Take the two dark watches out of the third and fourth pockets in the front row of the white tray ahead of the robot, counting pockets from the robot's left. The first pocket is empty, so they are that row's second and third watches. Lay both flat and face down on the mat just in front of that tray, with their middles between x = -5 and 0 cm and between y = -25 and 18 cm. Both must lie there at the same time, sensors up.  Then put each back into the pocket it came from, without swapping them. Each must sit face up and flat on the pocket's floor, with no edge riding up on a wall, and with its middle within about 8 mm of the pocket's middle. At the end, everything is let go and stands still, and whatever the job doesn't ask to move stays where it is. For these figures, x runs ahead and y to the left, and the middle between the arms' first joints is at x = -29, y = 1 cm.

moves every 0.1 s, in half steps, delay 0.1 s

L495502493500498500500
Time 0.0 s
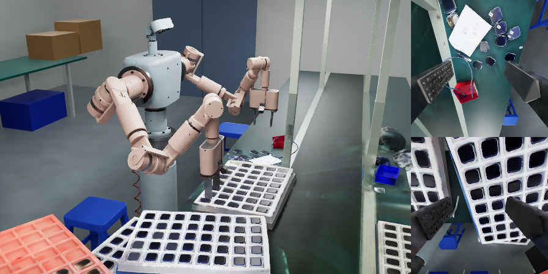C520 R509674582501600499469499405082e462641567 L579676775500600500407500536082e550646809

L488506490501494502500
L477510472499488503500
L468514458498484501500e497504497
L458518443498480501479e495506493
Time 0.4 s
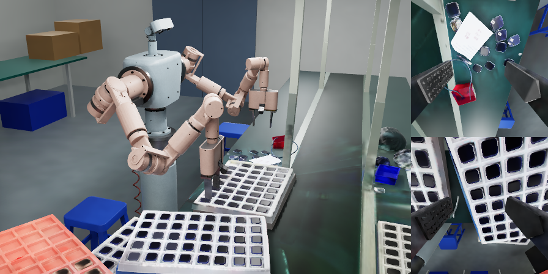C520 R509674582501600499469499405082e462641567 L575677766501600497403502524076e549648805

L454520438498478501479
L447524424496476501490
L439526414494472502500
L434526405494472502500e476520445
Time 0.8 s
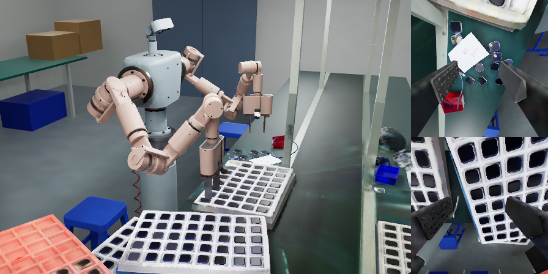C520 R509674582501600499469499405082e462641567 L566680752502600493400502505062e546651798

L432526399496472501500e476516445
L432528399497474499500
L430528396496474499500
L430528396492478501500
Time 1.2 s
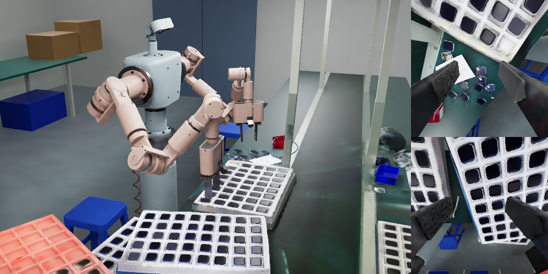C520 R509674582501600499469499405082e462641567 L554684731505599489402503483062e539655785

L431528397489480500500e461518450
L433526403482484496500e463522473
L439526409478490493500
L444524420475494494500
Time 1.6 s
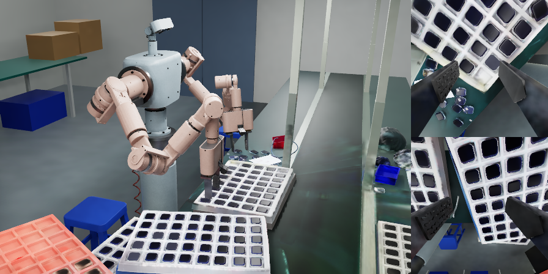C520 R509674582501600499469499405082e462641567 L542689709510597476405502469062e531660777

L446524428472498493500
L455522442471500491500
L461522452473502491500
L473518472476500492500
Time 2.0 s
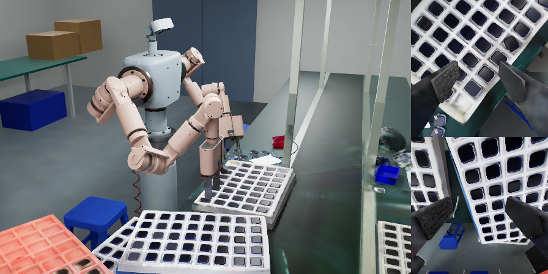C520 R509674582501600499469499405082e462641567 L533690694516587454405501469062e515669777

L481516483478500493500
L476516494484496502500e312546464
L481512500489498504500
L485510501496498506500
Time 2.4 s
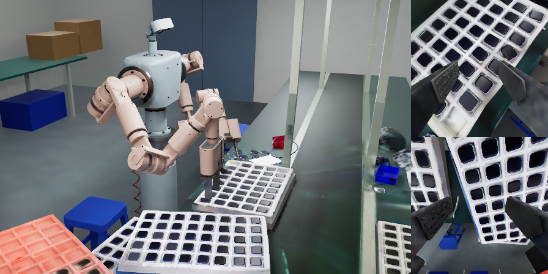C520 R509674582501600499469499405082e462641567 L533692692521580444405504469062e490678775

L485508501500498506500
L490506502
L492506503
L494506502e503504509
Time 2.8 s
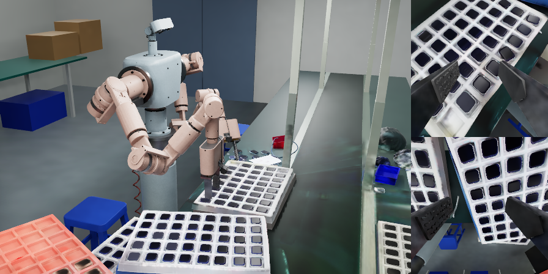C520 R509674582501600499469499405082e462641567 L532692692520580443405502468062e483678772

L496504501
L498504501
hold
hold
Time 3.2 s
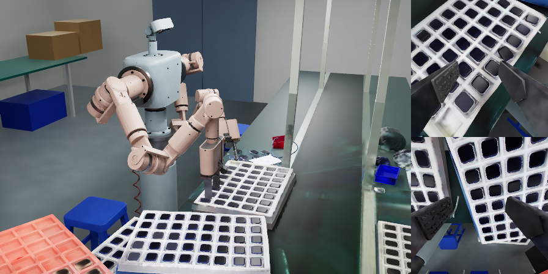C520 R509674582501600499469499405082e462641567 L531692692520580444405501469062e482678773

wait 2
L497506503
L496512506
L494526513501500502489
L492534518501500504489
L492538518501500504495
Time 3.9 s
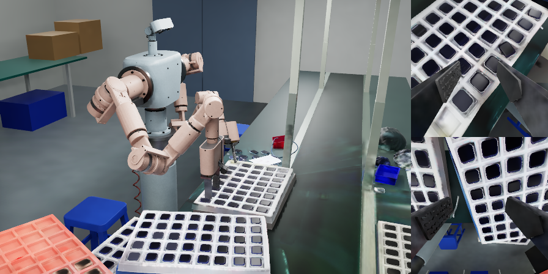C520 R509674582501600499469499405082e462641567 L530697694519581444405500469053e481680777

L493538517
L496530512e519512546
L496522506e533510545
L502518506
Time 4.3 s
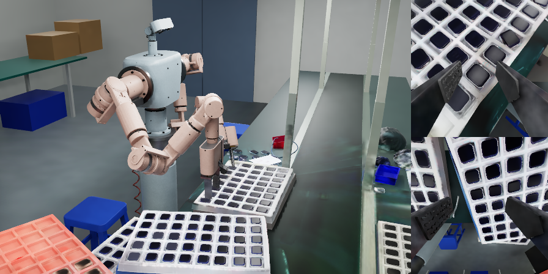C520 R509674582501600499469499405082e462641567 L529703696518581444405499468052e481682783

L503514503
L500510500e522502520
L498506501e529502521
L503504503
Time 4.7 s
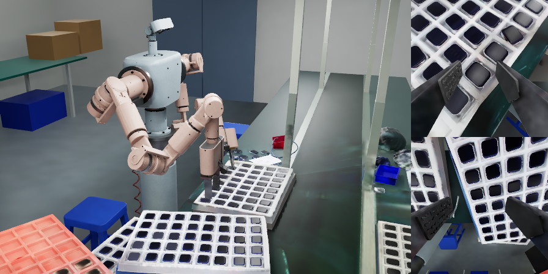C520 R509674582501600499469499405082e462641567 L529705696518581444405499468052e485682788

hold
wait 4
L500502500
L501506497
L501508497e519500517
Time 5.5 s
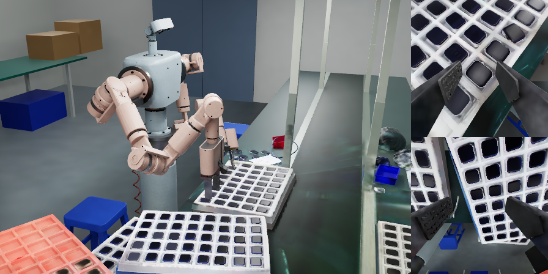C520 R509674582501600499469499405082e462641567 L529705696518581444405499469052e487682790

L500508500e522500520
L503510501
L500508500
L500506500
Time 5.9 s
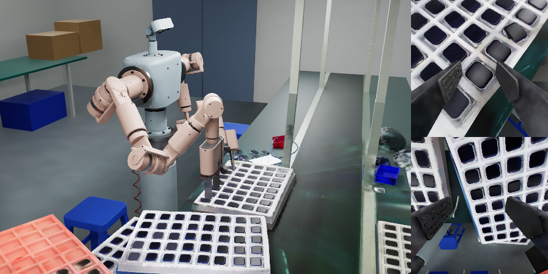C520 R509674582501600499469499405082e462641567 L529706696518581444405499469052e489682792

hold
hold
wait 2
L500500500499500498495
L500500500499500498495
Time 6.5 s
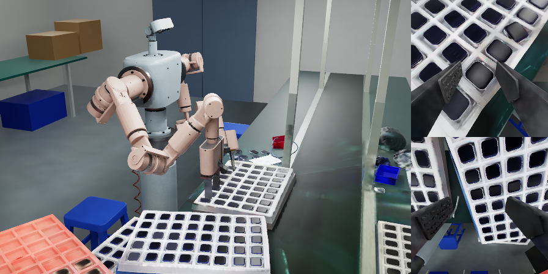C520 R509674582501600499469499405082e462641567 L529707695518580444405500469050e489683792

L498500501500500500495
L500500500500500500495
L500500500500500500495
hold
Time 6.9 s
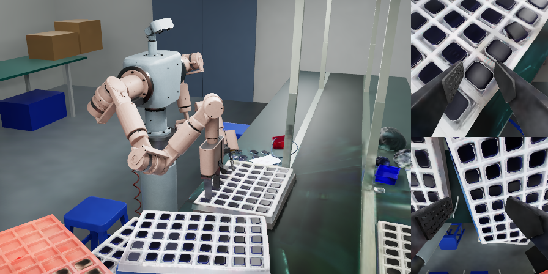C520 R509674582501600499469499405082e462641567 L529707695518580443405500469046e489683792

hold
L500500500500500500508
hold
L503500501
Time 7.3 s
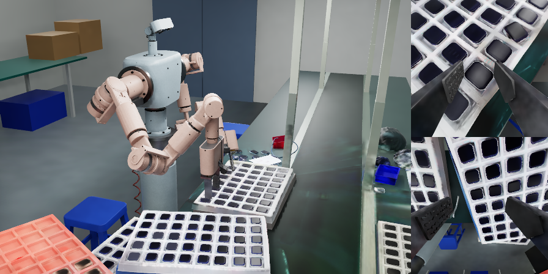C520 R509674582501600499469499405082e462641567 L529707695518580443405500469046e489683792

L503500503
L501500504
L502500506
L504500505e515500512
L504500505e517498511
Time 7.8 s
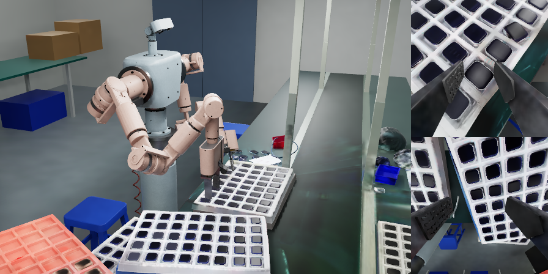C520 R509674582501600499469499405082e462641567 L529707696518580443405499469046e489683793

L504502505
hold
hold
hold
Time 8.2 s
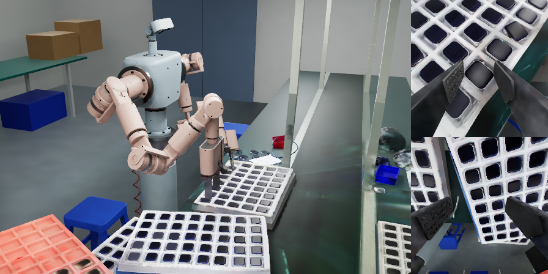C520 R509674582501600499469499405082e462641567 L529707696518580443405499469045e491683794

hold
hold
hold
L503500501
hold
L503502501
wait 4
L501500502
L503498501
hold
L503498501
hold
hold
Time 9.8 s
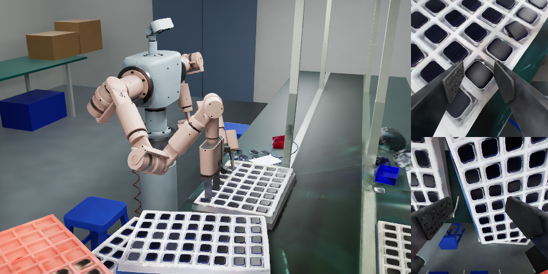C520 R509674582501600499469499405082e462641567 L530707697518580443405499469045e491682794

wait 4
L502498499500500500514
L502496499500500500509
L500490500
L500484500
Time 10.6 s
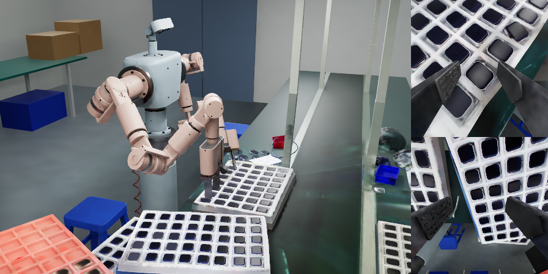C520 R509674582501600499469499405082e462641567 L531706698518581444405500469055e490682792

L499484498
L495484493
L496494495500498500495
L496500495500498500495
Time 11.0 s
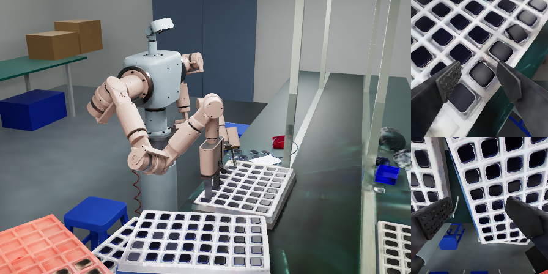C520 R509674582501600499469499405082e462641567 L531704697519581445405501468052e487682788

L497504497
L497508499e522502520
L499508498e526502525
L501508502
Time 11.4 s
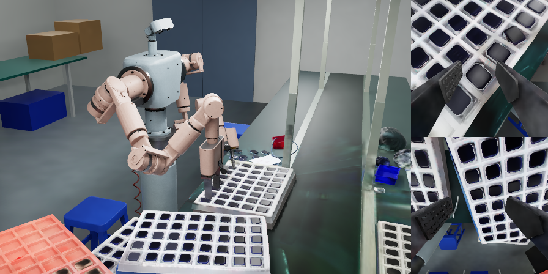C520 R509674582501600499469499405082e462641567 L530705697519581445405501468051e487682789

hold
hold
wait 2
L497502499
L497504499
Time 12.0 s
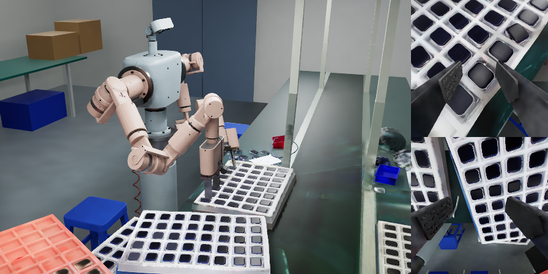C520 R509674582501600499469499405082e462641567 L530705697519581444405501468051e488682791

L495506498
L495508498498502501500e512500515
L496508499e515500518
L501510502
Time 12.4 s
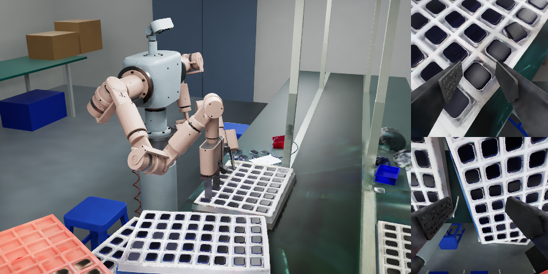C520 R509674582501600499469499405082e462641567 L530707696518580443405500469051e489683792

L500508500
L498508501
L499508503
L499506503
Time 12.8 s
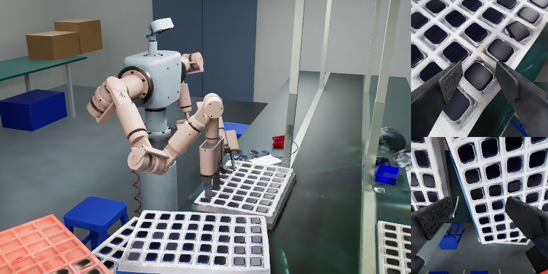C520 R509674582501600499469499405082e462641567 L530707696519580443405500469051e489683794

L499504503
L498504501e510500505
Le510500503
hold
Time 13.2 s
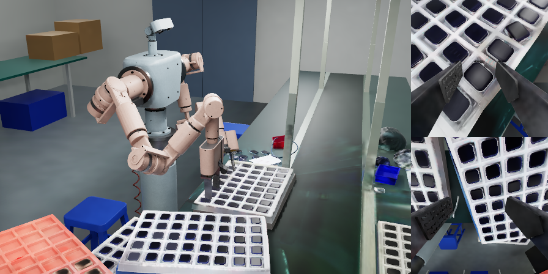C520 R509674582501600499469499405082e462641567 L530707696519580443405500468051e490683795

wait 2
L499502503
L498502505
L498504505
L498504505
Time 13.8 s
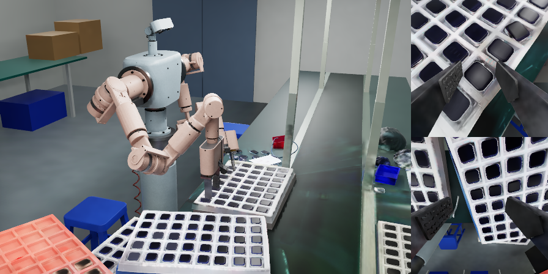C520 R509674582501600499469499405082e462641567 L530707696519580442405500469051e490683795

L498504505
L498504505
L499504503
L497504503
L497504503
L499504503
L499504503
L499504503
L499504503
L499504503
L497504503503500501495
L498504505503500501495
L497504503500500500495
L497506503500500500495
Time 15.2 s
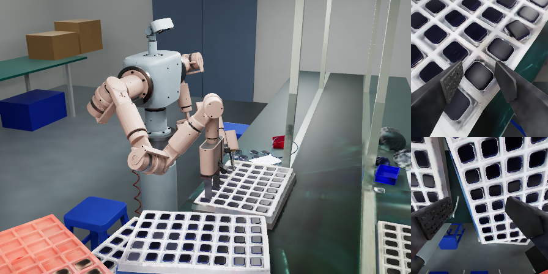C520 R509674582501600499469499405082e462641567 L530707696519580443405500469049e490683795

L498506505503500501495
L499504503503500501508
L499504503
L499504503
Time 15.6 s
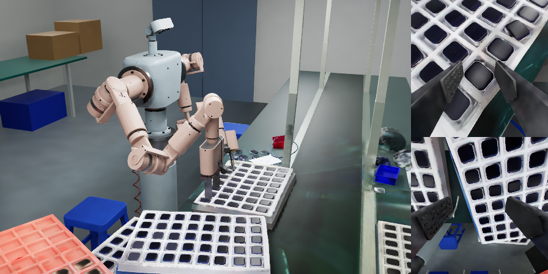C520 R509674582501600499469499405082e462641567 L530707697519580443405500469048e490683795

L497504503
L497504503
L499504503
L499504503
L499504503
L497506503
L497504503
L499504503
L499502503
L498498501
L500492500
L500486500
L499482498
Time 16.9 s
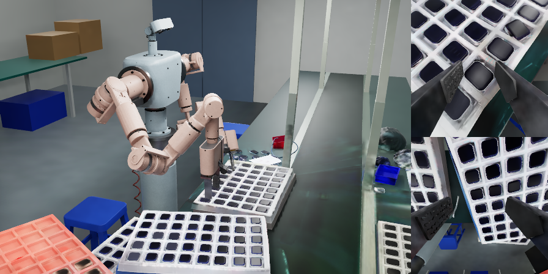C520 R509674582501600499469499405082e462641567 L529707697518581444405500470049e489683793

L499482498
L497482497
L497482497e441492449
L496488495
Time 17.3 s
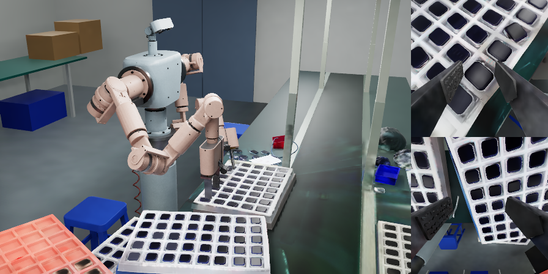C520 R509674582501600499469499405082e462641567 L530704698518581445405501470049e482682786

L497494497
hold
hold
hold
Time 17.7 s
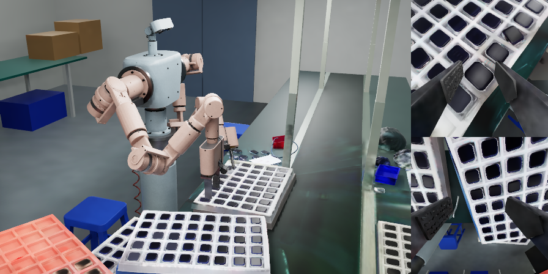C520 R509674582501600499469499405082e463641567 L529703697518581445405500469049e478681782

hold
R503494508 L501496497
R505490515 L501494497
R514482533502494493500 L502488495498498501500
R519478546504488488500e505480490 L507482491499498503500
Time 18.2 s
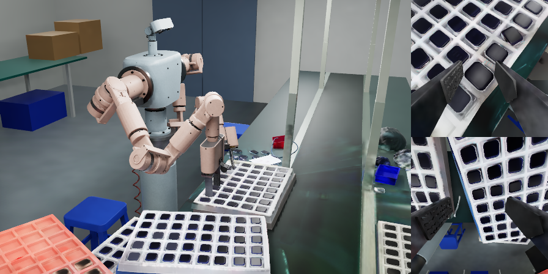C520 R511672585503600499470500405082e464640568 L530702697518581444405500469049e480681781

R525474563508478480471e496480482 L508476482495494515500e553494489
R527472569510470475471 L513472478491490522500e571494491
R533478579512464468488 L520472480490486531500
R536484589514460463500 L520472474486480543500
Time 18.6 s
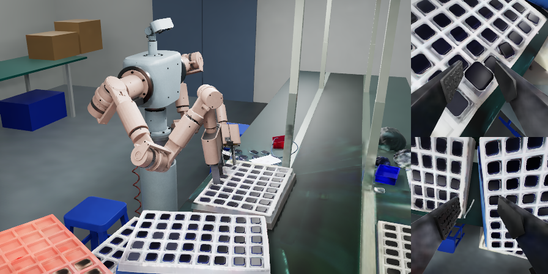C520 R517666599520598508490510401056e461633563 L532698694510581442409483462049e487679777

R535494598515456460500e387330347 L517466466481476554500e557484475
R529496585515456458500 L521462463479472559500e564486488
R533496592517452453500e404326411 L526462465478470563500
R537494602520448450500e430404453 L526460465477468570500
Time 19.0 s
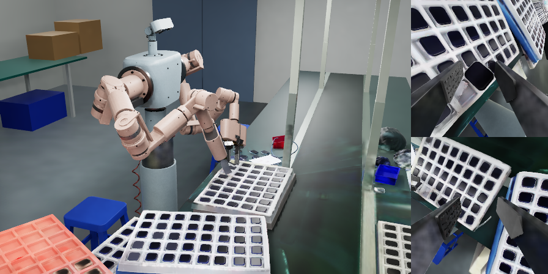C520 R526666621541586530527519406054e449616548 L536691687490571430435442451049e496676772

R539494601520448450500e457488482 L522458462473468573500e530492495
R535498596520452455500 L524458461473466573500e522500509
R531502591520458461500 L526462465475466573500
R529504587519462465500 L524462466474464575500
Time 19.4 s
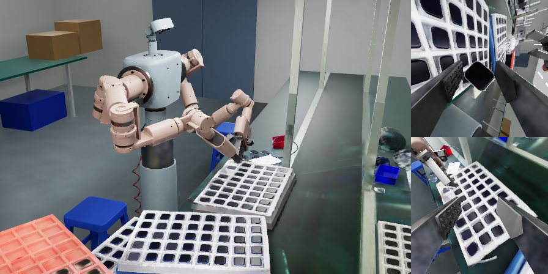C520 R534664641552564557566512426054e442615545 L540683679477546414489411455049e499675771

R527504582517466470500 L519464465475466573500e479510507
R526506578516468473500 L518466468476468568500e476514515
R522508566514474480500 L518472472478472561500
R519508557512482487500 L517478477480474556500
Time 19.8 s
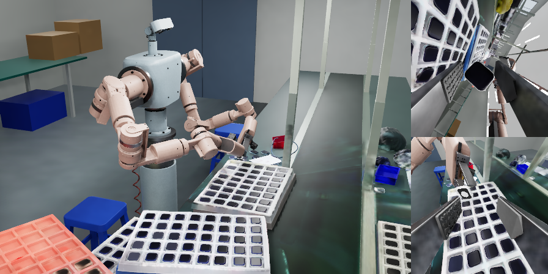C520 R540665656548547574584501445054e445628550 L545675673483519403544414475049e494677771

R514506539508490493500 L513480478484478549500e468512518
R510508526504496499500 L509484484486482539500e471512521
R505506513 L505490490491488527500
R503502508 L504496494495492517500
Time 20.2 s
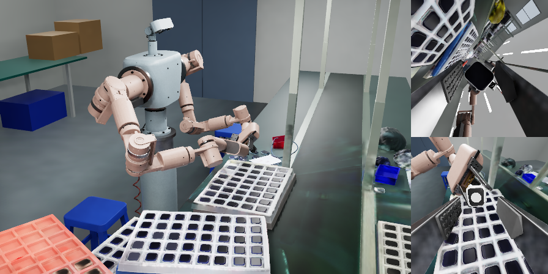C520 R542666662546543578586501449054e448635555 L547671669492505400569428491049e489679773

L503496497498496507500e499506515
L499498498e504506518
hold
hold
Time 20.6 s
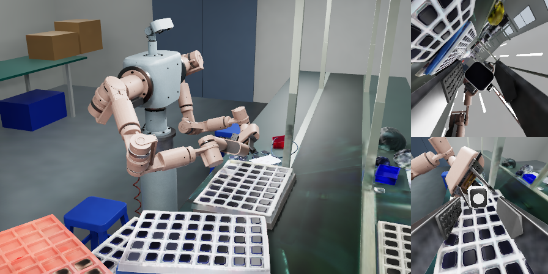C520 R542666662545543578586500450054e448635555 L547671668493504400572431493049e488680775

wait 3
R504502505
R505502509500498500500
R508504516
R509506520500496500500
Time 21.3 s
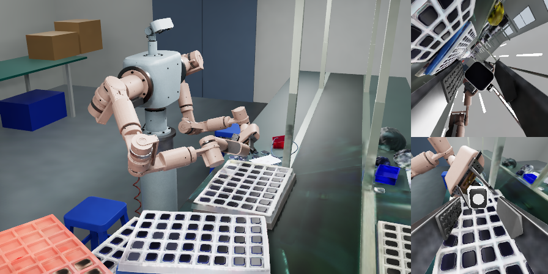C520 R543667664545543579587500450054e450636557 L547671668493504400572431493049e488680775

R510508522
R513510523
R509508518
R507506512
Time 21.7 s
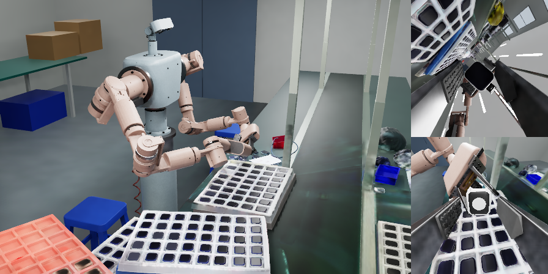C520 R545668668544543579588500452054e453638559 L547671668493504400572431493049e488680775

R502502506500500500477
R501500502500500500477
R500500500500500500490
R500500500500500500494
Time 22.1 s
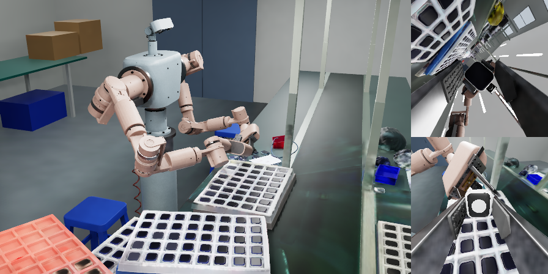C520 R545669668544543579588500452037e454638560 L547671668493504400572431493049e488680775

R500500500500500500494
R500500500500500500494
R500500500500500500504
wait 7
L500500500500500500514
L500500500500500500512
hold
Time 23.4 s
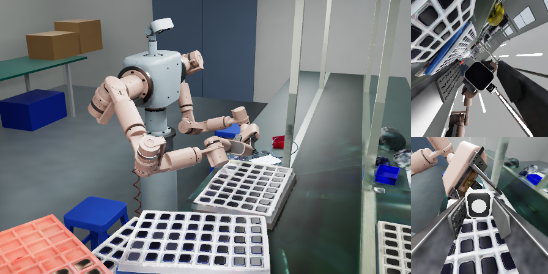C520 R545669668544543579588500452037e454638560 L547671668493504400572431493061e488680775

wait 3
R500498500
R499498498
R495496493 L501502504e514508533
R491492488 L505504507e521510546
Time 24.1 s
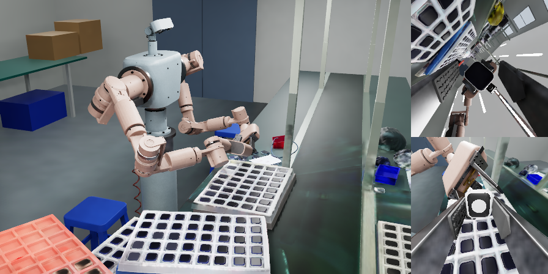C520 R545669669543543579588500452037e453638559 L547670668494503400572431493061e489680777

R482494481499500503500 L505512515
R476498475 L506512517
R462506471497506516500 L500518517504504492500e525506544
R449514472494512530500 L494522519505508483500e538504557
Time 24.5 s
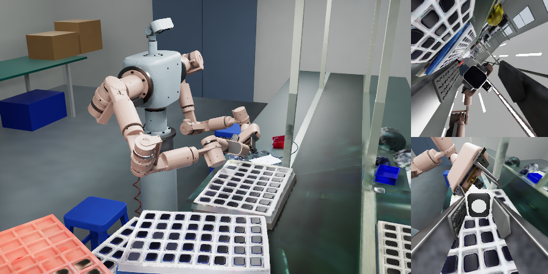C520 R540669665542545579586507450037e451634556 L548672671493504400570429492061e493681784

R442524474486518539500 L486530520513516465500
R437530478483524547500 L478530516518522451500
R431536480478530551500 L471530515521530435500
R427540480476536556500 L468532516524536425500e575478532
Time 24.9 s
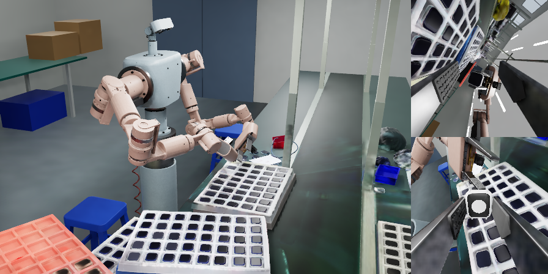C520 R526676659535568565567531432037e453621552 L543678674481519404540412474061e502680791

R422540479473544554500 L466536519529540415489e579474529
R420540480470548553500 L465540521531542408489
R419542481467550550500 L466538519530542406495
R420542484466552546500e588454568 L464538517532544406500
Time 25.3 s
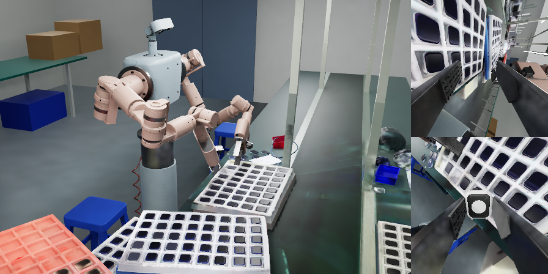C520 R509686654521590538519535408037e466610558 L535686678478553418470416454052e515675794

R424540485467550538500e586462577 L464536517531542408500
R429538485467548531500 L468534516527542409500
R434540488468542524500 L469532515526538418500
R442544491473536520500 L471530515523532428500e489498470
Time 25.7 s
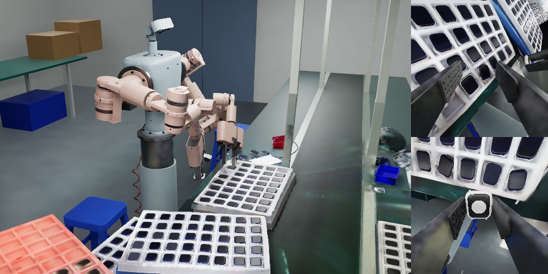C520 R493694651506599511476512404037e480606572 L528694681500577436416465458051e520672791

R453550494481524513500 L474530511518526444500e477508477
R462554495486514509500 L473530508515520458500
R476554498493506505500 L483526506508512476500
R489552500e501522508 L487524505502506489500
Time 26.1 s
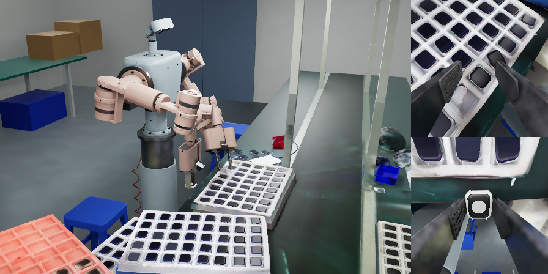C520 R486705649500600499463499407037e485611580 L524700683517581443405498469051e517673789

R496552499e499520504 L494520502e474514505
R497550499 L498518501e474514503
R496546501 L498512501
R498540501 L498508501
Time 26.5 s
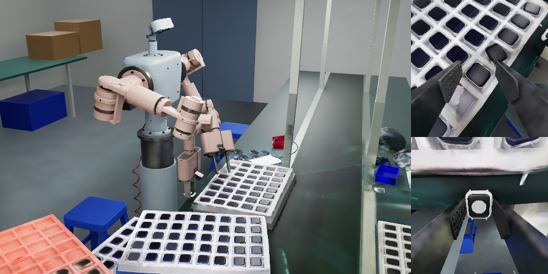C520 R486715649500600499462499407037e485616581 L523703684518580443405500470051e514674790

R498530501
R498520501
R500508500 Le487504494
Re503492501 Le487504494
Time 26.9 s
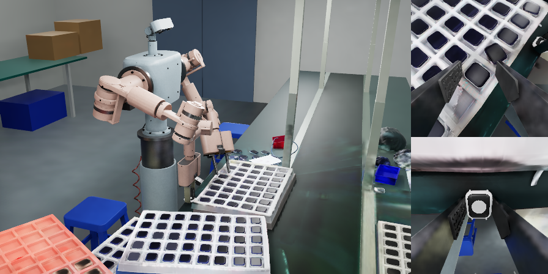C520 R486719649500600499462499407037e484619582 L523704684518580443404500470051e513675790

hold
hold
hold
hold
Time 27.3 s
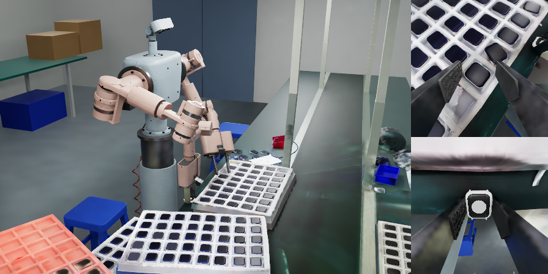C520 R486720649500600499463499407037e484619582 L523704684518580443405500470051e512675790

R500502500
R502504499
R504504499
R504502499
R502502499
R504504499e505486502
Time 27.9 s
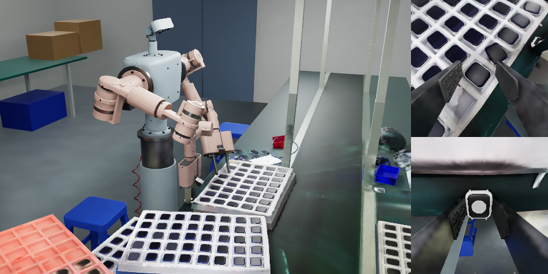C520 R487720649500600499462499407037e485618582 L523704684518580443405500470051e512675790

R504504499e505484502
R506502498
R506502498
R504502499
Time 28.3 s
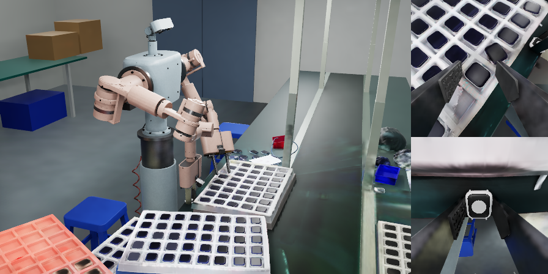C520 R487721649500600500462499407037e485617583 L523704684518580443405500470051e512675790

R501502497
R503502497
R504502499e505488502
R504502499e506486504
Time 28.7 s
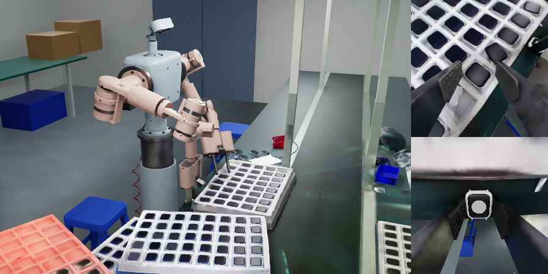C520 R488721649499600500463500407037e485617583 L523704684518580443405500470051e512675790

R500500500
R500500500
hold
hold
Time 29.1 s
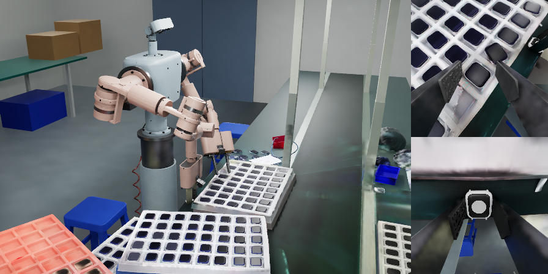C520 R488721649499600500463500407037e486615583 L523704684518580443405500470051e512675790

hold
R500500500500500500516 L502502499
R500500500500500500516 L502504499
R500498500500500500507 L503508501
L503510501
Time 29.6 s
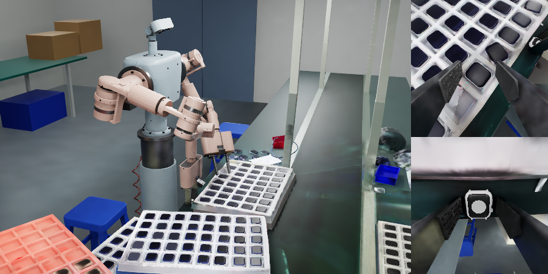C520 R488721649499600500463499407052e486615583 L523704683518580443405500470051e511676790

R500486500 L503512501e481508500
R500476500 L503512501e478510499
R500470500 L500512500
R502468499e506466500 L498510501
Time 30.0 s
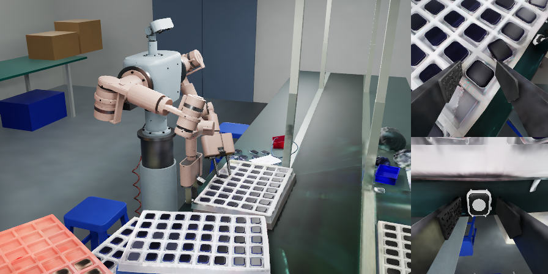C520 R488717649500600500463500407052e486612583 L524707684518580443405500470051e509677791

R502474499e507468502 L499508503
R502480499 L499506503
R500490500 L501504502
Le490504495
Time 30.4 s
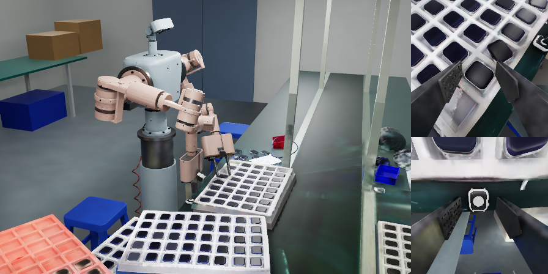C520 R488713648500600499463499407052e487608583 L524707684518580442405500470051e508677791

Le490502495
hold
hold
hold
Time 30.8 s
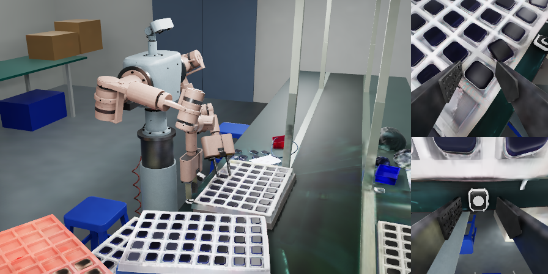C520 R488713648500600499463499407052e487608583 L524707684518580442405500470051e507678792

L498502501
L498500501
L499502503
L498504505
L497504503e484506497
L499504503e483506495
L498504501
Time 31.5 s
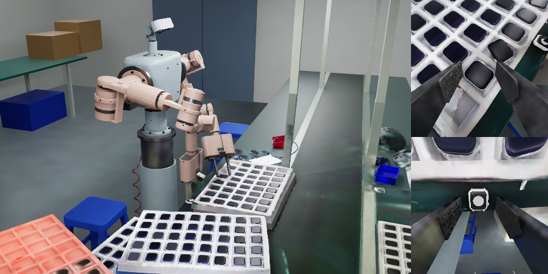C520 R488713648500600499463499407052e487608583 L524707684518579442405500470051e506678792

hold
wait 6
L499502503502498499495
L499502503502498499495
L501502502502502499495
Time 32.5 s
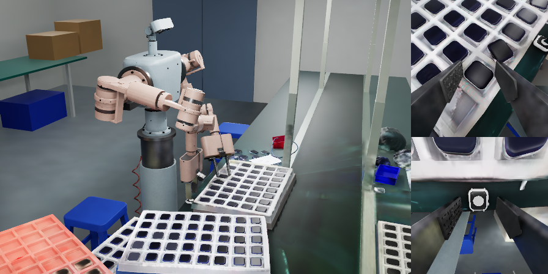C520 R488713648500600499463499407052e487608583 L524707684519579442405500469049e505679791

L503502501500502500495
L501502502500500500495
L501502502500500500508
hold
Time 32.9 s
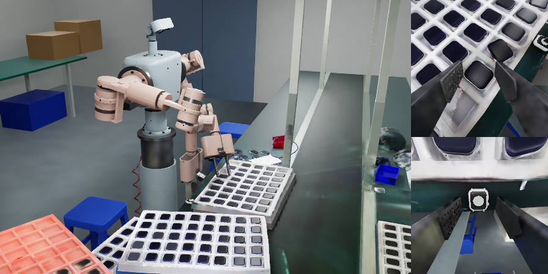C520 R488713648500600499463499407052e487608583 L524707684519579442405500469049e505678791

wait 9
L501500502
L500496500
L502490499
L501484497
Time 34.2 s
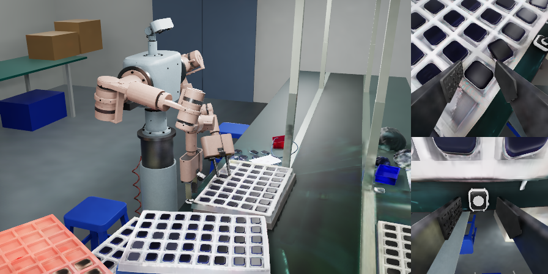C520 R488713648500600500463499407052e487608583 L524707684518580443405500470049e505678791

L501482497
L501478497
L502480499
L501482497
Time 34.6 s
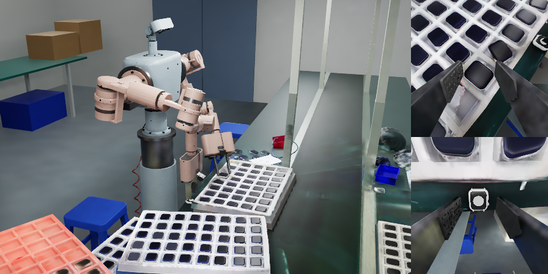C520 R488713648500600500463499407052e487608583 L524704685518581444405501470049e506678789

L501488497e493500488
L499494498e490502491
hold
hold
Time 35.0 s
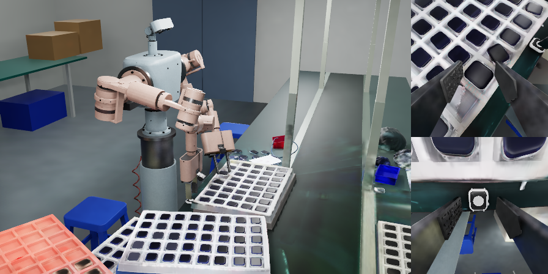C520 R488713648500600500463499407052e487608583 L524703684518580443405500469049e505678788

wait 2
R500492500 L502496499
R502484499 L502494499
R511466502 L505486496501500502500
R518450504 L509480495499498503500
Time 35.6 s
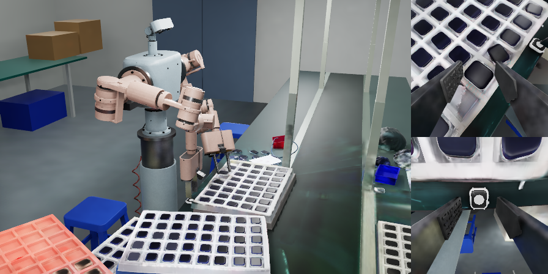C520 R489710649499600500462499407052e487605582 L524702684518581444405500469049e506677787

R534440505507490495500 L514476491494494513500
R543436506512482491500 L515476488493490522500
R553440506520474484500 L518470485487484535500
R561444510525464480500 L520470484484480544500
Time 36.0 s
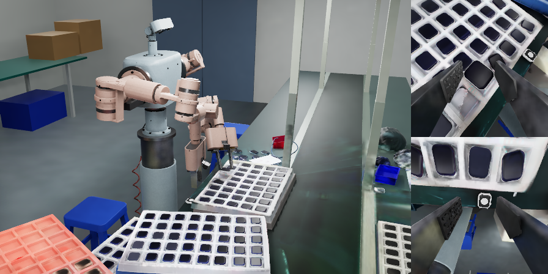C520 R496697651505600509477510403052e483598576 L527697682510579440408483463049e508676785

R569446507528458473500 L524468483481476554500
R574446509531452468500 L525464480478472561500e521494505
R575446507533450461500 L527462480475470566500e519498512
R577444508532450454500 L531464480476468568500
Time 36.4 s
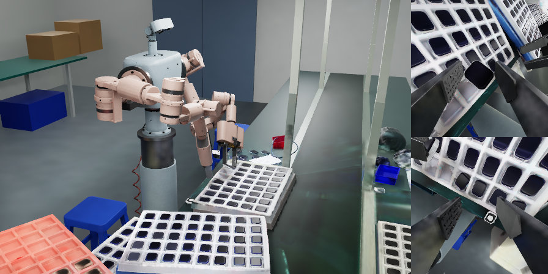C520 R513684655522590538528532409052e469598560 L532689678487566426439436453048e509676784

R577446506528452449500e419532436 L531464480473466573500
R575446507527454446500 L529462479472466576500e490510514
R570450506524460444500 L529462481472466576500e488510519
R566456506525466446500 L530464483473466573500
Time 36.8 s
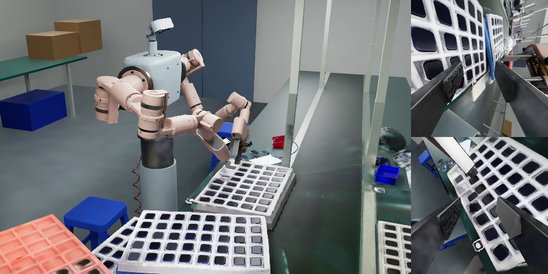C520 R527674657535571561567527430052e457607552 L537681673478543412487410459048e507677785

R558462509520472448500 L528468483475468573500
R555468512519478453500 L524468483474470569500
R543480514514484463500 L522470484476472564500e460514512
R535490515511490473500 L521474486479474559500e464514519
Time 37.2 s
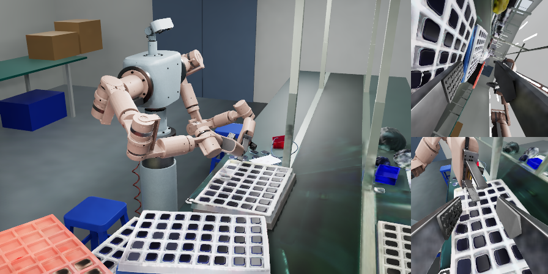C520 R538666660544548576585505448052e450622550 L543674670484515402542411479048e499680785

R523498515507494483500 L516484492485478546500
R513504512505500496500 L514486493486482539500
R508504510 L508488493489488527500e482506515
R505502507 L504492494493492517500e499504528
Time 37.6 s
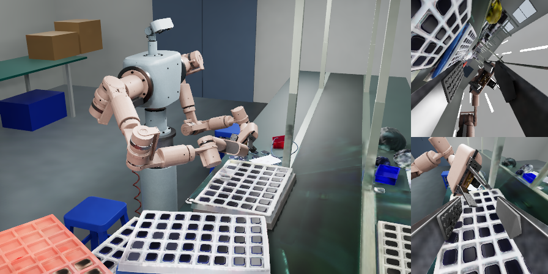C520 R542666662545543578586501449052e449629553 L547670668494501400567426495048e493682787

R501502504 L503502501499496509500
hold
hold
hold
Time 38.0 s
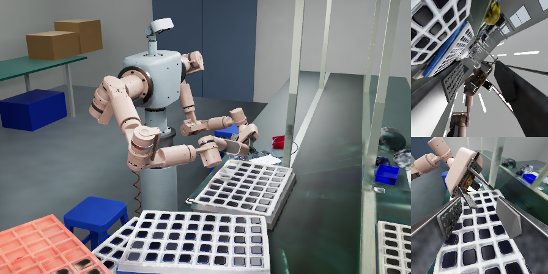C520 R542666662545543578586501449052e450629553 L547670668496501400570429496048e493682789

L501502504500500500490
L502504506
L500512511503504490517
L495520515507508483520e536498540
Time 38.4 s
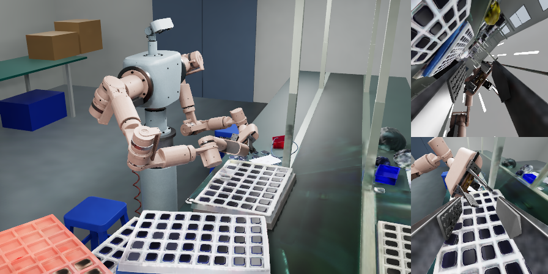C520 R542666662546543578586501449052e450629553 L547671669495501400568427496052e495682791

L489524517513516465508e558492547
L485530516520522450500
L479530512524528436500
L476530509526534425500
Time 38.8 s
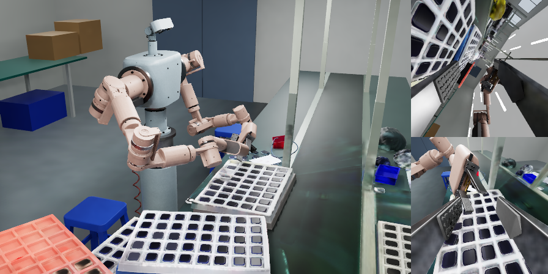C520 R542666662546543578586501449052e450629553 L543677672483518403538410477059e506679797

L474532510531538416500
L472532510533540409500
L472534510534542405500
L471534508534542405500
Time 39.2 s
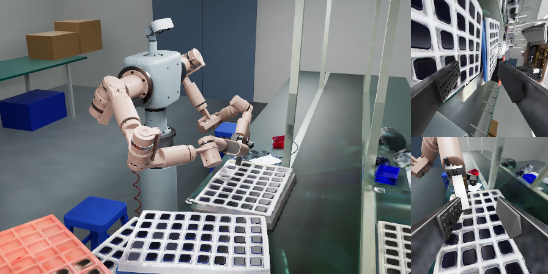C520 R542666662546543578586501449052e450629553 L536684674480552417469416455059e520673796

L471530508531540410500
L471530508530540413500
L475528507528536420500e507482449
L474524505525532427500e494490447
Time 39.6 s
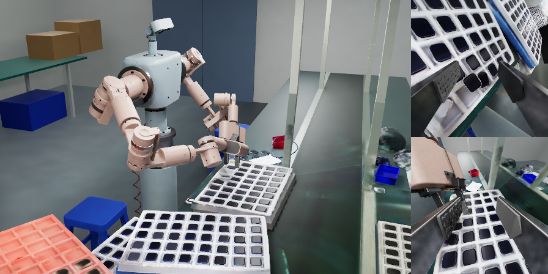C520 R542666662546543578586501449052e450629553 L531692676502577436417465457059e527667789

L475522501518526444500
L479526501516520456500
L488524502510510475500
L490522502505506490500
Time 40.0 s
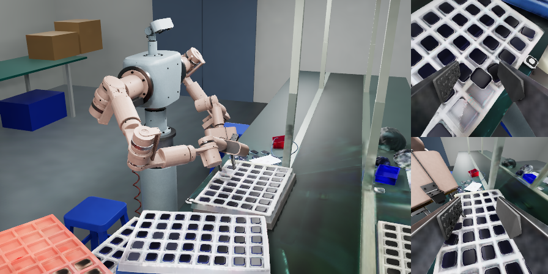C520 R542666662546543578586501449052e450629553 L527697677518580443405499468059e525666783

L496518501e479516506
L498516501e477518506
L498512501
L500508500
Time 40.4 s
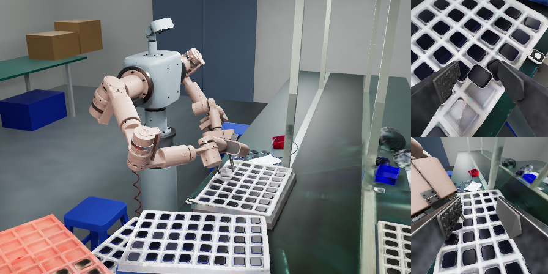C520 R542666662546543578586501449052e450629553 L526700677519581444405500469059e523668783

L500504500
hold
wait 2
L500500500492500503500
L500502500486500507500
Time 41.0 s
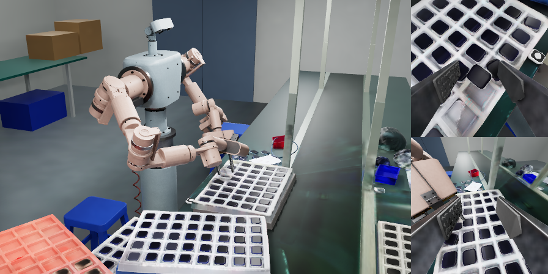C520 R542666662546543578586501449052e450629553 L525700676518579441405498469059e522669787

L502508506479500514500
L503510508475502518500
L503516509479502514500e464530571
L503518509484500510500e459526551
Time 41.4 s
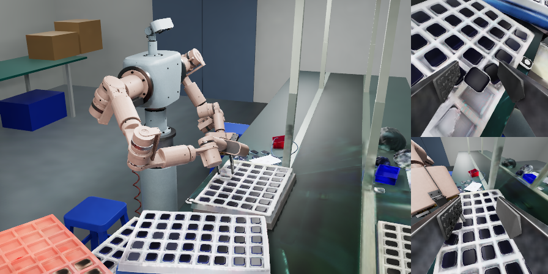C520 R542666662546543578586501449052e450629553 L527701677509569428405484473059e518673798

L499518504492498507500
L499520504
L500514500
L500512500
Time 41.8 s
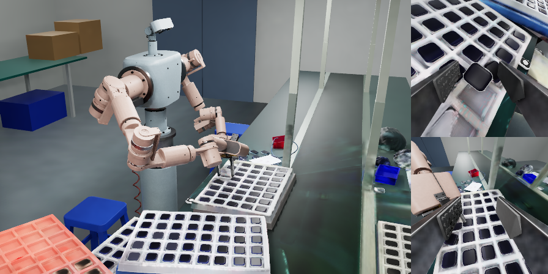C520 R542666662546543578586501449052e450629553 L526704677508568427406481472059e514676802

L500508500
L501504502e483508500
Le484508497
hold
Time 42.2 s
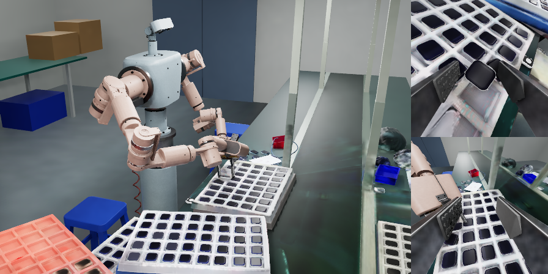C520 R542666662546543578586501449052e450629553 L527705678508568427406482472059e513676803

hold
hold
L497500499500500500495
L497500499500500500495
L497500499500500500493
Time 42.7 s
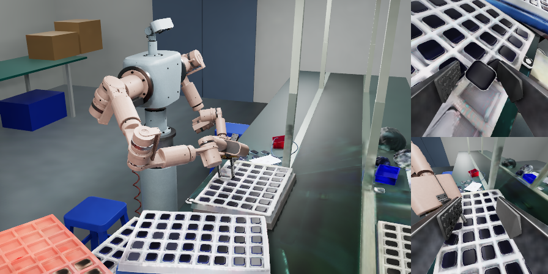C520 R542666662546543578586501449052e450629553 L527705677508568427406482472056e512677802

L498500501500500500493
L498498501500500500493
L500500500500500500493e489504498
L500500500500500500493e489504498
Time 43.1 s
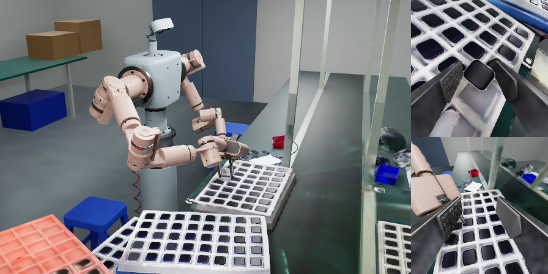C520 R542666662546543578586501449052e450629553 L526705677508568427406482472049e512677802

L497498499498500501495
L500500500500500500495
L500502500500500500507
hold
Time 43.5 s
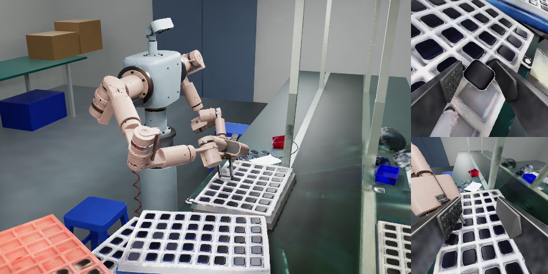C520 R542666662546543578586501449052e450629553 L526705677508568427406482472049e511677802

hold
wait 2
L500494500
L500490500
L500482500
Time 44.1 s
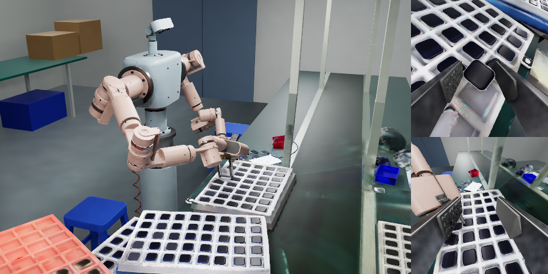C520 R542666662546543578586501449052e450629553 L526705678508568427406482472049e511677802

L502476499
L501478497
L499484498e489504487
L500490500e486506490
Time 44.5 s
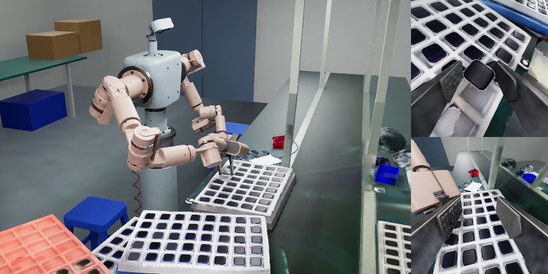C520 R542666662546543578586501449052e450629553 L527701678509568427406482472049e511677800

L497496499
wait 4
L502496499
L504492499
L509484495498498507500
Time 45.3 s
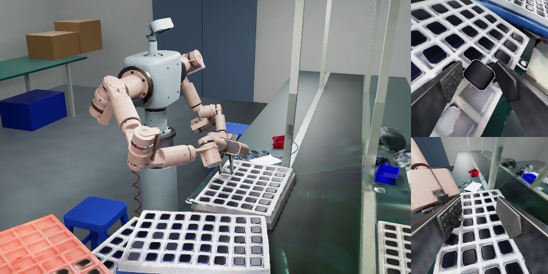C520 R542666662546543578586501449052e450629553 L527700678508568427406482472049e510677799

L512478493498496511500
L516472492494492524500e502498482
L520470491491488535500e498500482
L521468488490484548500
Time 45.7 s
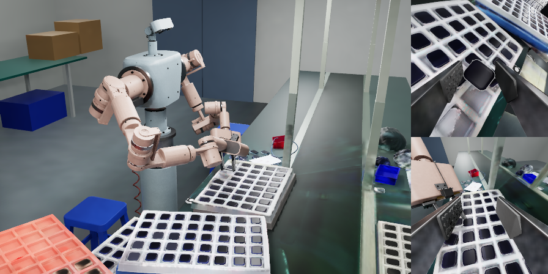C520 R542666662546543578586501449052e450629553 L529695676501566425412465468049e512677797

L523466487486482556500
L525462487484478561500
L527462486484476567500
L527462486484476572500
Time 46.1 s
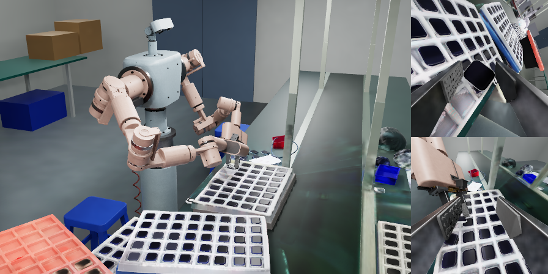C520 R542666662546543578586501449052e450629553 L534688674486555417442428463049e512676794

L529460485482476574500
L527460486480476575500
L527460486481474577500
L527462486482474574500
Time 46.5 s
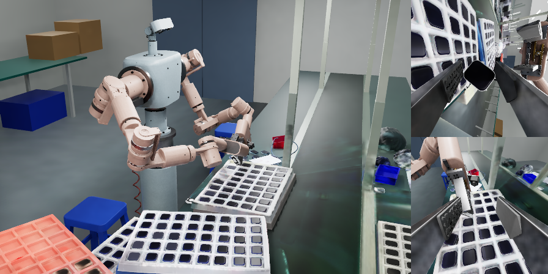C520 R542666662546543578586501449052e450629553 L540679671477529407503405469049e509678792

L525466487483476570500
L521470488485480563500e479508501
L520472491485482559500e479508506
L517478494488484549500
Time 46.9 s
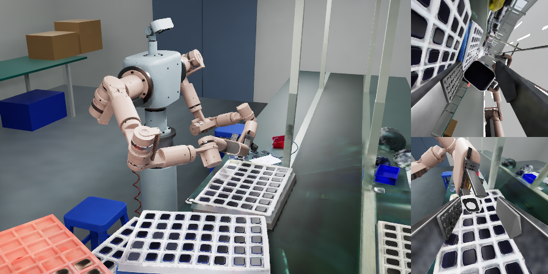C520 R542666662546543578586501449052e450629553 L544673668481510402545412482049e505679790

L515482495492486541500
L509488495493490528500
L505492496496494518500e497502516
L502496499499498509500e507500519
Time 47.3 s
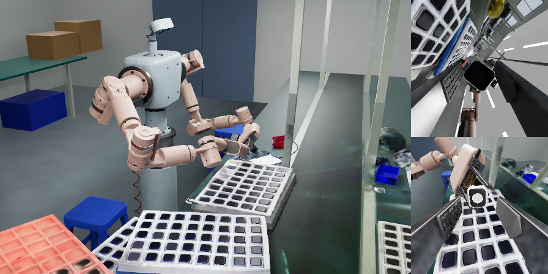C520 R542666662546543578586501449052e450629553 L546670667488502401565424491049e501680790

hold
hold
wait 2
R501500504
R502502510
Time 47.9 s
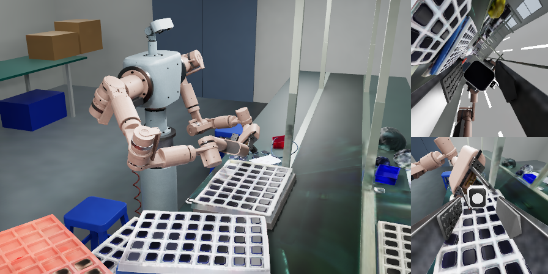C520 R542666663546543578586500449052e450629554 L546670667487502401566425490049e502681792

R506506517497502499500
R508508523
R510508522
R510510522
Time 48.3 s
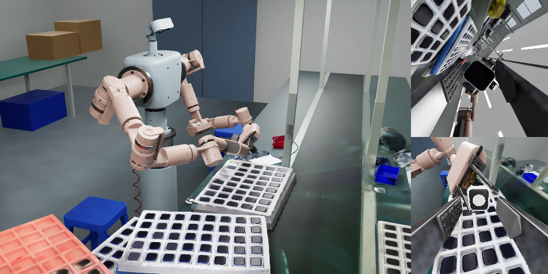C520 R543668666546543577586500449052e453630555 L546670667487502401566425490049e502680792

R508508516
R507506512
R505502507500500500478
R501500504500500500478
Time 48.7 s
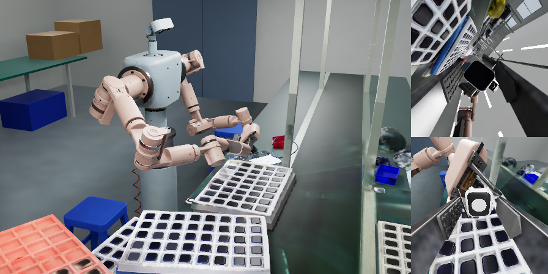C520 R545669669546543577586500449039e455631557 L546670667487502401566425490049e502680792

R500500500500500500491
R500500500500500500494
R500500500500500500494
R500500500500500500494
R500500500500500500504
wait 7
L500500500500500500514
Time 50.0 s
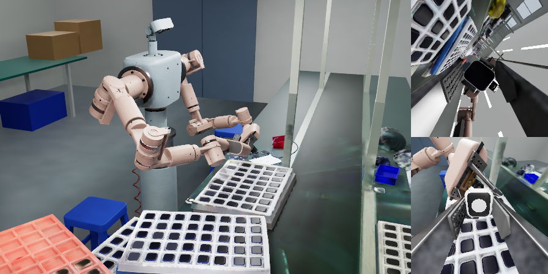C520 R545669669547543577586500449037e455631557 L546670667487502401566425490049e502681792

L500500500500498500512
hold
hold
hold
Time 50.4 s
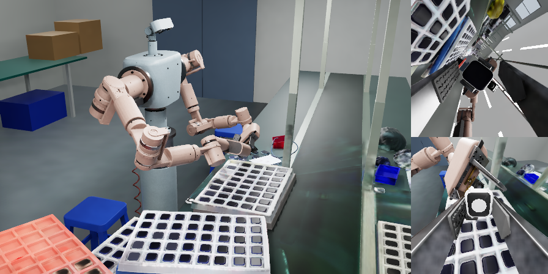C520 R545669669547543577586500449037e455630556 L546670667488502401565425491061e502681792

hold
R499500498
hold
R495496491 L503504503
R491492486 L505506507e516498520
R484492485499500503500 L507510514499500503500e514498527
R478496480 L512516521
R465504481497506514500 L515514522499496504500
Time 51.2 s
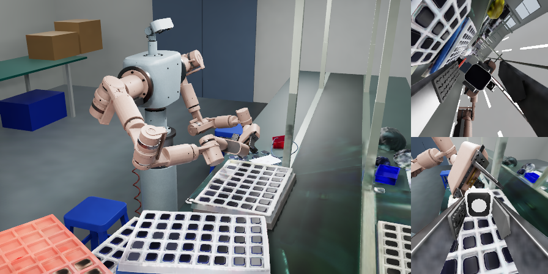C520 R542668666546544577586500449037e454627554 L548671670488501401566425492061e502681795

R457514482493512528500 L515512522498494507500
R451520488488518538500 L509512518499494509500
R447526496485524546500 L507508512499492509500
R442532500480528550500 L502504506499494504500
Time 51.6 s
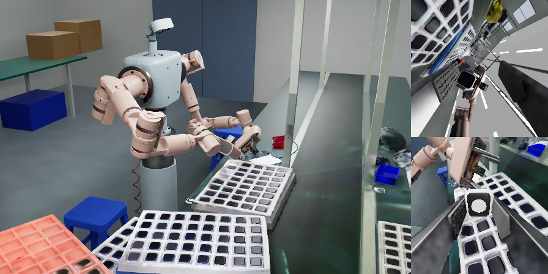C520 R531674663541561568572524435037e457614553 L550673673493499400571429495061e501681798

R437534504479534554500 L501502502499496503500e501500515
R434538505476542556500 Le507498514
R432540506471546555500
R430540506469548550500
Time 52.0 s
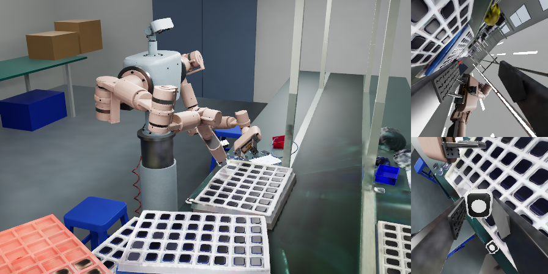C520 R517682664527585545531536412037e471599563 L551674674495499400571430497061e500682800

R429538509468550548500
R432538507467548539500
R437536508468548535500
R441540508472542527500
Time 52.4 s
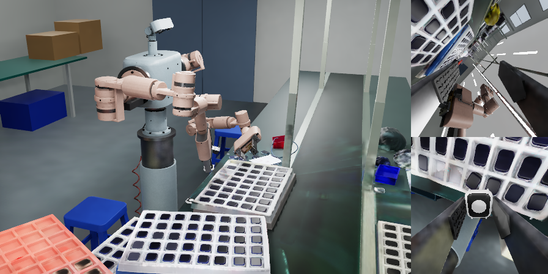C520 R503690664509598516484518403037e487594582 L551674674495499400571430497061e500682800

R448542508475536520500
R458548507481522513500 Le509498507
R466554506488514509500 Le510498509
R480556503493508505500
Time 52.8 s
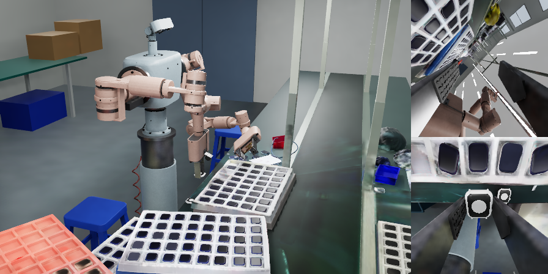C520 R494701665500600501462501407037e493599596 L550674674495499400572430497061e500682801

R490556502
R496556499
R496554499
R496548501
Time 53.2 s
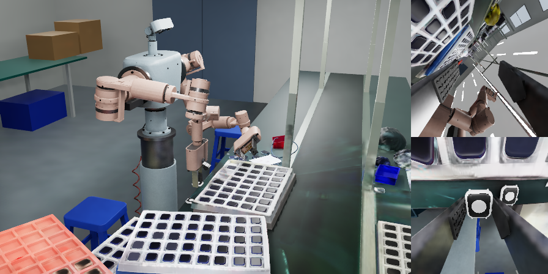C520 R494712665500600500462500408037e494606599 L550674674495499400572430497061e501682801

R498544501
R498532501e494538494
R497520499e493532492
R496510501
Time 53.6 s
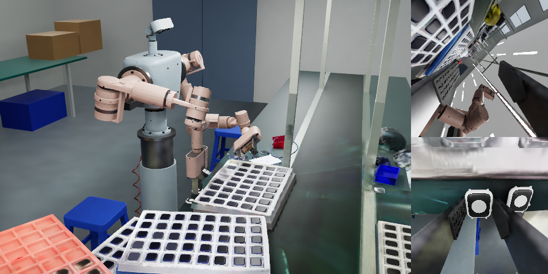C520 R493718666500600500463500407037e493611600 L550674674495499400572430497061e501682801

R498504501
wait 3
R500502500
R502504499
R502504499
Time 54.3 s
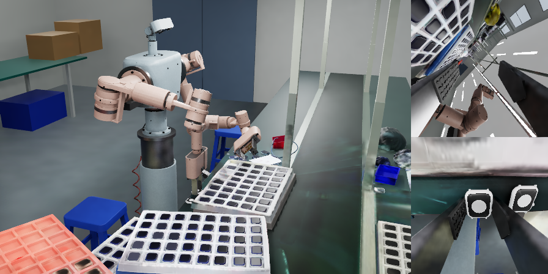C520 R493719666500600500463500407037e493613600 L550674674495499400572430497061e501682801

R501504497
R501504497
R504504499
R504504499
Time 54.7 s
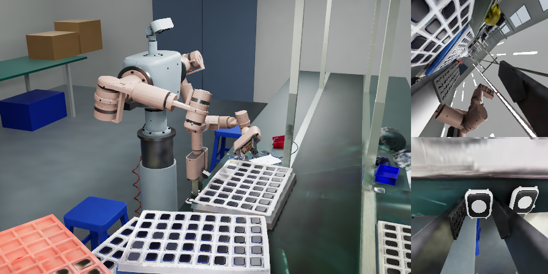C520 R494719665500600500463500407037e493613600 L550674674495499400572430497061e501682801

hold
R502502499
R502504499e495514493
R502504499e494516494
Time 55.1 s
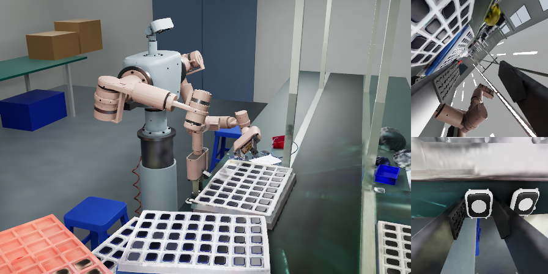C520 R494720665500600500463500407037e493614599 L550674674495499400572430497061e501682801

R500506500
R500506500
R500504500
R500504500
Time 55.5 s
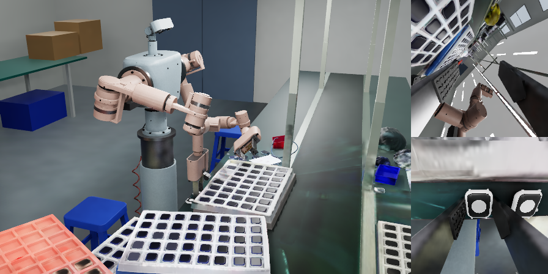C520 R495721665500600500463500407037e492616599 L550674674495499400572430497061e501682801

R500506500
R500504500
R500504500
R500500500
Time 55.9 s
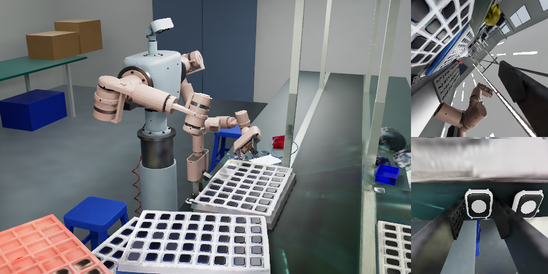C520 R495721665500600500463500407037e492616599 L550674674495499400572430497061e501682801

hold
hold
hold
R500500500500500500516
R500500500500500500516
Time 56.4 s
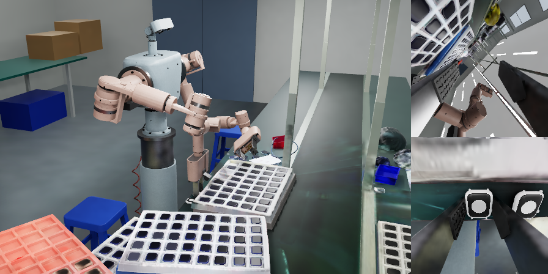C520 R495721665500600500463500407045e492616599 L550674674495499400572430497061e501682801

R499500498500500500507
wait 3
R500498500
R500496500
R500486500
R500476500
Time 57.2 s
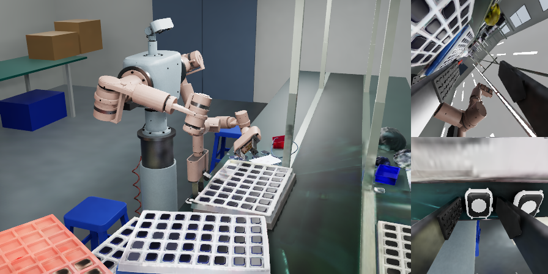C520 R494720665500600500463500407052e492615598 L550674674495499400572430497061e501682801

R499466498
R500458494
R496462482
R489470470e490484467
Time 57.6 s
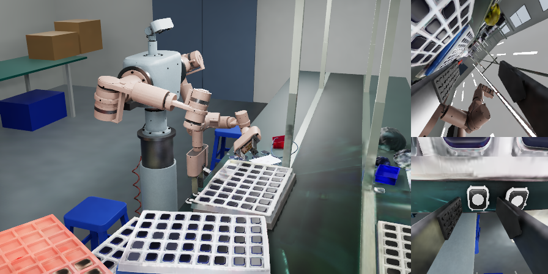C520 R494713664500600501463501407052e492612596 L550674674495499400572430497061e501682801

R483482459e484492457
R480492452
R480496452
R481498454
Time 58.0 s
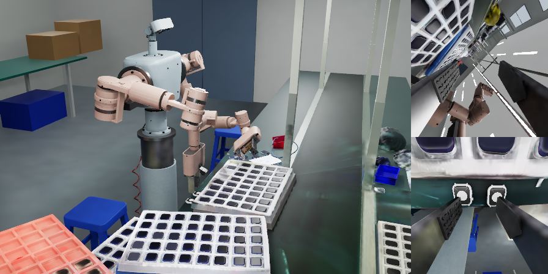C520 R489711654499600500463500407052e489609587 L550674674495499400572430497061e501682801

R485504465500502500500
R490508474
R495510487
R499510496
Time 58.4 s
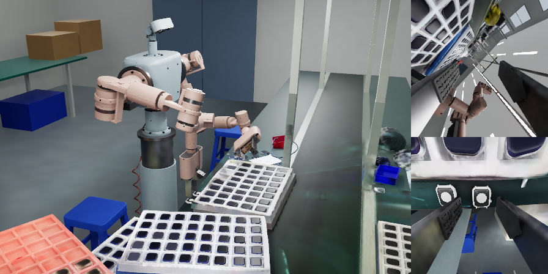C520 R488712650500600500462500407052e487609583 L550674674495499400572430497061e501682801

R500506500
R498504501e506486506
Re506486506
hold
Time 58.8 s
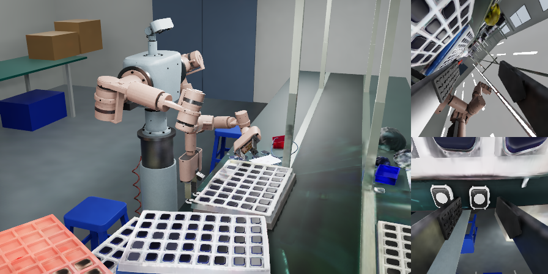C520 R487713649500600500462500408052e487608583 L550674674495499400572430497061e501682801

hold
hold
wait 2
R502504499
R502510499
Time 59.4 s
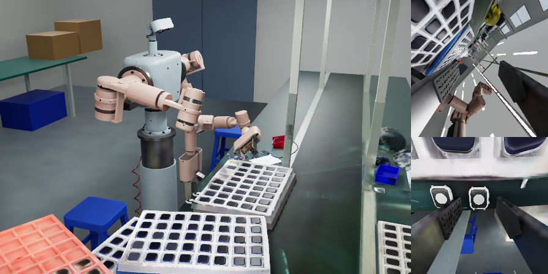C520 R488713649500600500462500408052e487608583 L550674674495499400572430497061e501682801

R500518500
R501524502
R501526502
R500528500
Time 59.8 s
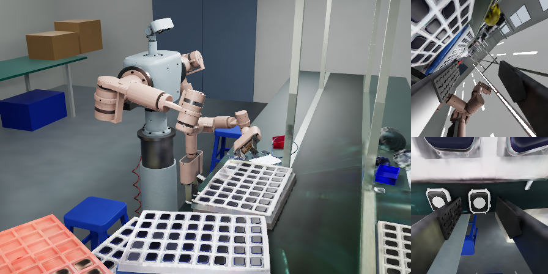C520 R488718649500600500461500408052e487611583 L550674674495499400572430497061e501682801

R498522501
R498516501e505500507
R500508500e505494507
hold
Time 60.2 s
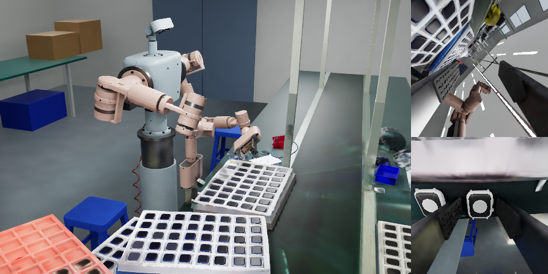C520 R488721649500600500462500408052e487612584 L550674674495499400572430497061e501682801

hold
hold
hold
R500500500500500500478
R500500500500500500478
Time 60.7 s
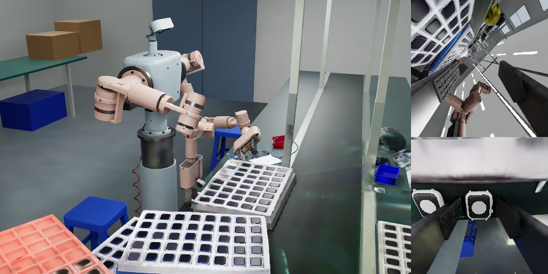C520 R488721649500600500462500408040e487612584 L550674674495499400572430497061e501682801

R500500500500500500491
R500500500500500500494
R500500500500500500494
R498500501500500500494
R498500501500500500504
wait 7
R498488501
R496478501
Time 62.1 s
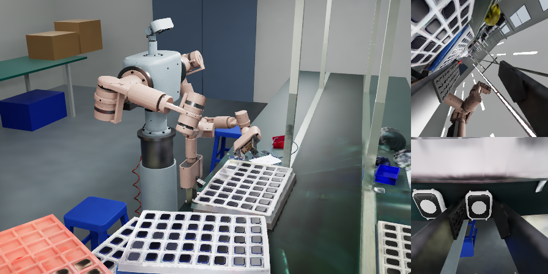C520 R488720649500600500462500408037e487610584 L550674674495499400572430497061e501682801

R496460501
R494446502
R498436501
R502434499
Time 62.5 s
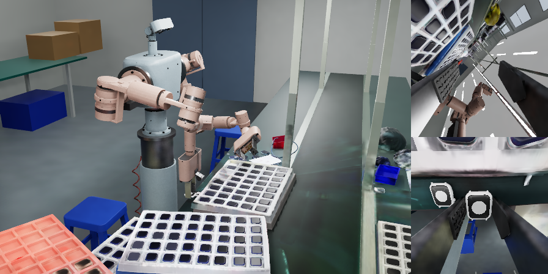C520 R486710650499600500463500407037e488605584 L550674674495499400572430497061e501682801

R511438500
R516442503
R528454507507490495500
R539464509512482491500
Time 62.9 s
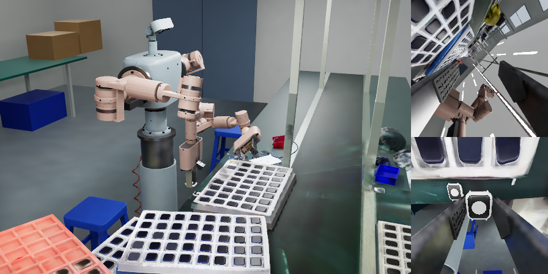C520 R490698651501600503467503406037e486597580 L550674674495499400572430497061e501682801

R550466509518472485500
R558466513525464480500
R569462513528458473500
R574458516531452468500e435496421
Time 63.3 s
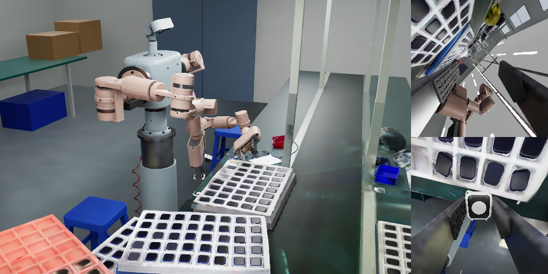C520 R501692654511597520495521402037e479595571 L550674674495499400572430497061e501682801

R578456516532448459500e429506422 Le508498505
R582454515532448454500 Le509498507
R581454513528452449500
R579456514529456445500
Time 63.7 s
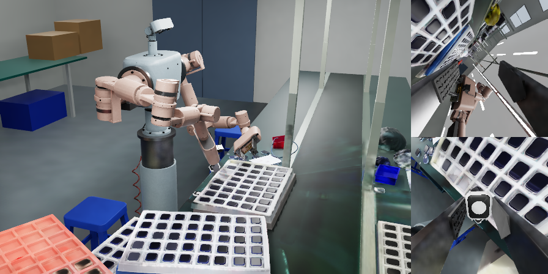C520 R520680660530580552552532421037e464601556 L550674674495499400572430497061e502681802

R575458513524458442500
R574460511523466445500
R569464515520472450500
R565472515519478453500
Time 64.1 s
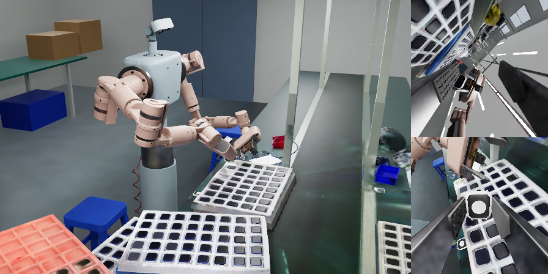C520 R535671664542555572582512444037e455616552 L550674674495499400572430497061e502681802

R556480518514484463500
R548488521512490474500
R535492521507494485500
R523500522505500496500
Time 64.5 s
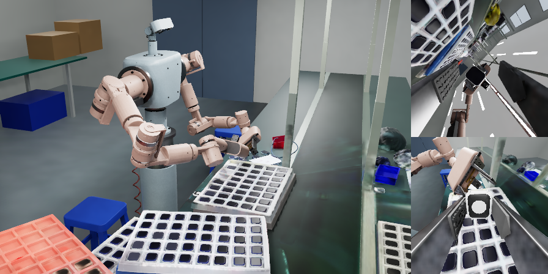C520 R544669666546543578586500449037e453628555 L550674674495499400572430497061e502681802

R514502514
R508502510
R503502503
hold
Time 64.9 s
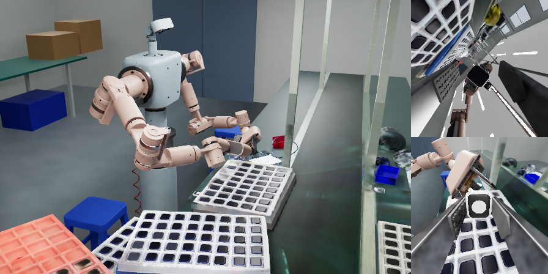C520 R545669668546543578586500449037e455630557 L550674674495499400572430497061e502681802

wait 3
L498498494
L494498489
L489494483499498496495
L488490479498498494495
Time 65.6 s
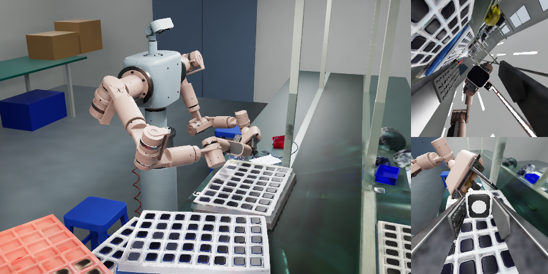C520 R545669668546543578586501449037e455631557 L550673672496499400570429498059e501681801

L483488476
L485488476
L489490481
L491494486
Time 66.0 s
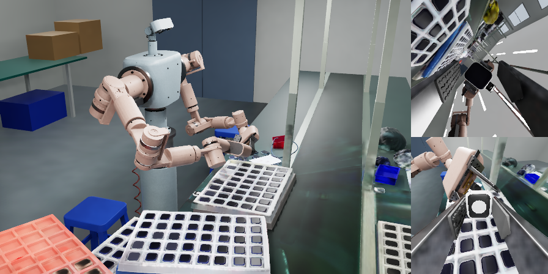C520 R545669668546543578586501449037e455631557 L547671668496499400570428498058e500682799

L495496493500500500495
L497498497500500500495
L499500498500500500495
L500500500498500501495
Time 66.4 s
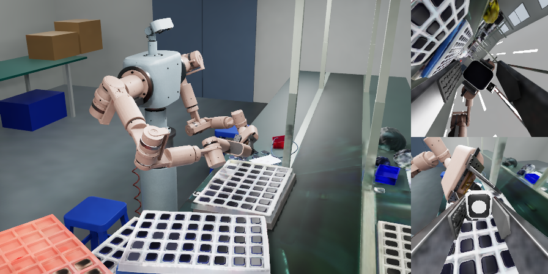C520 R545669668546543578586501449037e455631557 L547671667496499400569428498053e500682798

L500500500498500501495
L500500500501500502495e505498507
L500500500500500500495e507498508
L498502501500500500495
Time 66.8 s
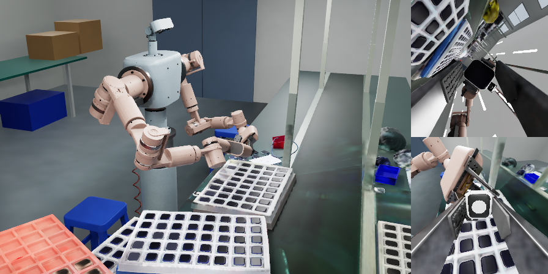C520 R546669668546543578586501449037e455631557 L547671666496498400570428499049e500682798

L500500500500500500495
L500500500500500500508
hold
hold
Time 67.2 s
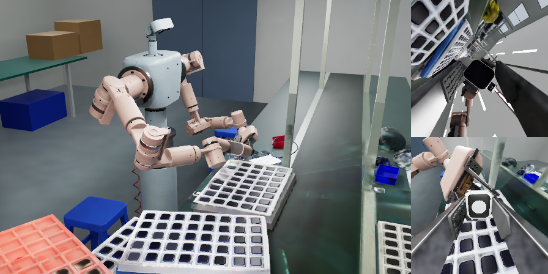C520 R546669668546543578586501449037e455631557 L547671666496498400570428499049e500681799

hold
hold
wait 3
R500500500500500500516
R500498500500500500516
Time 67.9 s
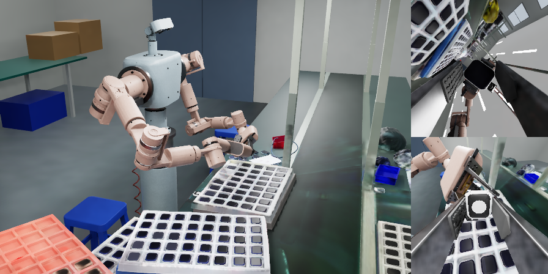C520 R546669668546543578586501449049e455631557 L546671666496498400570428499049e500681799

R500500500500500500507
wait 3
R500498500
R499498498
R495496491 L503502503
R491492486 L505504507
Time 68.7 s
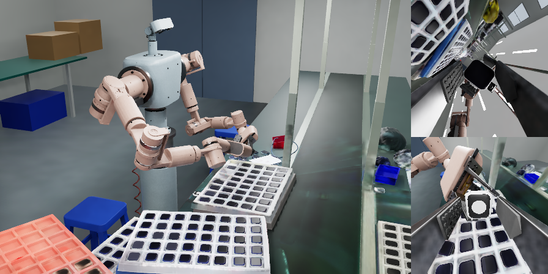C520 R545669668546542578586500449052e454630556 L546671666496498400570428499049e501681799

R484492485 L507506512
R478496480499500503500 L508510516
R466506483495506517500 L502516523503504490500
R458514485493512528500 L497520527507508483500
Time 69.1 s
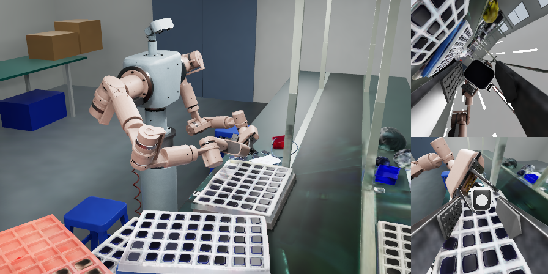C520 R540669665544545577585507448052e453625554 L547672669495498400567426498049e502681801

R452520492488518538500 L491526529513514465500
R447528496485522546500 L485528529518522449500
R446532498478528551500 L480532533523530434500
R440536505476534556500 L477534536526534425500
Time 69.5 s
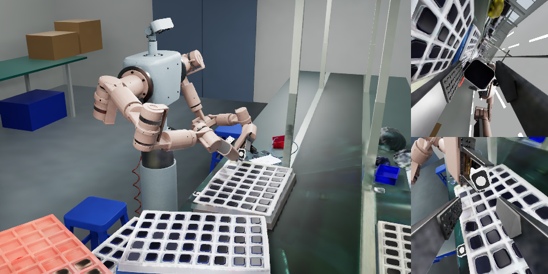C520 R529675663538566565566530431052e460608554 L543678675482514403537409480049e511678806

R434540505472544557500 L476536540529536415500
R430542506470548558500 L475538541532538407500
R428544507467552555500e597436603 L475540543534540405500
R431540510465552549500 L475538543533542403500
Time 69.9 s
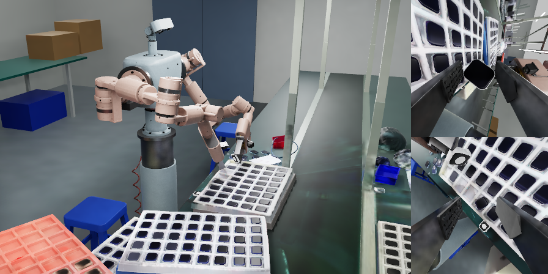C520 R513686664520592535513533406052e478592571 L536687685479554419459420457049e525670809

R435538509466550540500 L477536542532542407500
R438536510467548533500 L478534540531540410500
R446540509469542526500 L479532535526536418500e420552425
R450544510473536520500 L479530531523534428500e224616315
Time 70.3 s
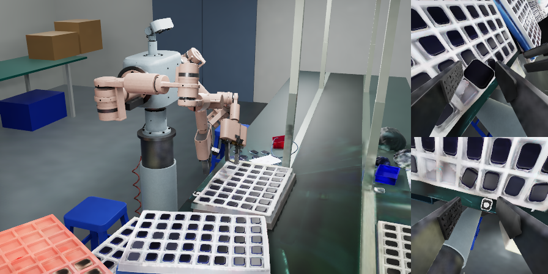C520 R503692665507599511476512404052e490589589 L535694693500576435413469463049e519669801

R458552509481524513500 L463530522517520453500
R466556506486514509500 L457536522517514464500e207520343
R479556501493506505500e507558521 L460538519511506483500e318494426
R492554501e501560502 L471528508504498499500
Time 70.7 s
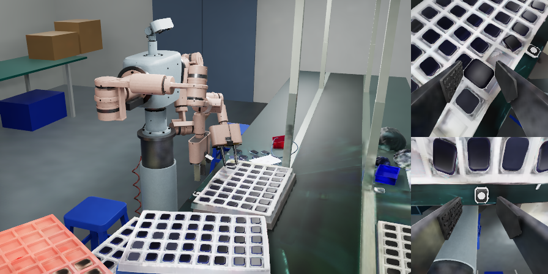C520 R496703666500600500463500407052e495595600 L529700697515581443404499473049e479680778

R494548502 L493520505
R496544501 L497518503
R498532501 L499514503e527512539
R497522499 L499510503e540514545
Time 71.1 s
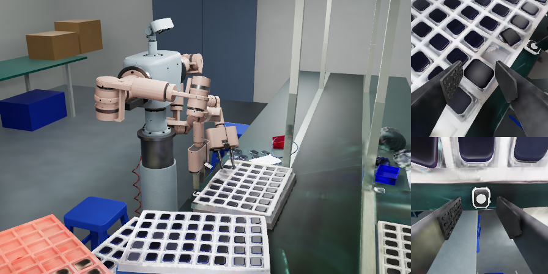C520 R496712666500600500462500407052e495603601 L528703697516581443404499471049e473680779

R499510498e496520495 L504506505
Re498516494
hold
hold
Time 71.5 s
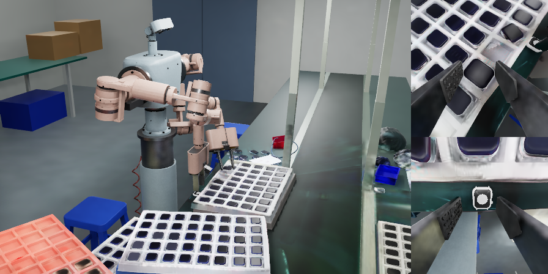C520 R495713667500600500463500407052e495606601 L529704698516581444404500472049e477682783

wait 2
R499506498 L498502501
R501510496
R499518492500502500500 L497504499e514504516
R498526490 L497506499e519504523
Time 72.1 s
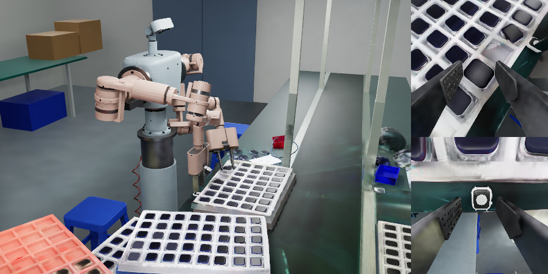C520 R495715666500600500463500407052e494607601 L528705698516581444404500472049e478682784

R498528494 L501508502
R499528498e492536495 L501510502
R500522500e492534495 L500510500e523504528
R498518501 L498510501e531504531
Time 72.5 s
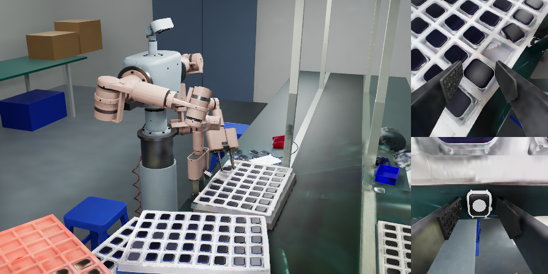C520 R495720665500600500463500407052e494611600 L528706697516581443404500472049e480682787

R498508501 L501508504
L501506502
L501504502
Le510500511
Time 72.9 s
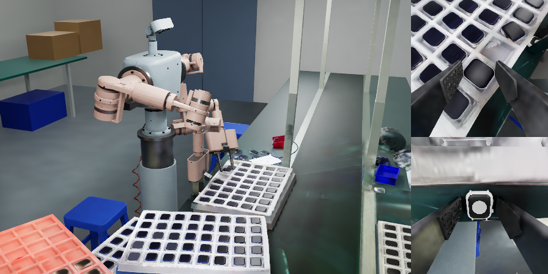C520 R495721665500600500462500407052e493613600 L529706697517580443404500472049e484683790

Le510500511
hold
hold
hold
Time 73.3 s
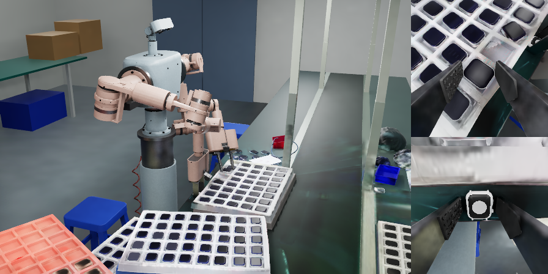C520 R495721665500600500462500407052e493613600 L529706697517580443404500472049e485683791

hold
L499502503
L498504505
L500504506
L499504504
L499506503
L498506501
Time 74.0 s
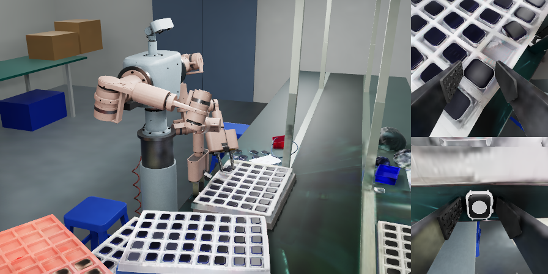C520 R495721665500600500462500407052e493613600 L529707698517580442404501472049e484683792

L498504501
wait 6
L499500503
L497500503
L494500502
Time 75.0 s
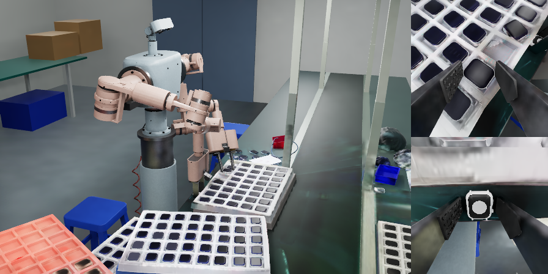C520 R495721665500600500462500407052e493613600 L529707698517580443404501472049e483683791

L494498502
L494500502
L494502500
L496500499
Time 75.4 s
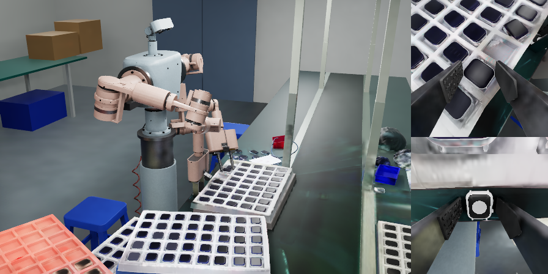C520 R495721665500600500462500407052e493613600 L529707699518580443404501472049e480683790

hold
hold
hold
hold
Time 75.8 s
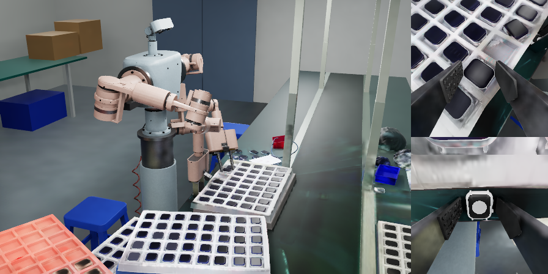C520 R495721665500600500462500407052e493613600 L529707699518580443404501472049e480683789

L498500501499502503500
L498498501
L498496501499500504500
L500494500498500505500
L500494500
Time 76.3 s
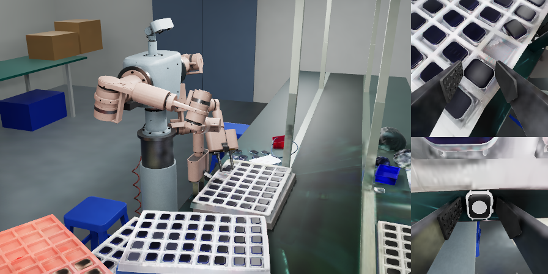C520 R495721665500600500462500407052e493613600 L528706699515580443404499473049e479683788

L499494498499500504500
L499496498e511500500
Le512502509
hold
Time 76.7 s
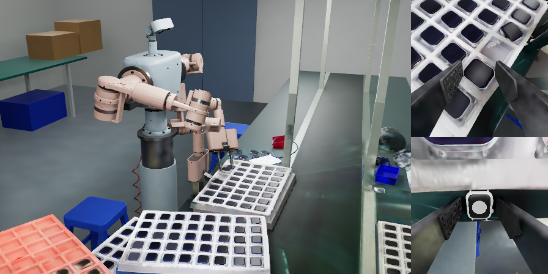C520 R495721665500600500462500407052e493613600 L528706699513581442404496474049e479682786

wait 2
L500500500
L500502500
L498506501
L498506501e520504527
L501506502e526504531
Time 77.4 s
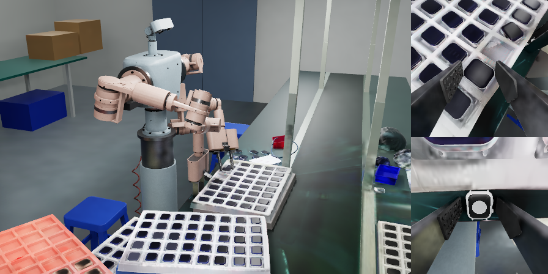C520 R495721665500600500462500407052e493613600 L527706699512581442404495473049e480683787

L503506503
L501504502
hold
hold
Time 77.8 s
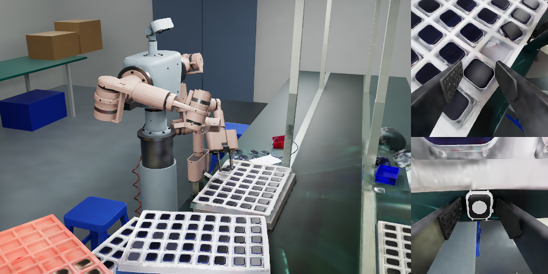C520 R495721665500600500462500407052e493613600 L527706698512580442404496474049e482683790

hold
L503500501
hold
L501498502
hold
L503500501
hold
Le490500497
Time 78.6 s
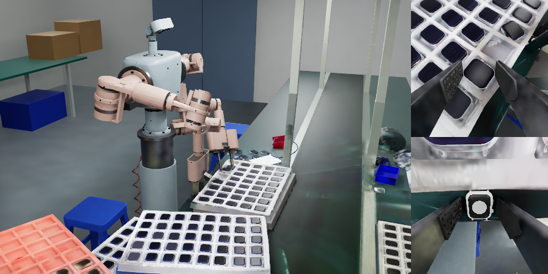C520 R495721665500600500462500407052e493613600 L528706699513580442404496474049e482683789

Le488500496
hold
hold
hold
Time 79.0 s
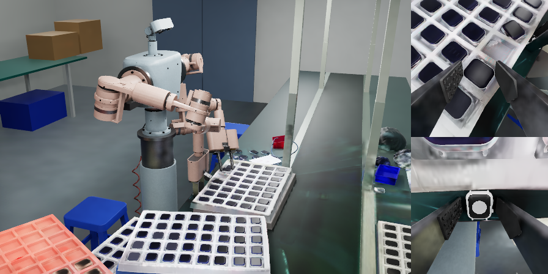C520 R495721665500600500462500407052e493613600 L528707699513581442404496474049e481683789

L501500502500500500514
L500500500500500500505
hold
hold
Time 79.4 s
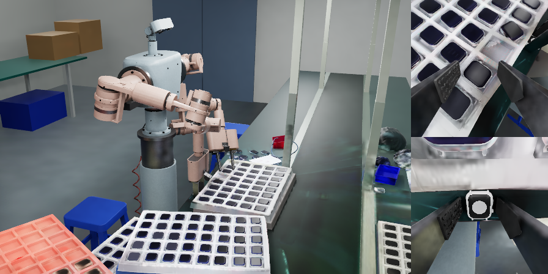C520 R495721665500600500462500407052e493613600 L528706699513580442404496474056e481683788

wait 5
L500496500
L500490500
L501484502e439486437
L499478498e431478421
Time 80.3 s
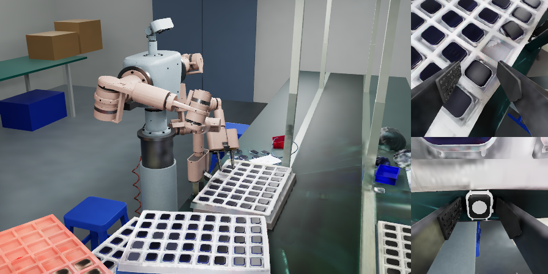C520 R495721665500600500462500407052e493613600 L529705700513581443403498475055e478682784

L494476494497496503500
L499480492499498504500
L502488495
L501496497
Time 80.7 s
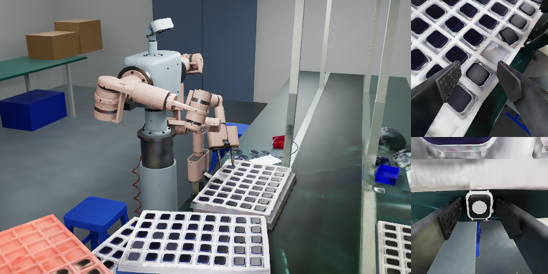C520 R495721665500600500462500407052e493613600 L528702699512581443404496473055e473680776

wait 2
L500498500
hold
L498496501
L499498498
hold
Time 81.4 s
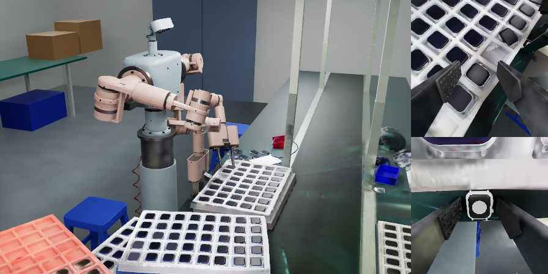C520 R495721665500600500462500407052e493613600 L528702699512581443404495473055e474680776

hold
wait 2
R500500500500502500478
R500500500500502500478
R500500500500500500491
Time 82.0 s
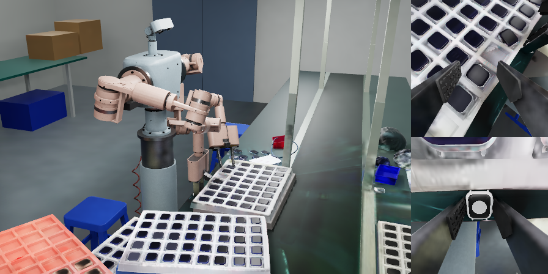C520 R495721665500600500462500407037e493613600 L528702699512581443404495473055e474680776

R500500500500500500494
R500500500500500500494
R500500500500500500494
R500500500500500500504
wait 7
R496492501 L502498499
R492482503 L503498497
R491466503 L507496491e544506516
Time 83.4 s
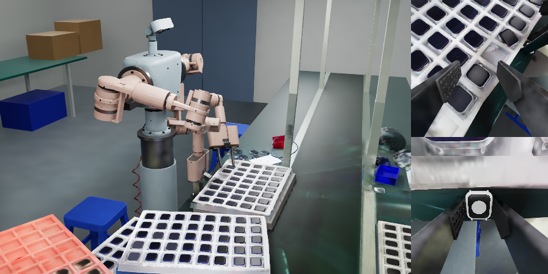C520 R494719665500600500462500407037e493611600 L529701698512581443404495473055e477680776

R492454503 L512492485499500503500e560506519
R496444501 L520488484498498511500
R500440500e500476489 L520484480495492521500
R506440500e498478490 L522478477490484531500e560490489
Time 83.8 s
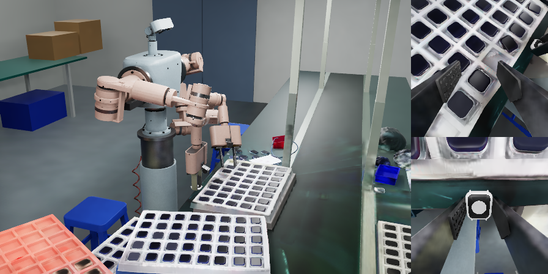C520 R493708666500600500462500407037e494606598 L531699694505580440407482469055e486679776

R508442499 L521476475486480539500e565492498
R521448499506494498500 L525476482485478546505
R532454499509488495500 L523474481482476556505
R544462497515478488500 L523470477480472563500e547492500
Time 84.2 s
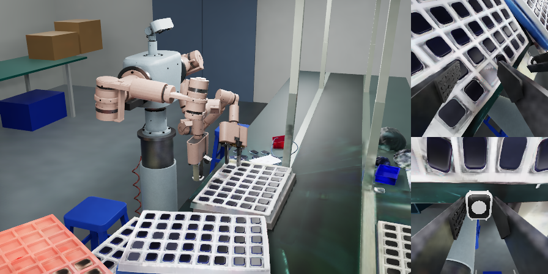C520 R497699665501600503467503406037e492602593 L535695691490573433422452459060e494677774

R551464499524466483500 L525468476479470565500e547496513
R558462496529458475500 L529470479477470566500
R564458494531452468500 L528468477477466570500
R569454492530448459500 L525466476477466572500e509504514
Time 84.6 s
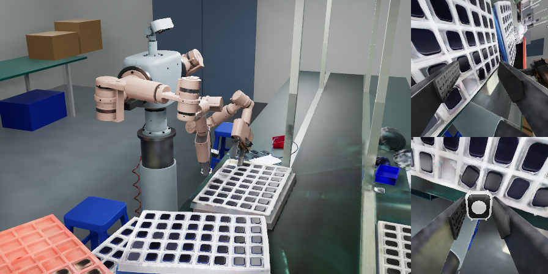C520 R508691666514596525503525403037e484600578 L540689686476552418467416456060e500677774

R574452492532448454500 L525466476477468572500e503510525
R574452492530448449500 L527472480478468570500
R572454489529452445500 L527474480478468568500
R569456490526456442500 L522474479478470563500e470512511
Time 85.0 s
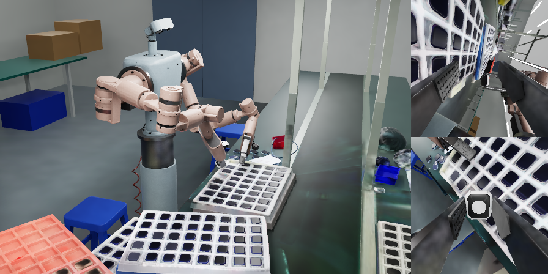C520 R525679666533575557561530426037e467607559 L546681680478520405530408474060e497678776

R568460488524464442500 L520474480481472558500e468514518
R564464494521472448500 L518480485484476550500
R561468497518476451500 L516482486487480545500
R552478502514484463500 L511482483489484534500e475506507
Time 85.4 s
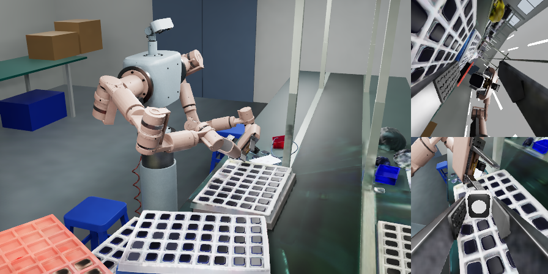C520 R538670666543551574584507447037e456621554 L550677677490504401563423491060e491680776

R545484507513490472500 L508482482491488527500e481508518
R534492511508494482500 L502490487495494515500
R524500513505500496500 L500490489498498505500
R513502512 L497494492e507506525
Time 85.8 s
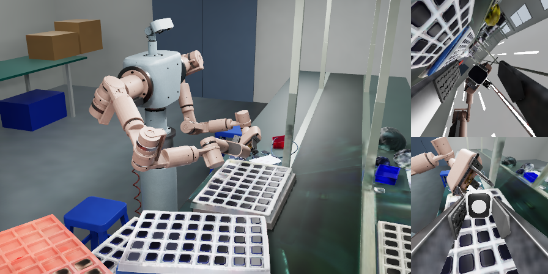C520 R544669667546543578586500449037e453631556 L551675675495500400571430496060e488681778

R506500511 L498496494e509508537
R502500506 L497504499
hold
hold
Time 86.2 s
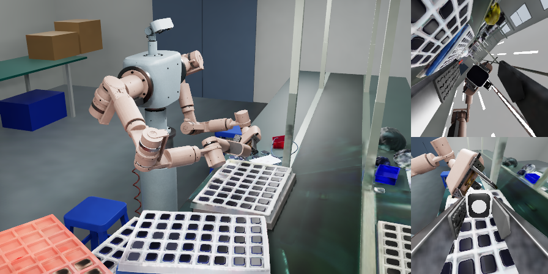C520 R545669668546543578586501449037e454632557 L550674674494499400571430497060e489681781

hold
L496498495
L495498491
L490496484498500501496e505504519
L487494477e507504525
L485496478
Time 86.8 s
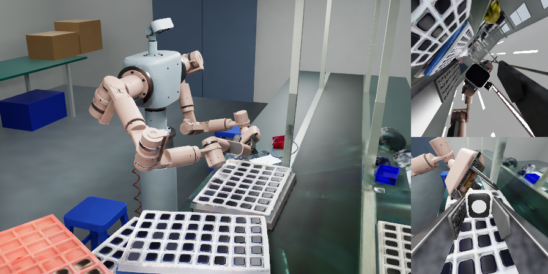C520 R545669668546543578586501449037e454632557 L549672670495498400571430498057e490681782

L486492479
L489490483e511502519
L491492488e520504531
L494500496501500497495
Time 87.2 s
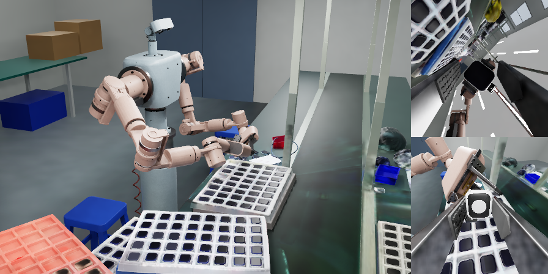C520 R545669668546543578586501449037e454632557 L546671667494498400571430497057e491682784

L500502500499500498495
L500500500500500500495
L500500500500500500495
L500500500500500500495
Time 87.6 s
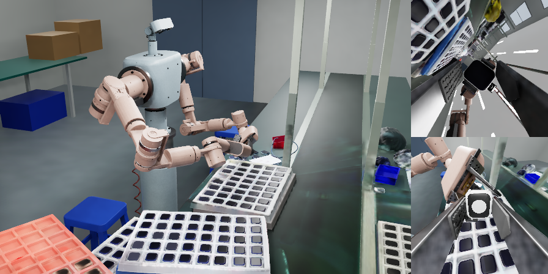C520 R545669668546543578586501449037e454632557 L546671667494498400571430497051e492682786

L500500500500500500495
L500500500500500500495
L500500500500500500495
L500500500500500500508
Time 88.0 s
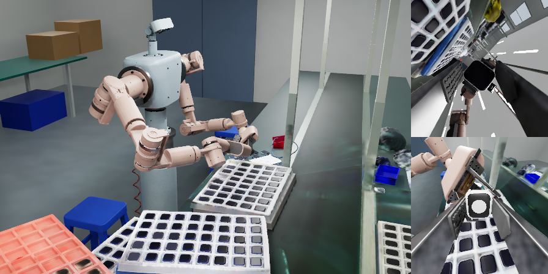C520 R545669668546543578586501449037e454632557 L546671667495498400571430497049e492682786

hold
hold
hold
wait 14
R500500500500500500516
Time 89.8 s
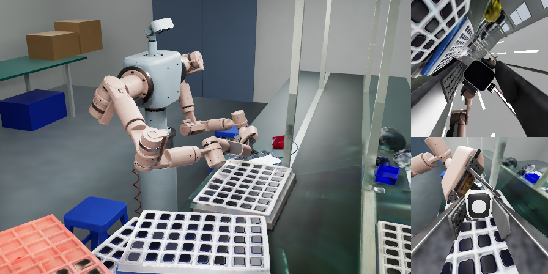C520 R545669668546543578586501449041e454632557 L546671667495498400571430497049e492682786

R500500500500500500516
R500500500500500500507
hold
hold
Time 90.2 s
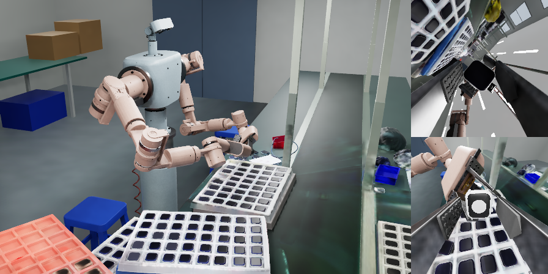C520 R545669668546543578586501449052e454632556 L546671667495498400571430498049e493682788

hold
R499500498
R499500496
R494496489 L501502504e518502527
R490492484 L504502505e526502535
R481492471 L507510512
R475490460 L508512516
R470490451 L500516519503504490500
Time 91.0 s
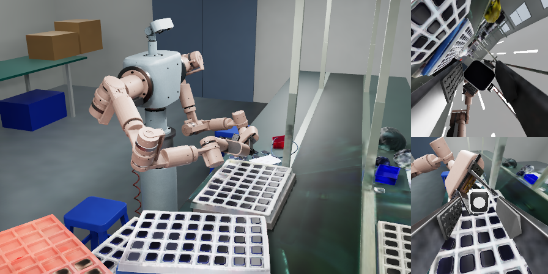C520 R541667662546542578586500450052e448630553 L547673669494498400570428497049e496682793

R465492449 L495520521507508483500e530498536
R465496449 L486524520513516465500e550490539
R465500451 L479528518518522449500
R467502455 L473530518523530434500
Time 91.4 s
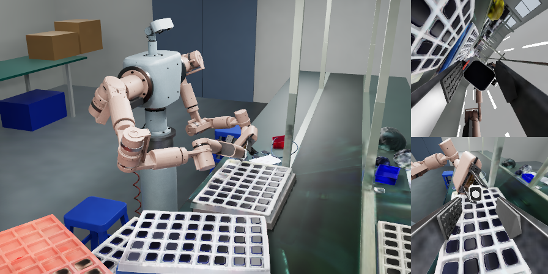C520 R535666654546542578586500450052e440629549 L544677672485509402551416485049e503680798

R467502457 L469532520525534423500
R472502463 L467534520528538413500
R475502466 L465538521531540408500
R482502475 L466538523532542406500
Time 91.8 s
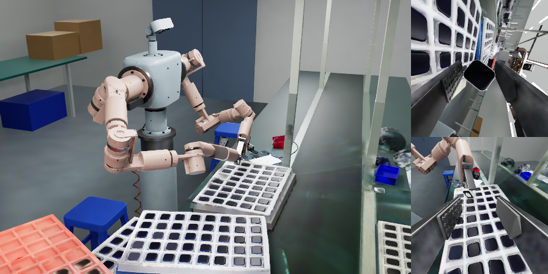C520 R529666646546542578586500450052e432628545 L536684676475541412487409461049e516675800

R488502483 L466538523531542404500
R493502492 L465534521530540406500
L467532520529538409500e514486461
L470530517526536418500e497494456
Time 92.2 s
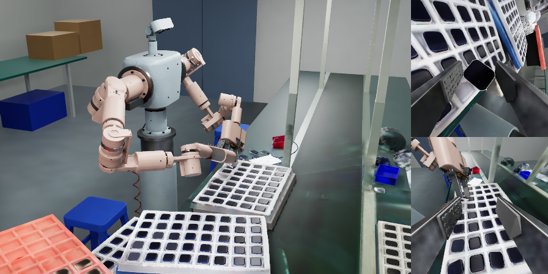C520 R528666644546543578586500449052e429627544 L530693682493573432424452457049e523670797

L466526512523532428500
L472528512519526442500
L476528511516520456500
L484526508508512476500e469516492
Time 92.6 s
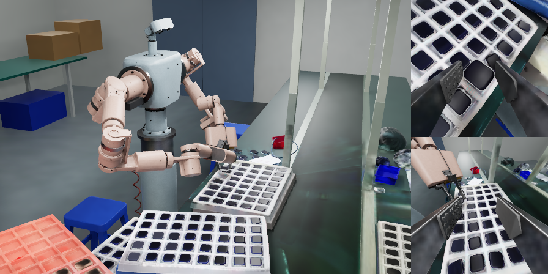C520 R528666644546543578586500449052e429627544 L525699684515581443405495469049e522670791

Re503488497 L486524503503506490500e465520502
Re505488496 L492520503
L496516501
L500512500
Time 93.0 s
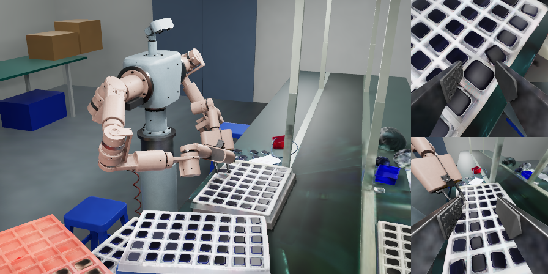C520 R527666645545542579587500450052e429626544 L522703684516580443404500472049e517673791

L500508500e478512499
Le478510499
hold
hold
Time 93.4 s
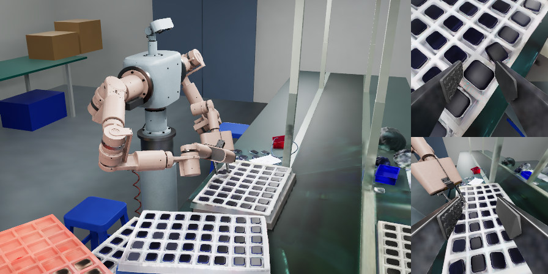C520 R527666645545542578587501450052e429626544 L522704685516581443404500472049e515674791

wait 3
L503502501
L503504501
L503506501e479510501
L501508502e473512501
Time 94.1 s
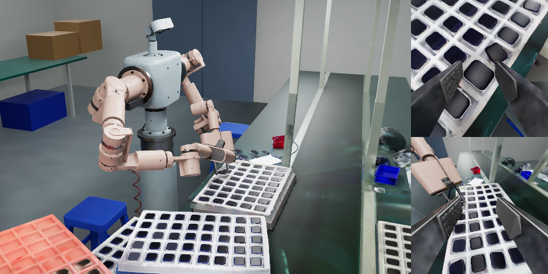C520 R527666645545542578587501450052e429626544 L523705685517581443404501473049e514675792

L498510501
L499512503
L499510503
L501508502
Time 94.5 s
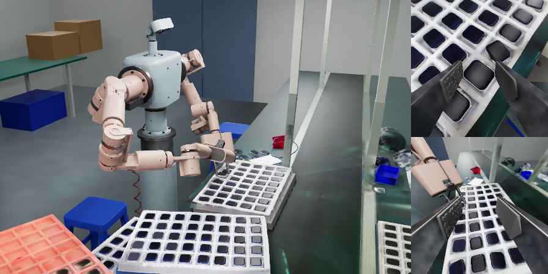C520 R527666645545542578587501450052e429626544 L523706685516580443404500472049e511676792

L501506502e478508499
Le478508497
hold
hold
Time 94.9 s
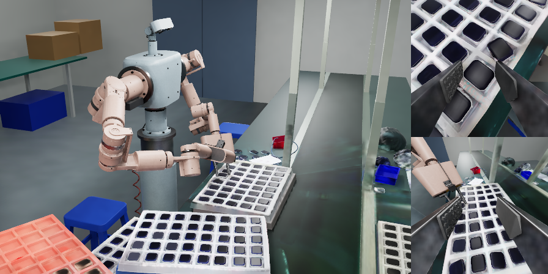C520 R527666645545542578587501450052e429626544 L523707685517580443404500472049e509677793

hold
hold
L500500500500498500514
L500500500500498500505
hold
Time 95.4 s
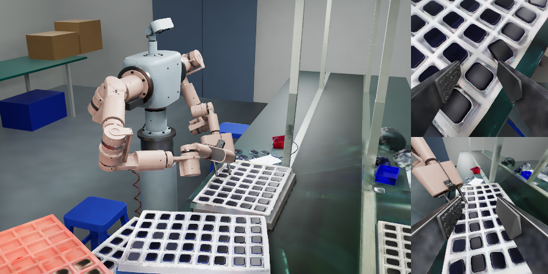C520 R527666645545542578587501450052e429626544 L523707685517580443404500472057e508677792

hold
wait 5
L500496500
L500492500
L502482499
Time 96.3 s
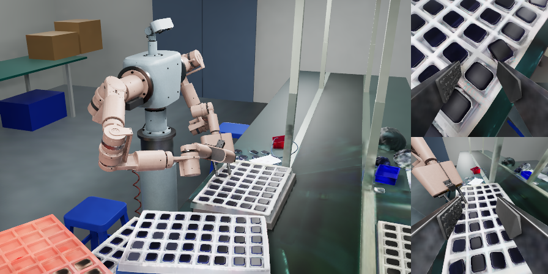C520 R527666645545542578587501450052e429626544 L523707685517581443404500471055e508677791

L500476500
L502466499504500501500e503492467
L504458499507500502500e509486450
L504454492512500504500
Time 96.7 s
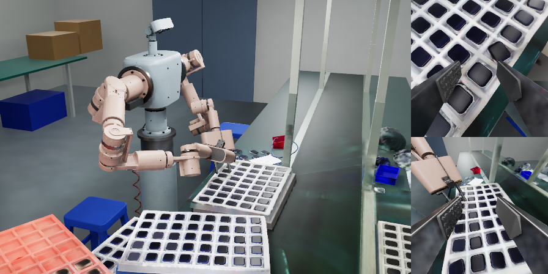C520 R527666645545542578587501450052e429626544 L523700686516584448404500471055e511674783

L506456494519502506500
L508454493524502506500
L508454493524500506500
L505458492519500506500
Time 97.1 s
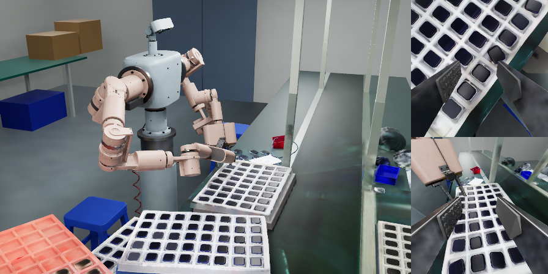C520 R527666645545542578587501450052e429626544 L525693686512591461404500472055e517666771

L504466492517500505500e549440453
L502480495510500503500e550452480
L506488498504502501500
L504496501
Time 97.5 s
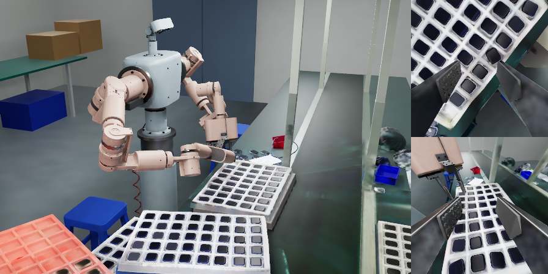C520 R527666645545542578587501450052e429626544 L524689685509594468404500472055e523658763

hold
hold
hold
hold
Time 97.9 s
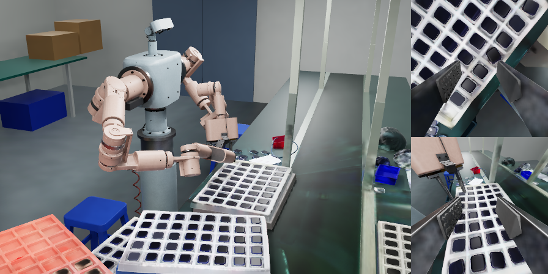C520 R527666645545542578587501450052e429626544 L525688685509594468404500472055e523657763

hold
hold
hold
hold
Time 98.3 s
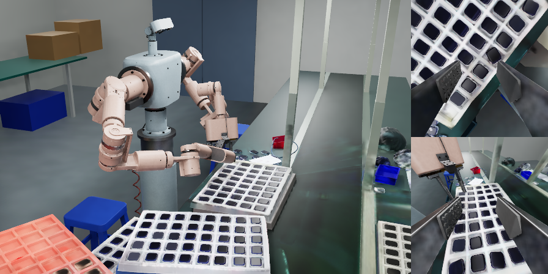C520 R527666645545542578587501450052e429626544 L525688685509594468404500472055e523657763

hold
hold
hold
hold
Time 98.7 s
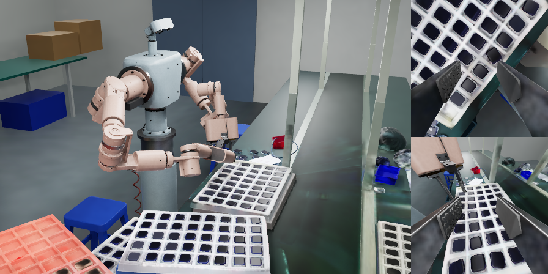C520 R527666645545542578587501450052e429626544 L525688685509594468404500472055e523657763

hold
hold
hold
hold
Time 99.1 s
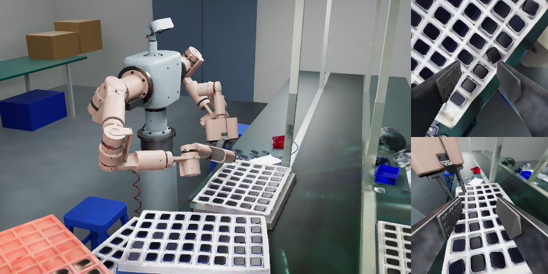C520 R527666645545542578587501450052e429626544 L525688685509594468404500472055e523657763

done
